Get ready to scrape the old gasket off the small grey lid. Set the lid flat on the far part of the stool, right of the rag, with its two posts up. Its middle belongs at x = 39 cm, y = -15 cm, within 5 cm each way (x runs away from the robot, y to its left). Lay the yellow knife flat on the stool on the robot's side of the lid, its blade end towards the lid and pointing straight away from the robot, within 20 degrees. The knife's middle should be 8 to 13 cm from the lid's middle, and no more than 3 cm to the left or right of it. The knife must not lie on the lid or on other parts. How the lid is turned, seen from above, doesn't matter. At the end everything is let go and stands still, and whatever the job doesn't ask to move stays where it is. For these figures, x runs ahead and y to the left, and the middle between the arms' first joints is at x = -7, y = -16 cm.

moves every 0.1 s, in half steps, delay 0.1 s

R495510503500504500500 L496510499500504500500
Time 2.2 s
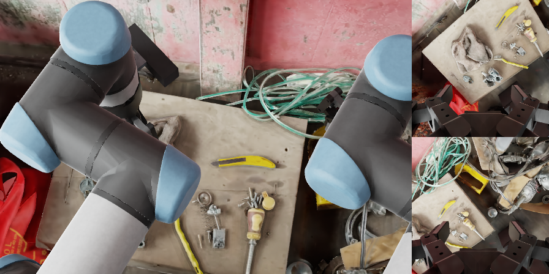C572 R552741326501600499566498425085 L466741336501600498566498425085

R489520506500508500500 L491520498500508500500
R483530508500510500500 L489528494500510500500
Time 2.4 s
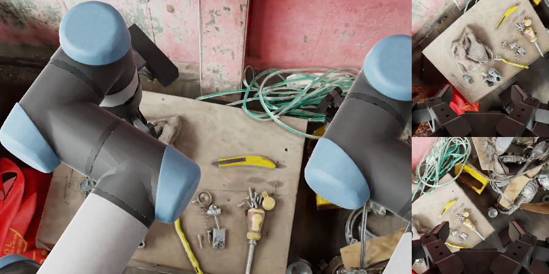C572 R551742326502600499565498424085 L466742336501600498565498424085

R483532508500510500500 L489528494500510500500
R483532506498510500500 L486528493500510500500
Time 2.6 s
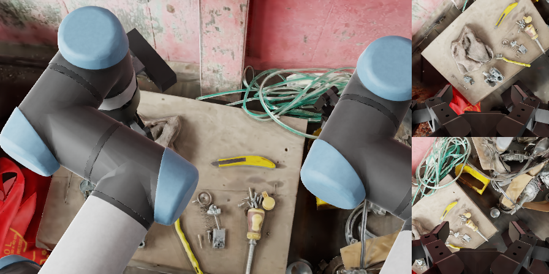C572 R550744327502600499562498422085 L465744336501600498562498422085

R483532506498510502500 L487528495500510500500
R483534506498510502500 L486528493500510500500
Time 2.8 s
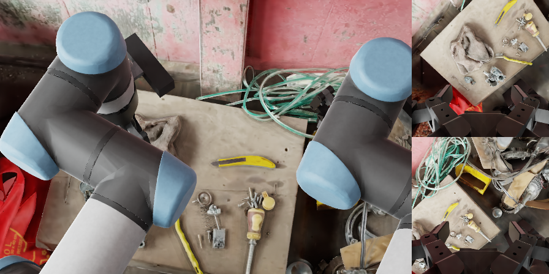C572 R549747328502600499560498420085 L464747335501600498560498420085

R483536506500510500500 L487530495500510502500
R488526502498506500500 L489522494500506502500
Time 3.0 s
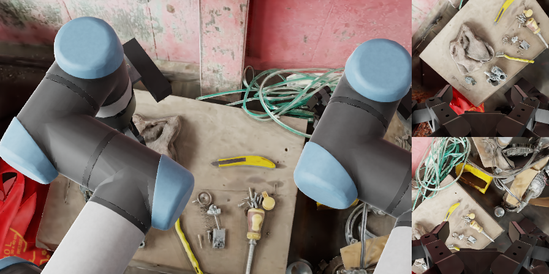C572 R548749329501600499557499418085 L463749335501600498557498418085

R486526501498506500500 L489522494500506500500
R486528503498506502500 L489522494500508500500
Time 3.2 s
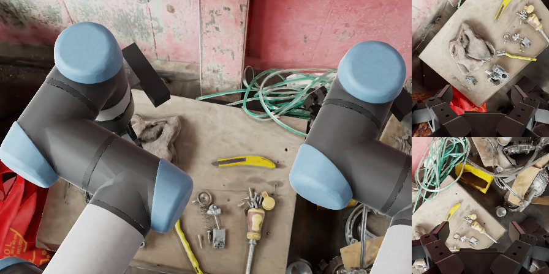C572 R547751329501600499556499417085 L462751335500600498555499417085

R483534506500510500500 L486528493500510500500
R483532506498510500500 L486528493500510500500
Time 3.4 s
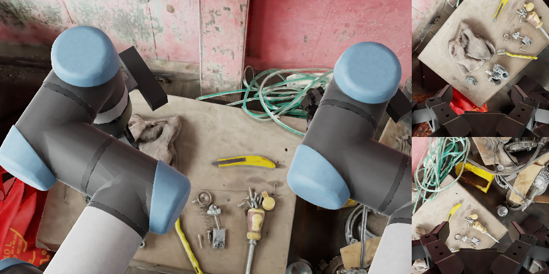C572 R545753330501600499554499416085 L461753334500600498553498415085

R480534504498510500500 L486530493500510500500
R482534504498510502500 L486530493500512500500
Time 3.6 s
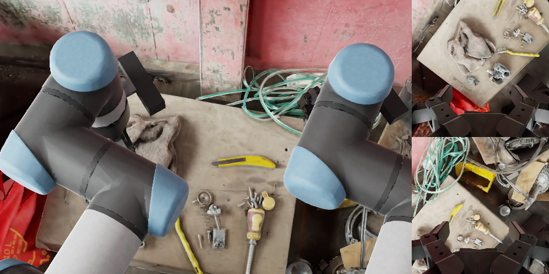C572 R544756331501600499551499414085 L460755334500600499550499414085

R482536504500510502500 L486530493500510500500
R483534506498510500500 L486528493500510500500
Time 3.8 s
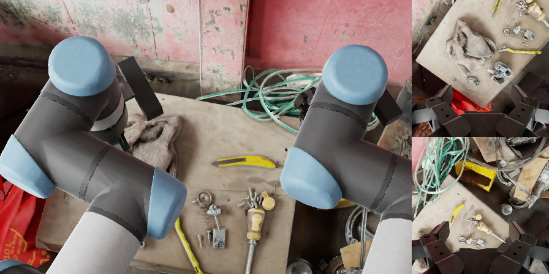C572 R543758332501600500548499412085 L459758334500600499547499412085

R486526503498506500500 L491520494500506500500
R486524501498506500460 L491520494500508500460
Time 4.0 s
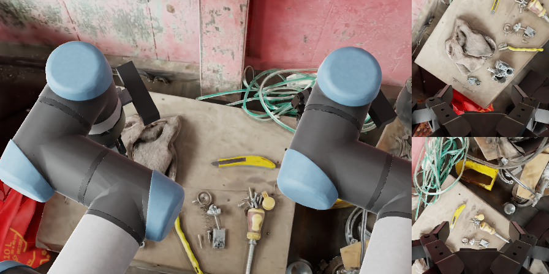C572 R541761332501600500545499411085 L458760333501600499545499410085

R486528501500508500460 L489524494500508500460
R482534504498510500460 L486530493498510502460
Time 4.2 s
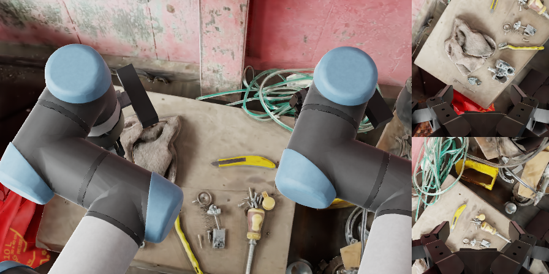C572 R540762333501600500544499410077 L457761333501600499543499410076

R482534504498510500475 L486530493498510502469
R482534504498510502491 L486530493500510500484
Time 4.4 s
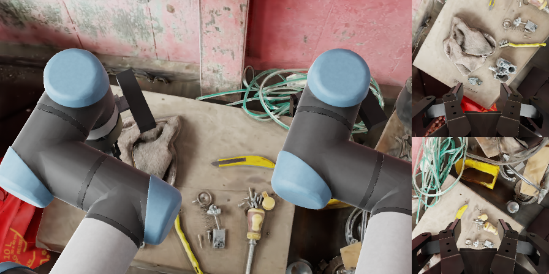C572 R539765334501600500541499409049 L456764333500600499540499408048

R482534504500510502500 L486532493500510500495
R482536504498510500500 L488530492500510500500
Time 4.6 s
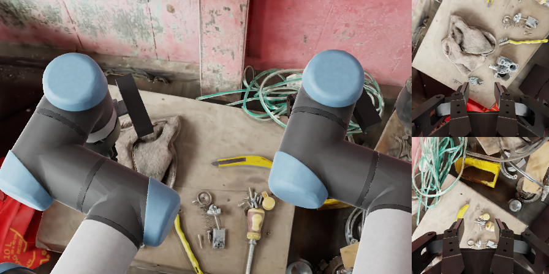C572 R538767334501600500538499407045 L455766332500600499537499407038

R482534504498510500500 L488530492498510500500
R486526501498506500500 L491522494500506500500
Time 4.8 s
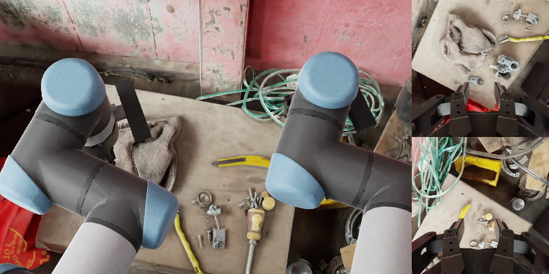C572 R536770335501600500535500406045 L454769332500600499534499406038

R488524501498506500500 L489522494500506500500
R486528501498506500500 L489524494500508500500
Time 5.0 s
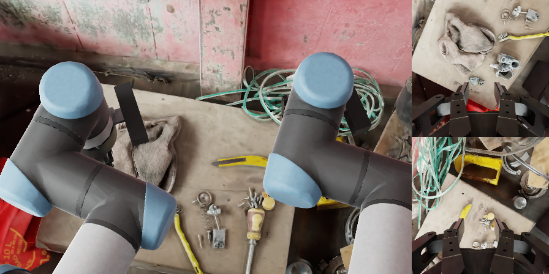C572 R535772336501600500533500406045 L454770332500600499532499405038

R482534504498510500500 L486530493498512500500
R482536504500510502500 L488532492498510502500
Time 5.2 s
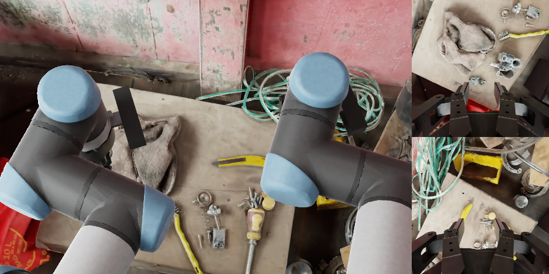C572 R534774336501600500531499405045 L453772331500600500529499404038

R482534502498510500500 L486532493498510502500
R482534502498510500500 L486532493500510500500
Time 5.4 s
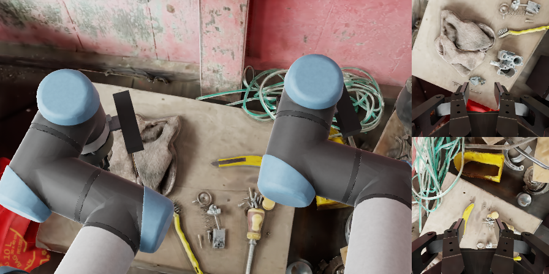C572 R533776337501600500527500404045 L452775331500600499526499403038

R480534502498510500500 L486530493500510500500
R482534504500510502500 L488532492500510500500
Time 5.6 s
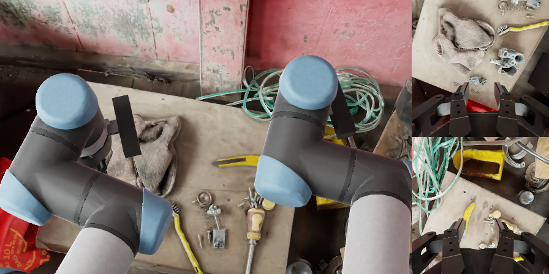C572 R531779338501600500524500403045 L451777331500600500523500403038

R488526501498506500500 L491522494498506500500
R488526501498506500500 L491524494498508500500
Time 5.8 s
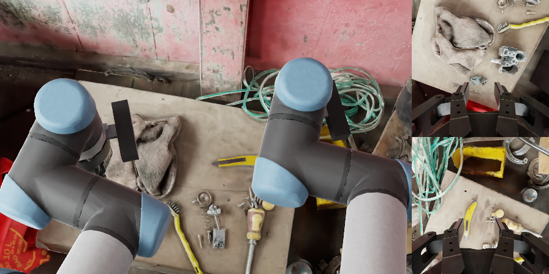C572 R530781339500600500521500402045 L450779330500600500520500402038

R486528501498508500500 L488524492498508500500
R482532502500510500500 L486532493500510500500
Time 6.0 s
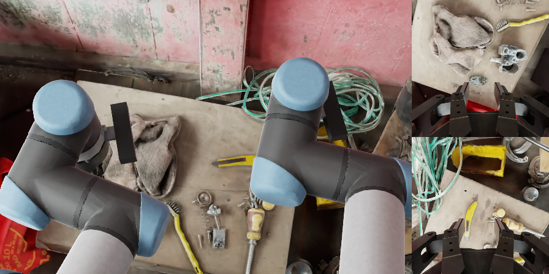C572 R529783339500600500520500402045 L449781330500600500518500402038

R482532502498510500500 L486530493500510500500
R482534502498510500500 L488532492498510500500
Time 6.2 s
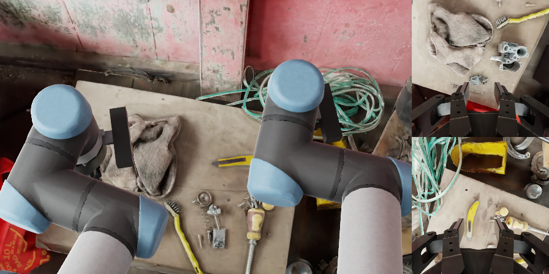C572 R528786340501600500516500401045 L448783330500600500515500401038

R482534504498510500500 L488530490498510500500
R482534502498510500500 L486532491498510500500
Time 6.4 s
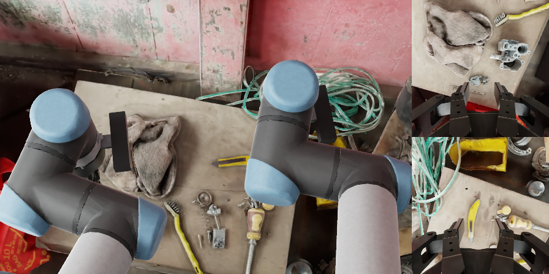C572 R527788341500600500513500401045 L447786329500600500511500401038

R482532502498510500500 L486530493500510500500
R487526499498506500500 L491524494498508502500
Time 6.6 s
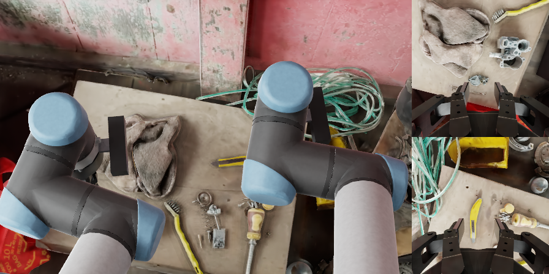C572 R525791342500600500510500401045 L446788329500600500508500400038

R487524499500506500500 L491522494498506502500
R489524498498506500500 L490522492498506500500
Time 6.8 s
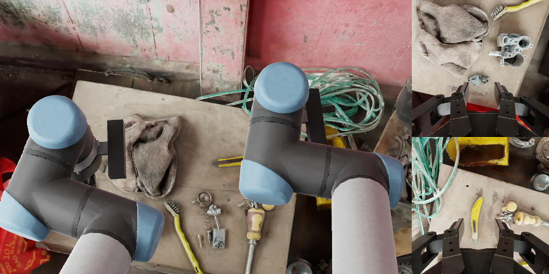C572 R524792342500600500508500400045 L445790329500600500506500400038

R487526499498508500500 L490524492500508500500
R487524499498506500500 L492522491500508500500
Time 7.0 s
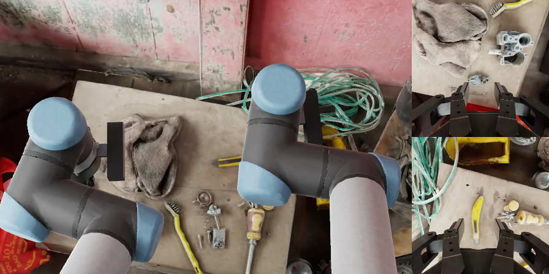C572 R523794342500600500506500400045 L445792329500600500504500400038

R488520501500506500500 L492520493498506500500
R490520500 L492518493498504500500
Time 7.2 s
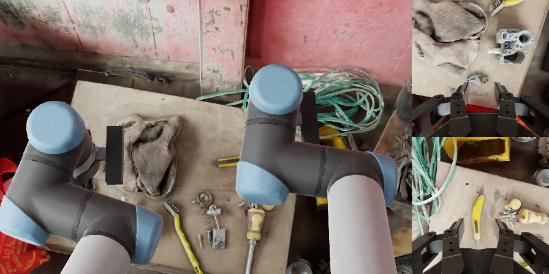C572 R522796343501600500504500400045 L444793328500600501501501400038

R491518498498504500500 L492516493498504500500
R491518496 L492516493
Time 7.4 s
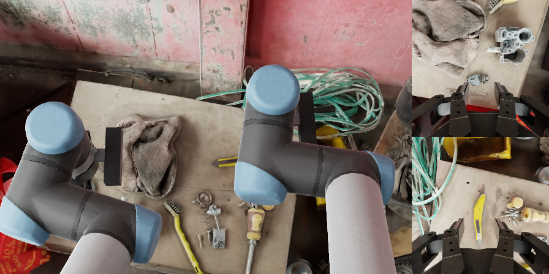C572 R522797344501600501502500400045 L443794328500600500500500400038

R491516496498504500500 L492514493498504500500
R493516497 L494514493500504500500
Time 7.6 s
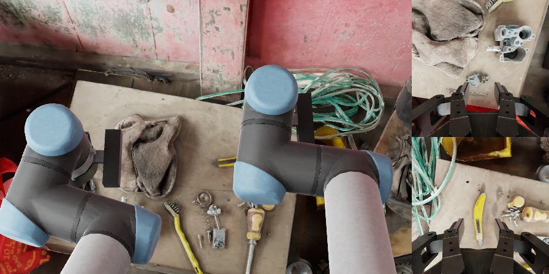C572 R521798344501600500501500400045 L443795328500600500499500400038

R493514495498504502500 L495512495
R493514495 L495512495500504500500
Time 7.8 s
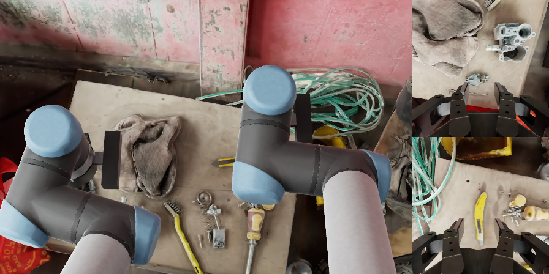C572 R521799344500600500500500400045 L443796328500600500497501400038

R493512495498504500500 L495510495
R495512495 L496510493
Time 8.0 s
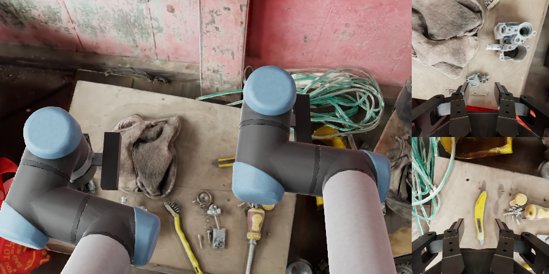C572 R520800344500600500499500400045 L442797328500600501496501400038

R495510495 L497510495
R497510497500502500500 L497510495498502500500
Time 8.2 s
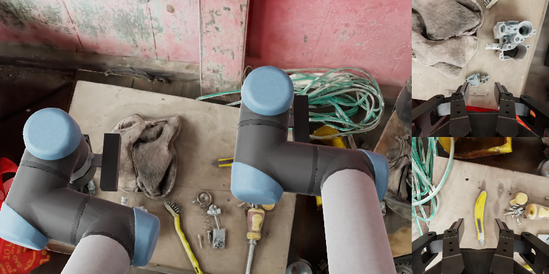C572 R520800344500600500499500400045 L442797328500600501496501400038

R497510497 L495510495
R497510495 L495510495
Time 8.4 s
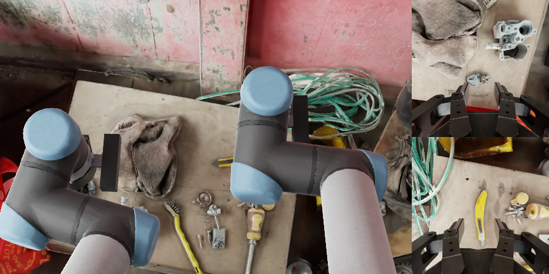C572 R520801345500600501498501400045 L442798328500600501495501400038

R495510495 L497510495498502500500
R495510495498502500500 L497508495
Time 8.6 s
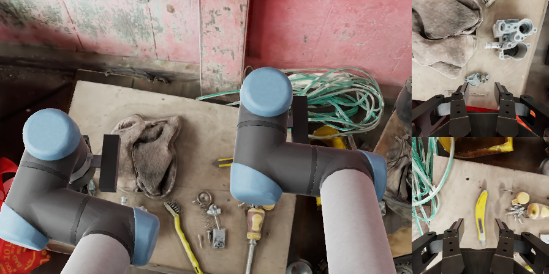C572 R519801345500600501498501400045 L442798328500600501495501400038

R495510495 L496508493
R495508497 L496508493
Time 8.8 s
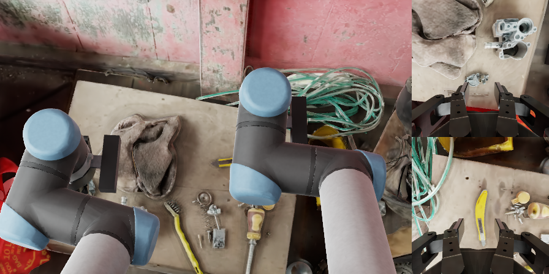C572 R519802345500600500497501400045 L442799327500600500494500400038

R495508497498502500500 L497510495500502500500
R495508497 L497510495
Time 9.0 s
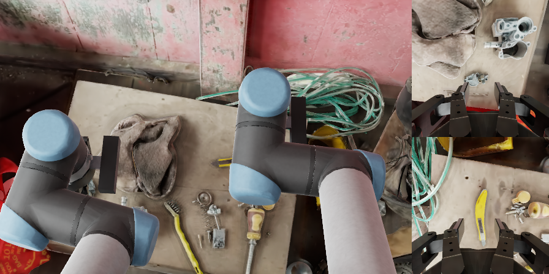C572 R519802345500600500497500400045 L441799327500600500494500400038

R495508497 L497510495498504500500
R498506498 L497506495
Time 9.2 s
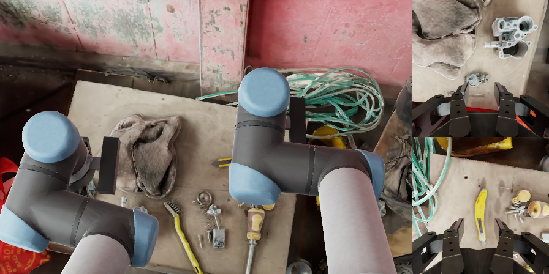C572 R519803345500600500496500400045 L441800327500600501493501400038

R498504498 L497506495
R499504496 L497504497
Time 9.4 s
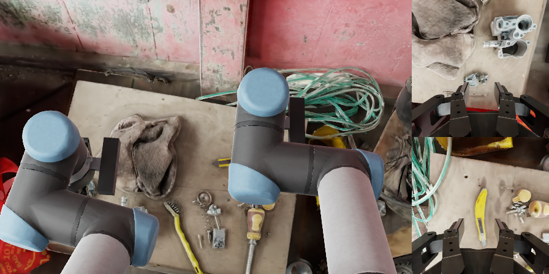C572 R518803345500600500496500400045 L441800327500600500492500400038

R499502496 L499504496
R499502496
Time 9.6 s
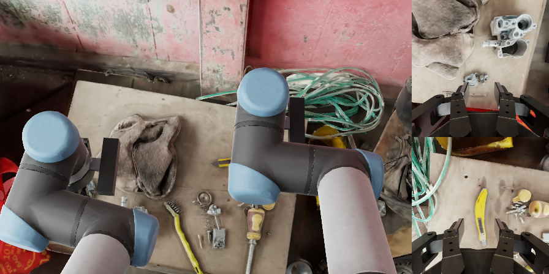C572 R518803345500600500496500400045 L441800327500600500492500400038

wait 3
R498514498 L498512498
R498526498500502500500 L496522501
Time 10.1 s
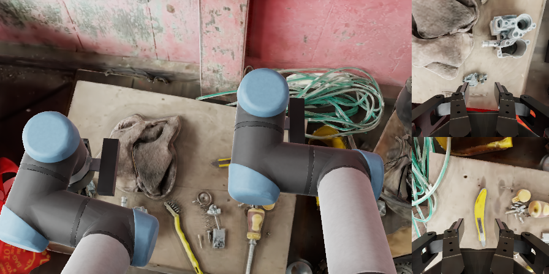C572 R518803345500600500496500400045 L441800327500600500492500400038

R498534500 L496532501500504500500
R498534498 L496532501
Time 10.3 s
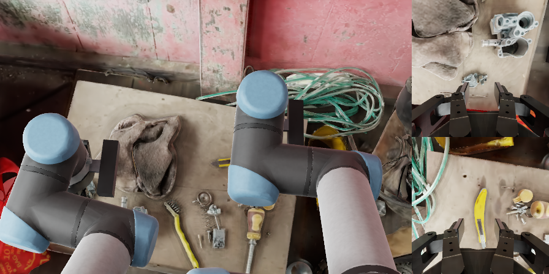C572 R518806345500600500495500400045 L441803327500600500492500400038

R498526498 L496524499
R496526499 L496524501500502500500
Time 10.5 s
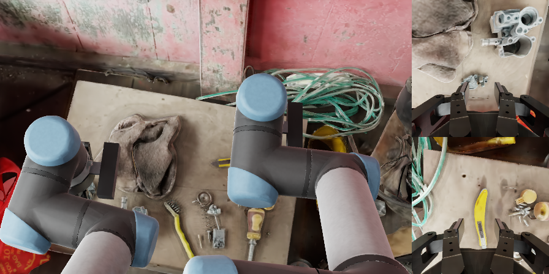C572 R518809345500600500495500400045 L440806327500600500490500400038

R496526501 L496526501
R496534499500502500500 L496534501500504500500
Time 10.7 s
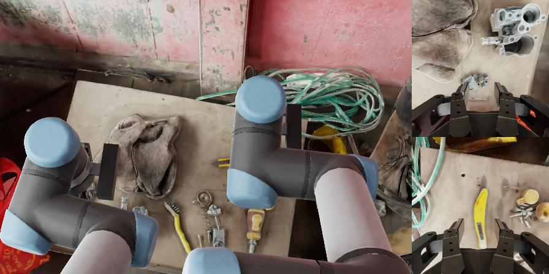C572 R518811345500600500495500400045 L440807327500600500490500401038

R498534498 L496532501
R498526498 L496524501
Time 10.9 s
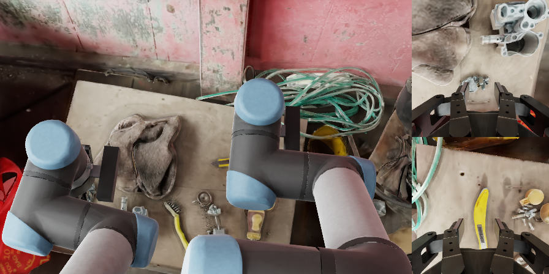C572 R518814345500600500495500400045 L440810327500600500489500401038

R498518498500500500487 L498516500500502500489
R498512498500500500487 L498510498500502500489
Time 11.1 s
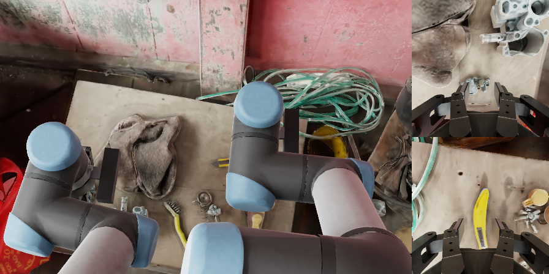C572 R518816345500600500494500400045 L439813327500600500488500401037

R500508498500500500480 L500506498500500500483
R500504498498500500491 L500502500500500500492
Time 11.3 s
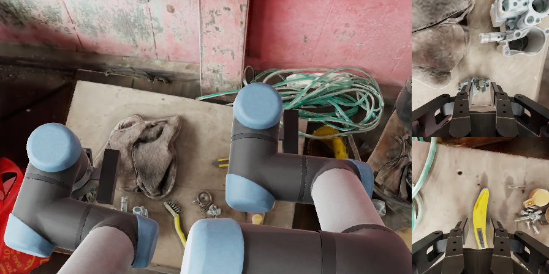C572 R517817345500600500494500400032 L439813327500600500488500401026

R500500498498500500493 L500500500500500500493
hold
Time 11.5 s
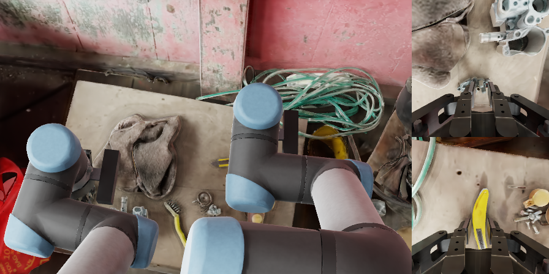C572 R517817345500600500494500400024 L439813327500600500488500401019

hold
hold
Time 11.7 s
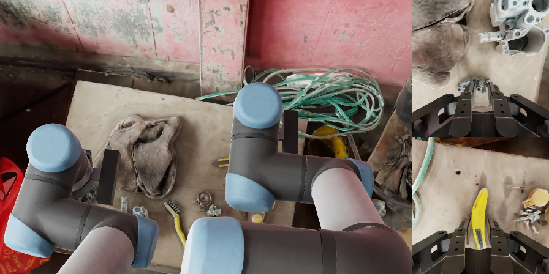C572 R517817344500600499494499400024 L439814327500600500488500401019

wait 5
R500500500502500500492 L500500502500500500492
R500500500502500500492 L500500502500500500492
R500498500500500500484 L500498502500500500485
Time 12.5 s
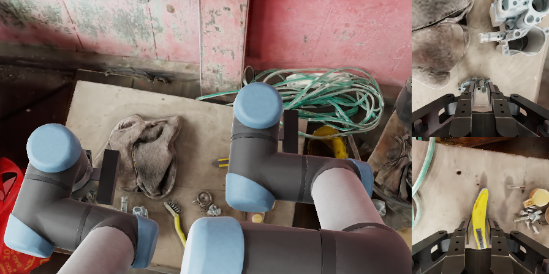C572 R517817345500600500494500400022 L439814327500600500488500401016

R500496500500500500489 L500496500500500500488
R500490500500508500481 L500484500500500500485
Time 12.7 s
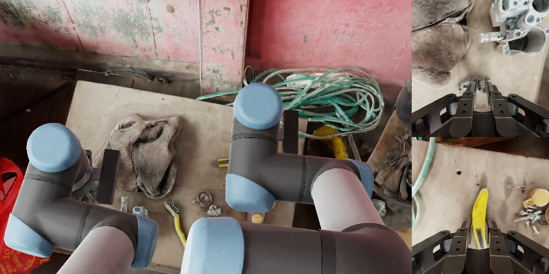C572 R517817345500600500494500400019 L439813327500600500488500401015

R498484498500514500481 L500474500500500500485
R497480497500520500481 L500466502
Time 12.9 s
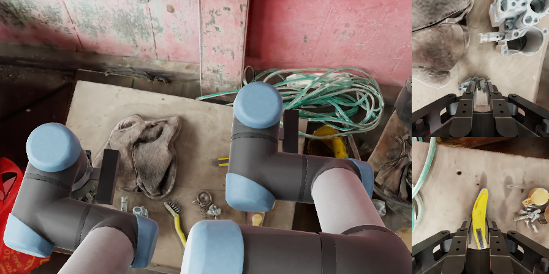C572 R517816345500600500492500400019 L439812327500600500488500401014

R498478498500520500490 L500466502
R498480500502518500490 L500468502
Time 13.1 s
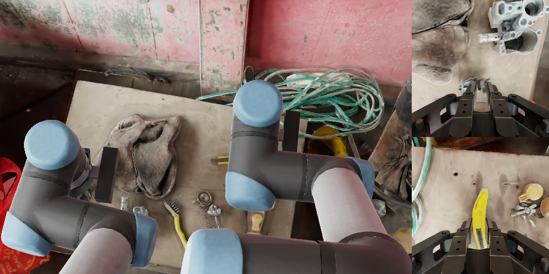C572 R517814344500600499485499401019 L439809327500600499488499401014

R496486499500526500490 L500468502
R495490497500536500490 L500468502
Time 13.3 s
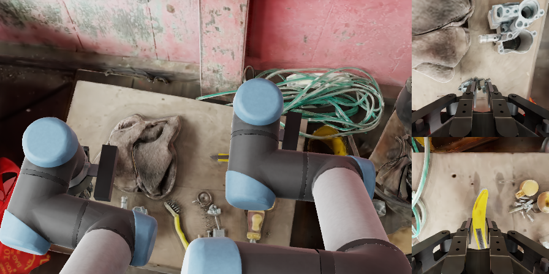C572 R517812344500600499479499402019 L439806327500600499488499401014

R495496495500530500490 L500476502
R495496497502530500490 L503478503
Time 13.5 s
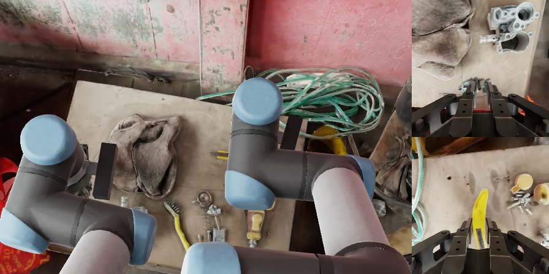C572 R517812344500600499468499405019 L439804327500600499488500401014

R495496495502534500490 L507478505
R495494495500546500490 L512476508
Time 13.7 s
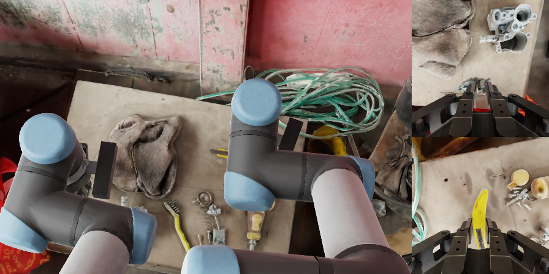C572 R516811344500600500460500408019 L439802327500600499488499401014

R494494493500546500490 L514482509
R495498495500530500490 L509490506
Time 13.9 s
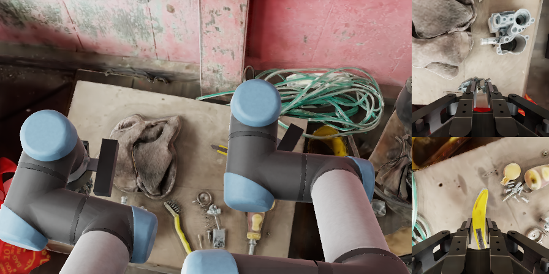C572 R516811344500600500447500415019 L440800327500600500488500401014

R495498495500528500490 L509490506
R495498495500528500490 L511490506
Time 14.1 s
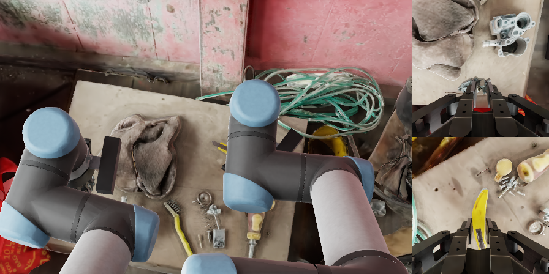C572 R516810343500600500438500421019 L441799328500600500488500401014

R495498495500530500490 L512488508
R495496497500528500490 L509490506
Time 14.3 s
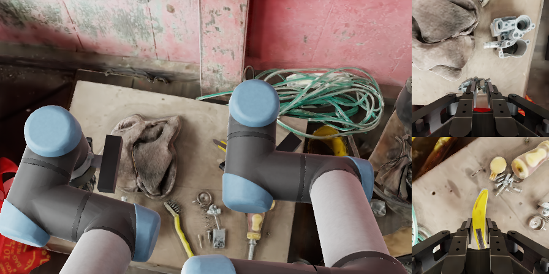C572 R515810343500600500431500427019 L442799328500600500488500401014

R495498495500526500490 L509490506
R495496495500528500490 L511490506
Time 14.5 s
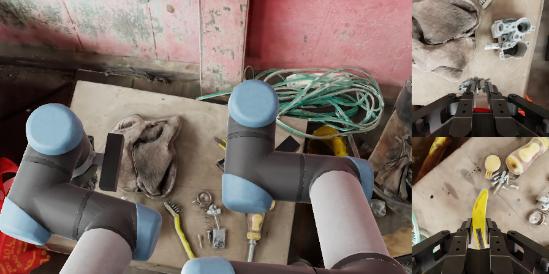C572 R515810343500600500425500434019 L443798329500600500488500401014

R497498497500520500490 L509492506
R497498497500518500490 L507492505
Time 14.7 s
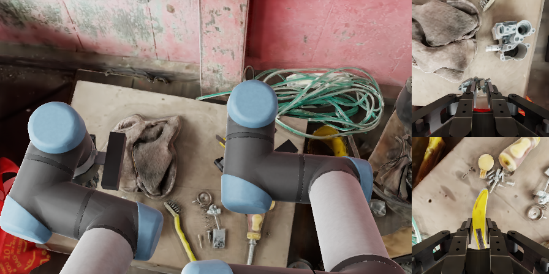C572 R515809342500600500420500440019 L444797329500600500488500401014

R497498497500516500490 L507492505
R497498497500518500490 L507492505
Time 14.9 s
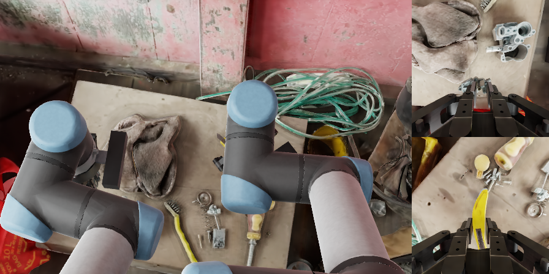C572 R514809342500600500417500444019 L444797329500600500488500401014

R497498497500518500490 L507492505
R498500498500516500490 L507494505
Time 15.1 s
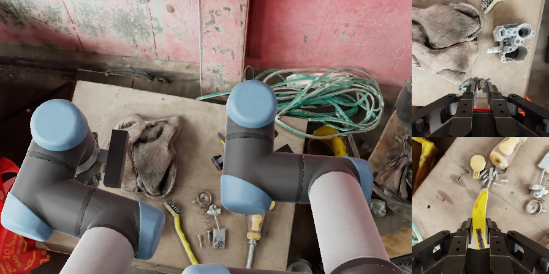C572 R514809342500600500414500449019 L445796330500600500488500401014

R498500498500512500490 L505494503
R497500497500510500490 L505496503
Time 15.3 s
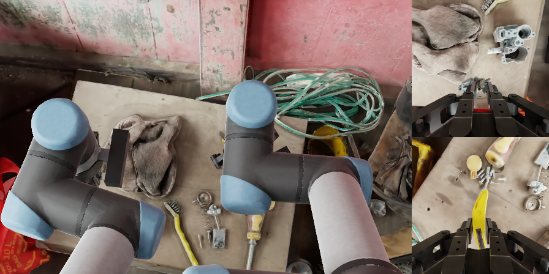C572 R514809342500600500411500454019 L445796330500600500488500401014

R497500497500510500490 L505494503
R497498497500512500490 L507494505
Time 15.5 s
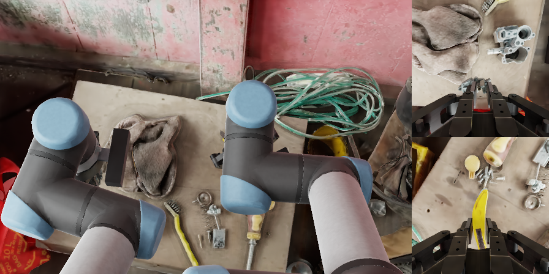C572 R514809342500600500410500456019 L445795330500600500488500401014

R497500497500512500490 L505494505
R497500497500512500490 L505496503
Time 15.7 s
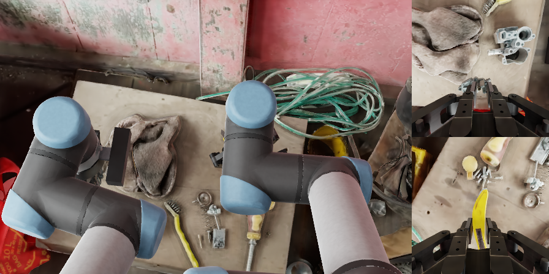C572 R514808342500600500408500460019 L446795330500600500488500401014

R497500497500510500490 L505496503
R497500497500510500490 L505496503
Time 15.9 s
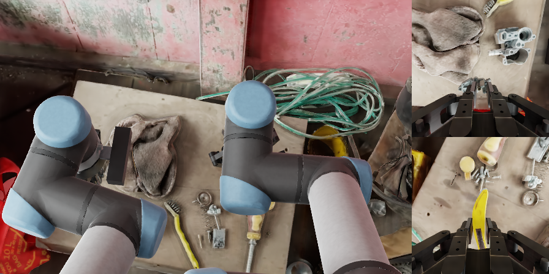C572 R514808342500600500407500463019 L446795330500600500488500401014

R497500497500510500490 L505494503
R497500497500508500490 L504496501
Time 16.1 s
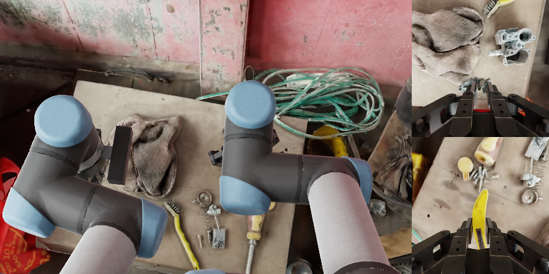C572 R514808342500600500406500466019 L446794331500600500488500401014

R497500497500508500490 L505496503
R497500497500508500490 L505496503
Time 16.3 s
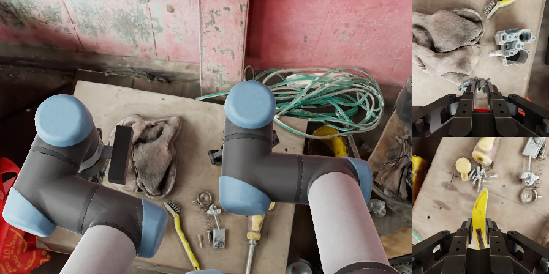C572 R514808342500600500405500469019 L447794331500600500488500401014

R497500497500510500490 L505496503
L504496501
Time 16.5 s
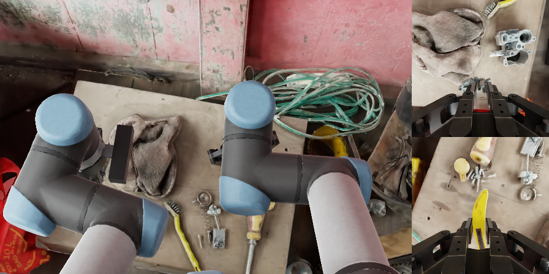C572 R513808342500600500404500471019 L447794331500600500488500401014

hold
hold
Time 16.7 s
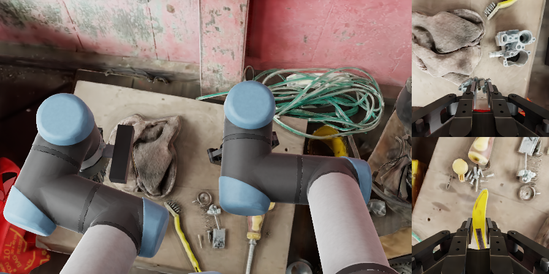C572 R513808342500600500404500473019 L447794331500600500488500401014

hold
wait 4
R493504495500516500490 L505500503
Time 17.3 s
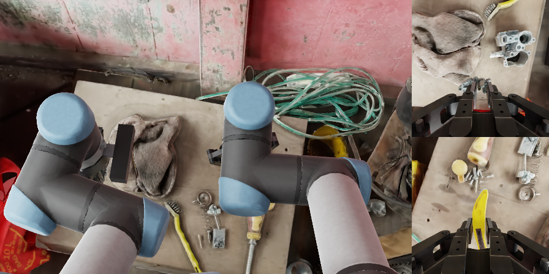C572 R513808341500600500404500473019 L447793331500600500488500401014

R485508489500534500490 L512500508
R483512485500546500490 L516502509
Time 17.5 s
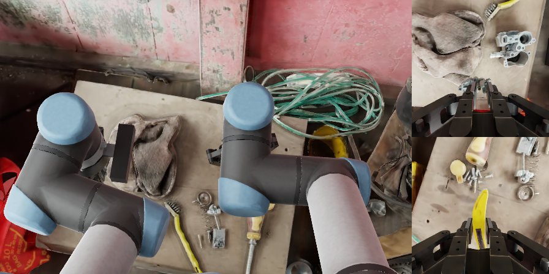C572 R513808341500600500402500479019 L448793331500600500488500401014

R482514483500548500490 L518502508
R485518487500546500490 L516502509
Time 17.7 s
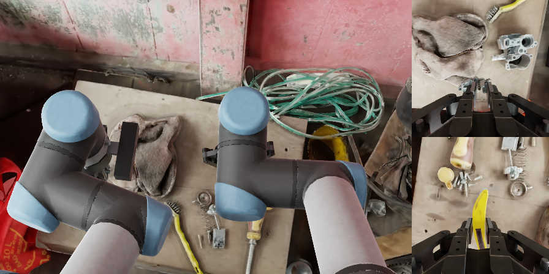C572 R511809339500600500400500493019 L449793332500600500488500401014

R485520487500548500490 L517500511
R490528492498530500490 L517502511
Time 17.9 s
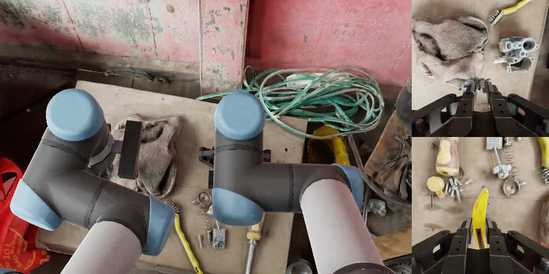C572 R509810338500600500400500508019 L451793333500600500488500401014

R492532493498514500490 L518502508
R497528497 L513502505
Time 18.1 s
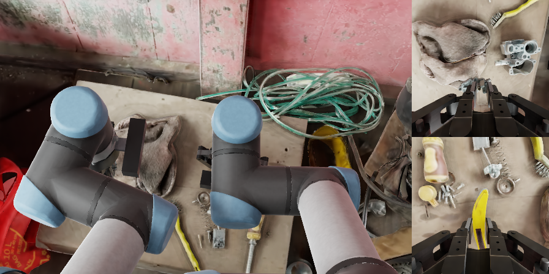C572 R509813338500600500402500518019 L452793334500600500488500401014

R497518497 L514502507
R500512498 L514502509
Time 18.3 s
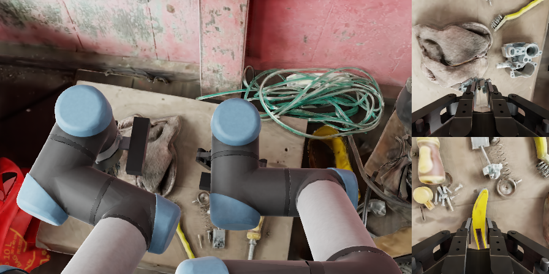C572 R508815337500600500402500518019 L454793334500600500488500401014

R500510498500500500514 L517502511
R502508498 L516502509
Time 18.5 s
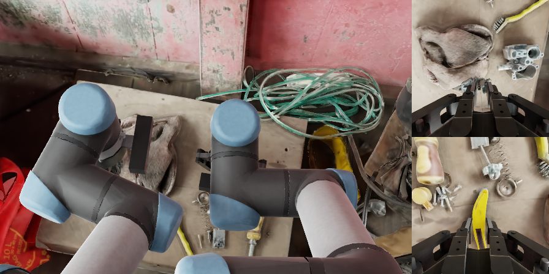C572 R508816337500600500402500518019 L455794335500600500488500401014

R502504500500500500517 L516502509
R502502500498500500511 L518502508
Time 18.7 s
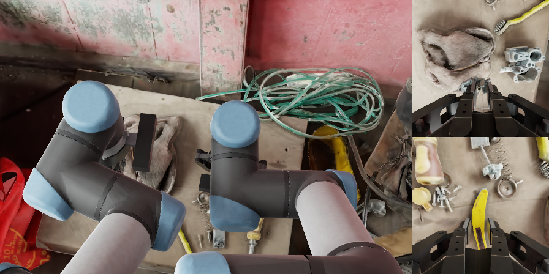C572 R508816337500600500402500518029 L456794336500600500488500401014

R504490499 L516502509
R508478500 L516502509
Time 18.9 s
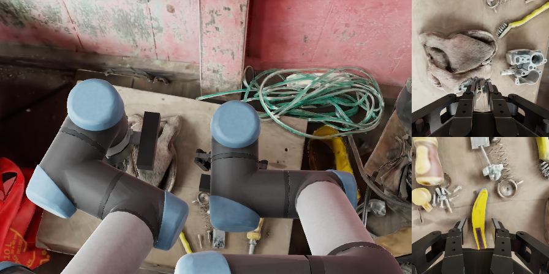C572 R508816337500600500402500518036 L458794337500600500488500401014

R511468502 L517502511
R511466504 L519502510
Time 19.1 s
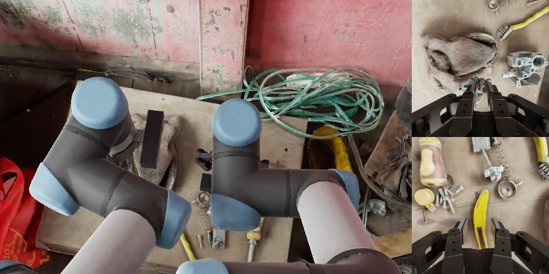C572 R509814337500600499402500518036 L459794337500600500488500401014

R511466504 L518502508
R511472504 L514502507
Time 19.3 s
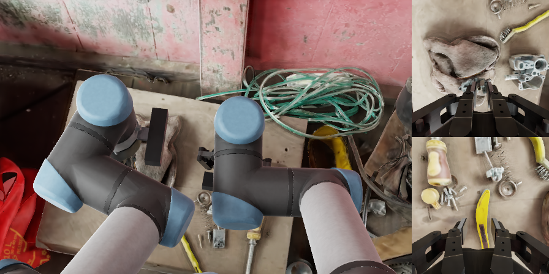C572 R510811336500600499402500518036 L461794338500600500488500401014

R517476505 L514502507
R523478503 L514502509
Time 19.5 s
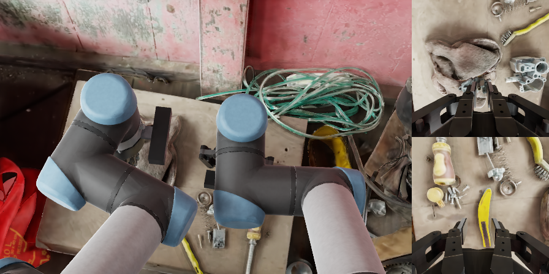C572 R510809336499600499402500518036 L462794339500600500488500401014

R528476504 L519502510
R527476502 L519502510
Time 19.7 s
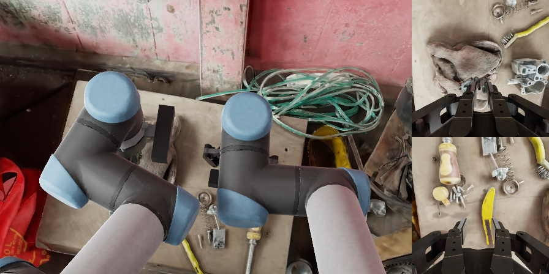C572 R513807336499600499402500518036 L464794340500600500488500401014

R527478502 L519502510
R529478502 L518502508
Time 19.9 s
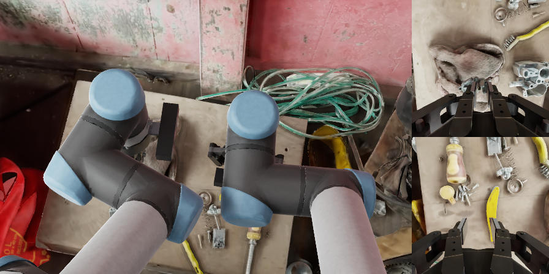C572 R515805336499600499402500518036 L465794340500600500488500401014

R529478504 L519502510
R529476504 L519502510
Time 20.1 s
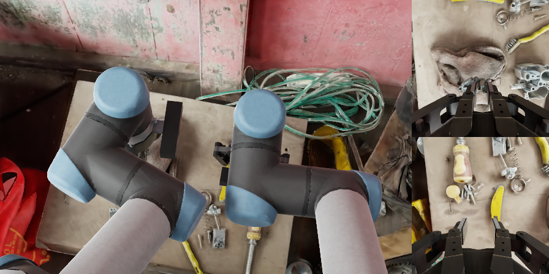C572 R517804336499600499402500518036 L467794341500600500488500401014

R521480504 L514502507
R521480502 L518502508
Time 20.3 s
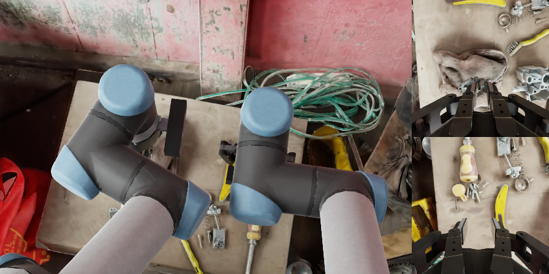C572 R520802336499600499402500518036 L469794342500600500488500401014

R523480503 L523504511
R529478504 L528504517
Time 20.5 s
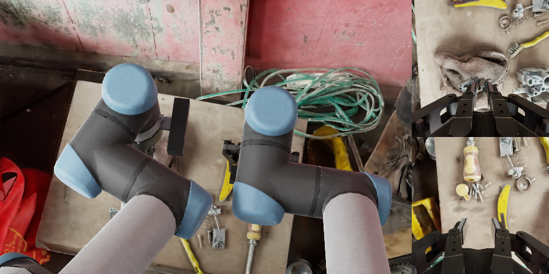C572 R521800336499600499402500518036 L470794343500600500488500401014

R529478504 L528504517
R529476502 L530502516
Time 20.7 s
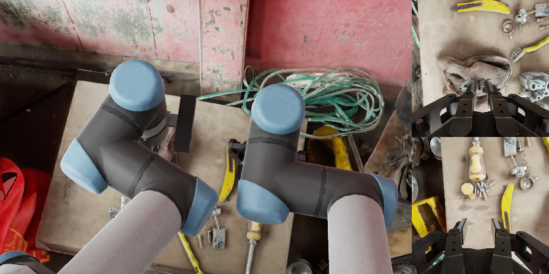C572 R523799336499600499402500518036 L473794344500600500488500401014

R529476502 L530502516
R529476502 L530502514
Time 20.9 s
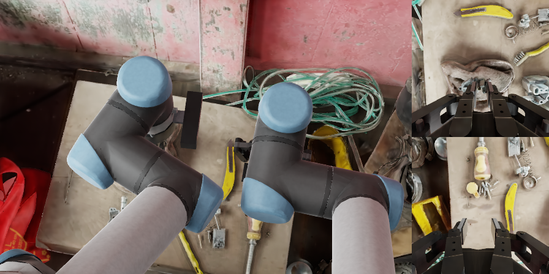C572 R526797336499600499402500518036 L475794346500600500488500401014

R529478502 L530504514
R523482503 L523504511
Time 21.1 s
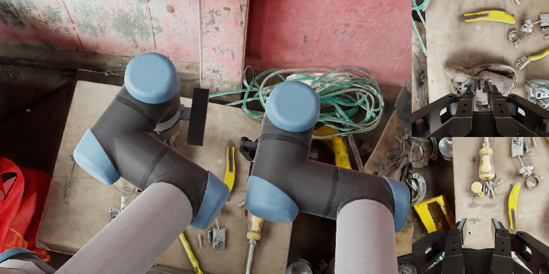C572 R528795336499600499402499518036 L478794347500600500488500401014

R523482503 L521504512
R525480503 L523506513
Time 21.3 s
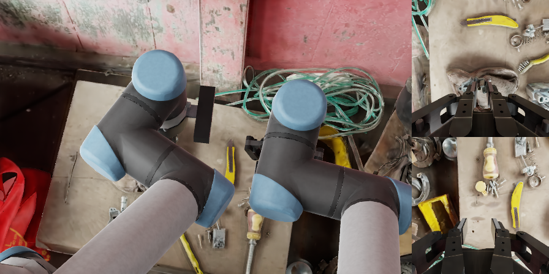C572 R530794336499600499402499518036 L480794348500600500488500401014

R531476502 L528508515
R531476502 L530508516
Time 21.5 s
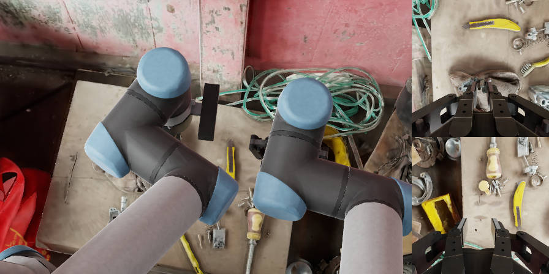C572 R532792336499600499402499518036 L482794349500600500488500401014

R529476502 L528508515
R529476502 L530508516
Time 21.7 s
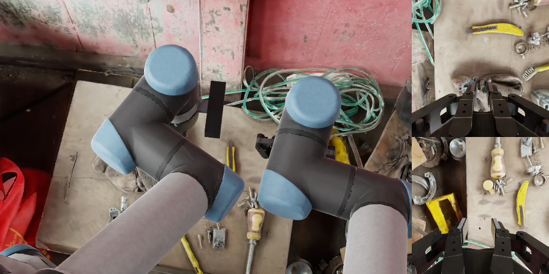C572 R535791336499600499402499518036 L485795351500600500488500401014

R529476502 L528508515
R531476502 L530506516
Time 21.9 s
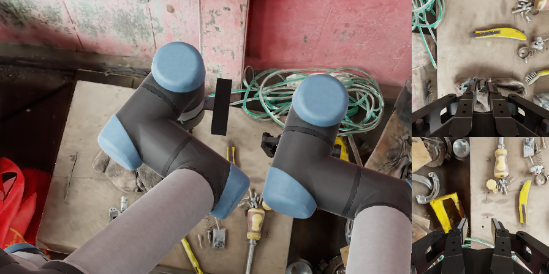C572 R537789335499600499402499518036 L488795352500600500488500401014

R523482501 L521506512
R523482501 L521510512
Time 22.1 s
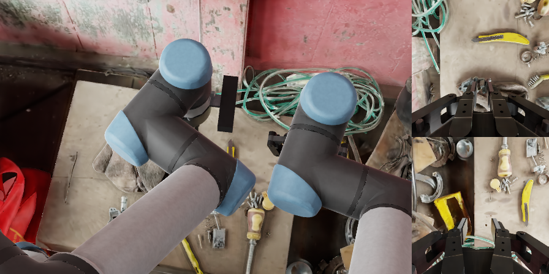C572 R539787335499600499402499518036 L490796353500600500488500401014

R525480503 L521514510
R531476502 L527518513
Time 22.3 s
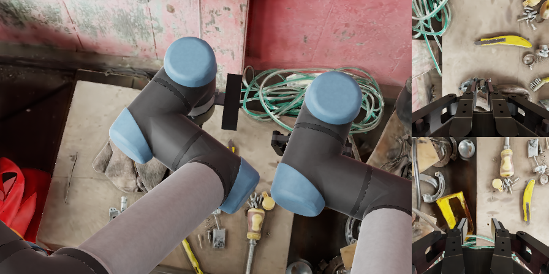C572 R541786335499600499402499518036 L492796354500600500488500401014

R531476502 L527518513
R531478500 L528518515
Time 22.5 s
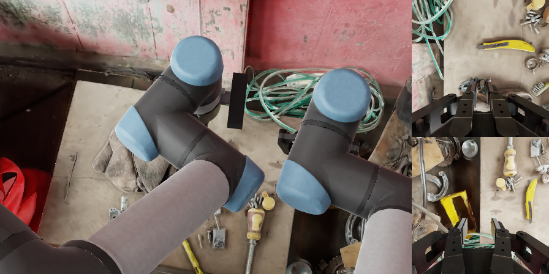C572 R543784335499600499402499518036 L494798355500600500488500401014

R531476502 L526518515
R529476502 L526518515
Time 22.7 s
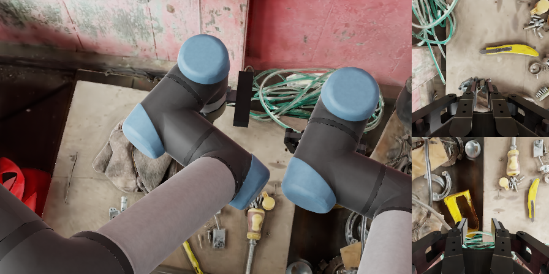C572 R546782335499600499402499518036 L497799357500600500488500401014

R529476502 L525518513
R523482501 L521514510
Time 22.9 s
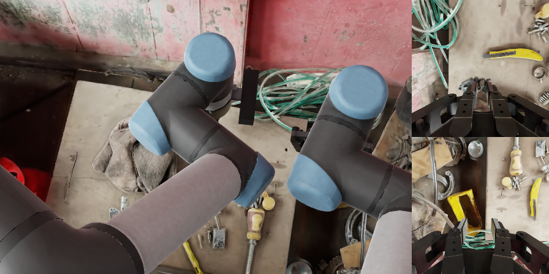C572 R548781335499600499402499518036 L499800358500600500488500401014

R515488501 L518516508
R506494501 L519520510
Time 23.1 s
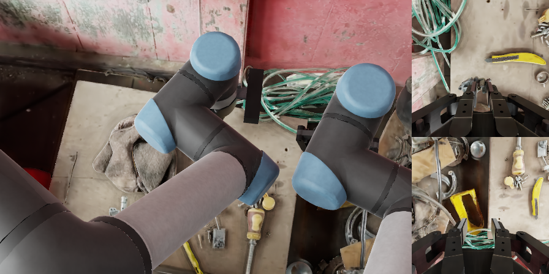C572 R550779335499600499402499518036 L501801359500600500488500401014

R506494501 L523524511
R506494501 L523526511
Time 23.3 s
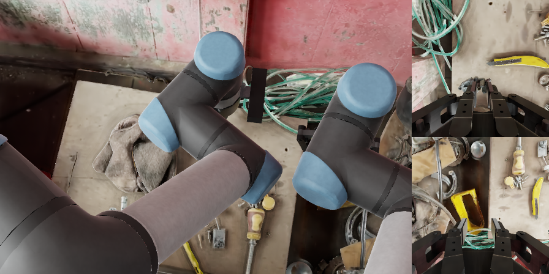C572 R550779335499600499402499518036 L503803360500600500488500401014

R506496501 L523524511
R504496501 L521526512
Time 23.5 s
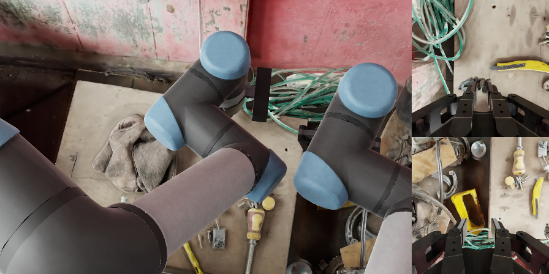C572 R550779335499600499402499518036 L505805361500600500488500401014

R504496501 L521522510
R502496502 L514528507
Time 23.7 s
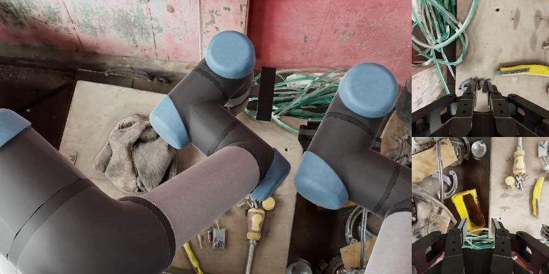C572 R551779335499600499402499518036 L507807362500600500488500401014

L509532504
L505530503
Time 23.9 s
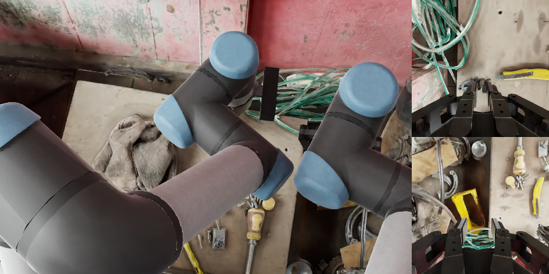C572 R551779335499600499402499518036 L508809363500600500488500401014

L500522500
L498514498
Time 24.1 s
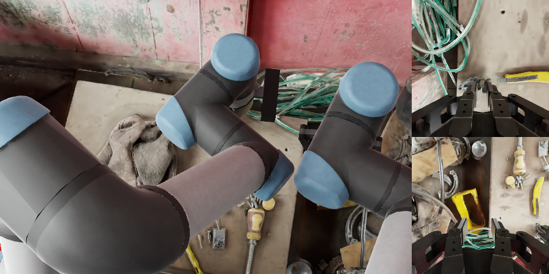C572 R551778335499600499402499518036 L509811363500600500488500401014

L498512498500500502514
L498508498500500502505
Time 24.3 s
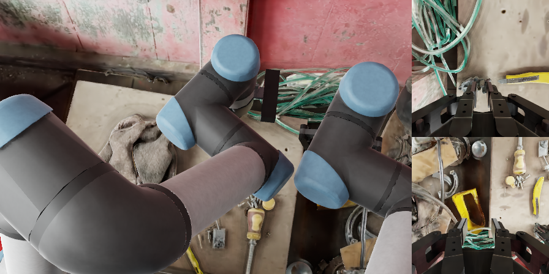C572 R551778335499600499402500518036 L509812363500600500488500401014

L498506498500500502518
L497504497500500500510
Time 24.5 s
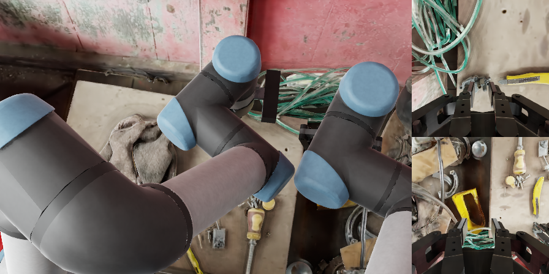C572 R551778335499600499402500518036 L509812363500600501488501401021

L495494497500500500511
L498484498
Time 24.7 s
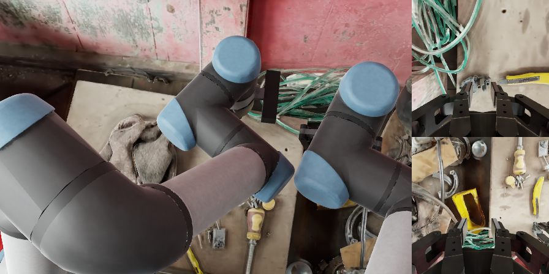C572 R551778335499600499402500518036 L509812363500600500488500401029

L498476500
L500476502
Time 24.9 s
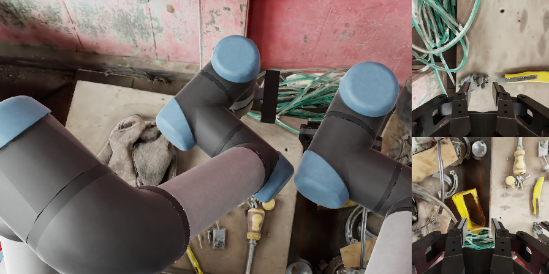C572 R551778335499600499402500518036 L508811363500600500488500401032

L500478502
L500478502
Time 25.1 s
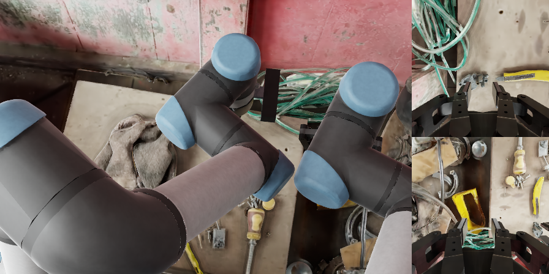C572 R551778335499600499402500518036 L508809363500600500488500401032

L500480502
L500480502
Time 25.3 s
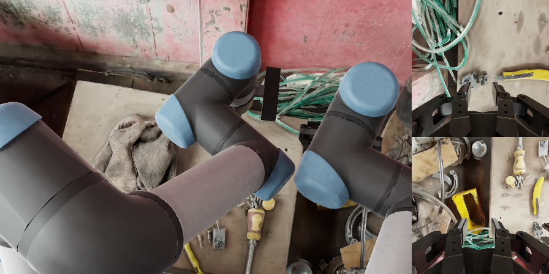C572 R551778335499600499402500518036 L508808362500600500488500401032

L500482502
L500482502
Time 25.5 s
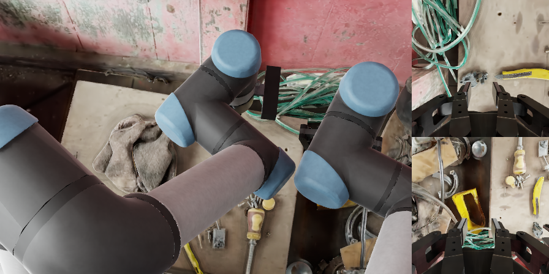C572 R551778335499600499402500518036 L508806362500600500488500401032

L501484504
L503486503
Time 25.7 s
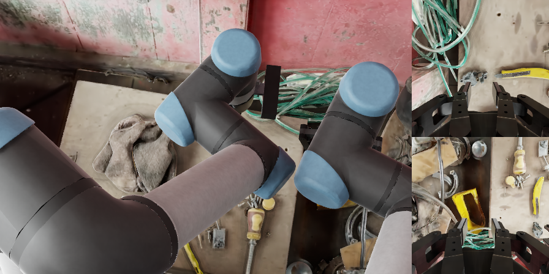C572 R551778335499600499402500518036 L508805362500600500488500401032

L502486502
L500488502
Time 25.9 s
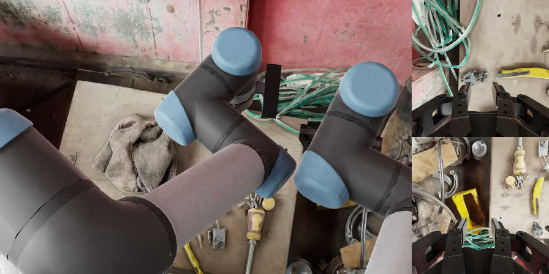C572 R551778335499600499402500518036 L508804362500600500488500401032

L500488502
L501488504
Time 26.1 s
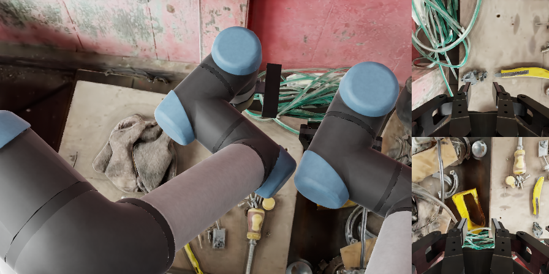C572 R551778335499600499402500518036 L508804362500600500488500401032

L500488502
L500488502
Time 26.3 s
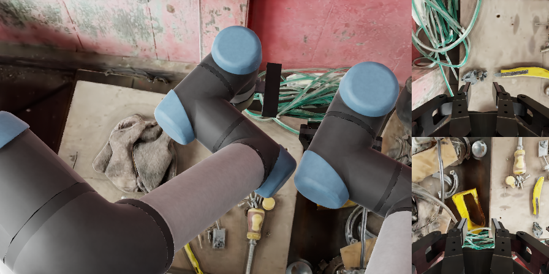C572 R551778335499600499402500518036 L508803362500600500488500401032

L500490502
L500490502
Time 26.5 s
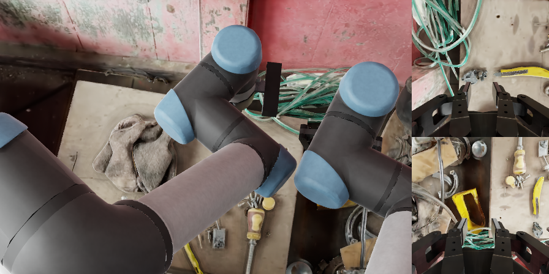C572 R551778335499600499402500518036 L508802362500600500488500401032

L500490502
L500490502
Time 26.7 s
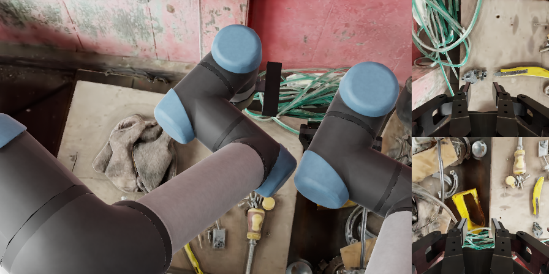C572 R551778335499600499402500518036 L508802362500600500488500401032

L501490504
L501490504
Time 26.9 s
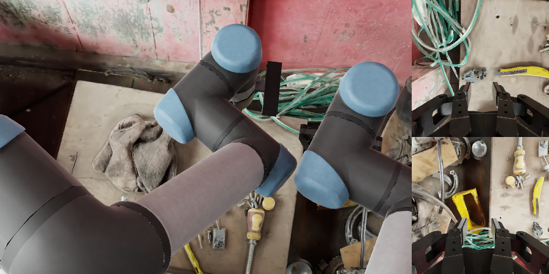C572 R551778335499600499402500518036 L508802362500600500488500401032

L500488502
L500490502
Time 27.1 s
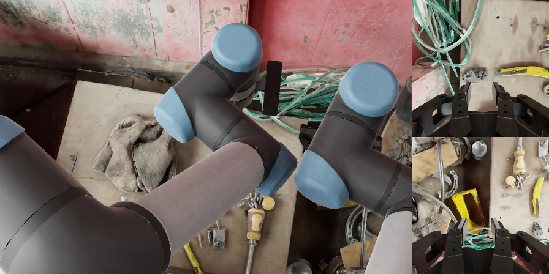C572 R551778335499600499402500518036 L508801362500600500488500401032

L500492502
L502494502
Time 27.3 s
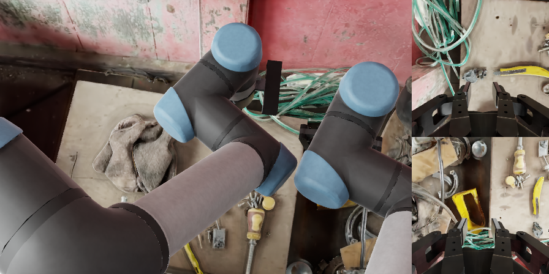C572 R551778335499600499402500518036 L508801362500600500488500401032

L500496502
L500496502
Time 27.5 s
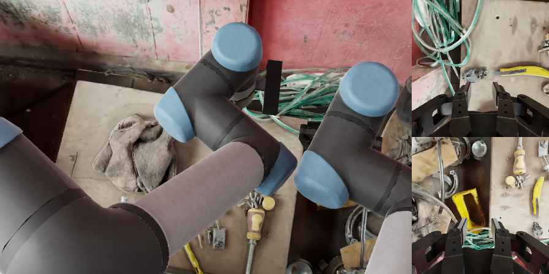C572 R551778335499600499402500518036 L508801362500600500488500401032

hold
hold
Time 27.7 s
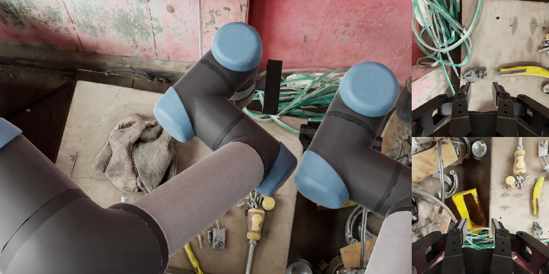C572 R551778335499600499402500518036 L508800363500600500488500401032

hold
hold
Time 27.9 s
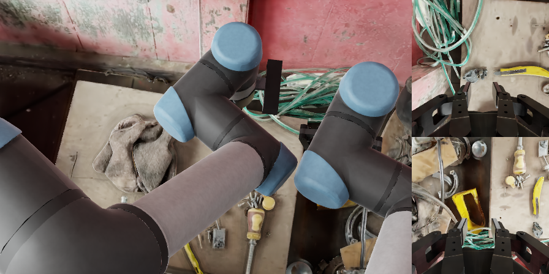C572 R551778335499600499402500518036 L508800363500600500488500401032

hold
hold
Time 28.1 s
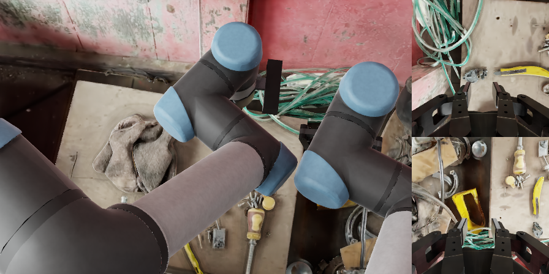C572 R551778335499600499402500518036 L508800363500600500488500401032

hold
hold
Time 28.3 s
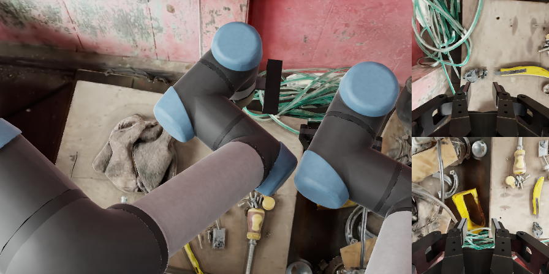C572 R551778335499600499402500518036 L508800363500600500488500401032

hold
hold
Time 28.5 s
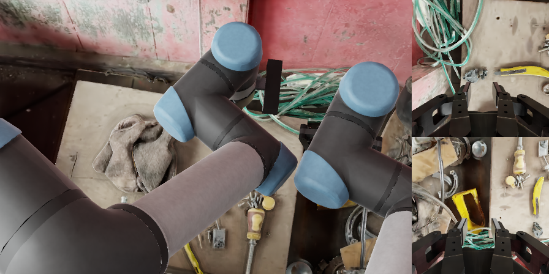C572 R551778335499600499402500518036 L508800363500600501488500401032

done
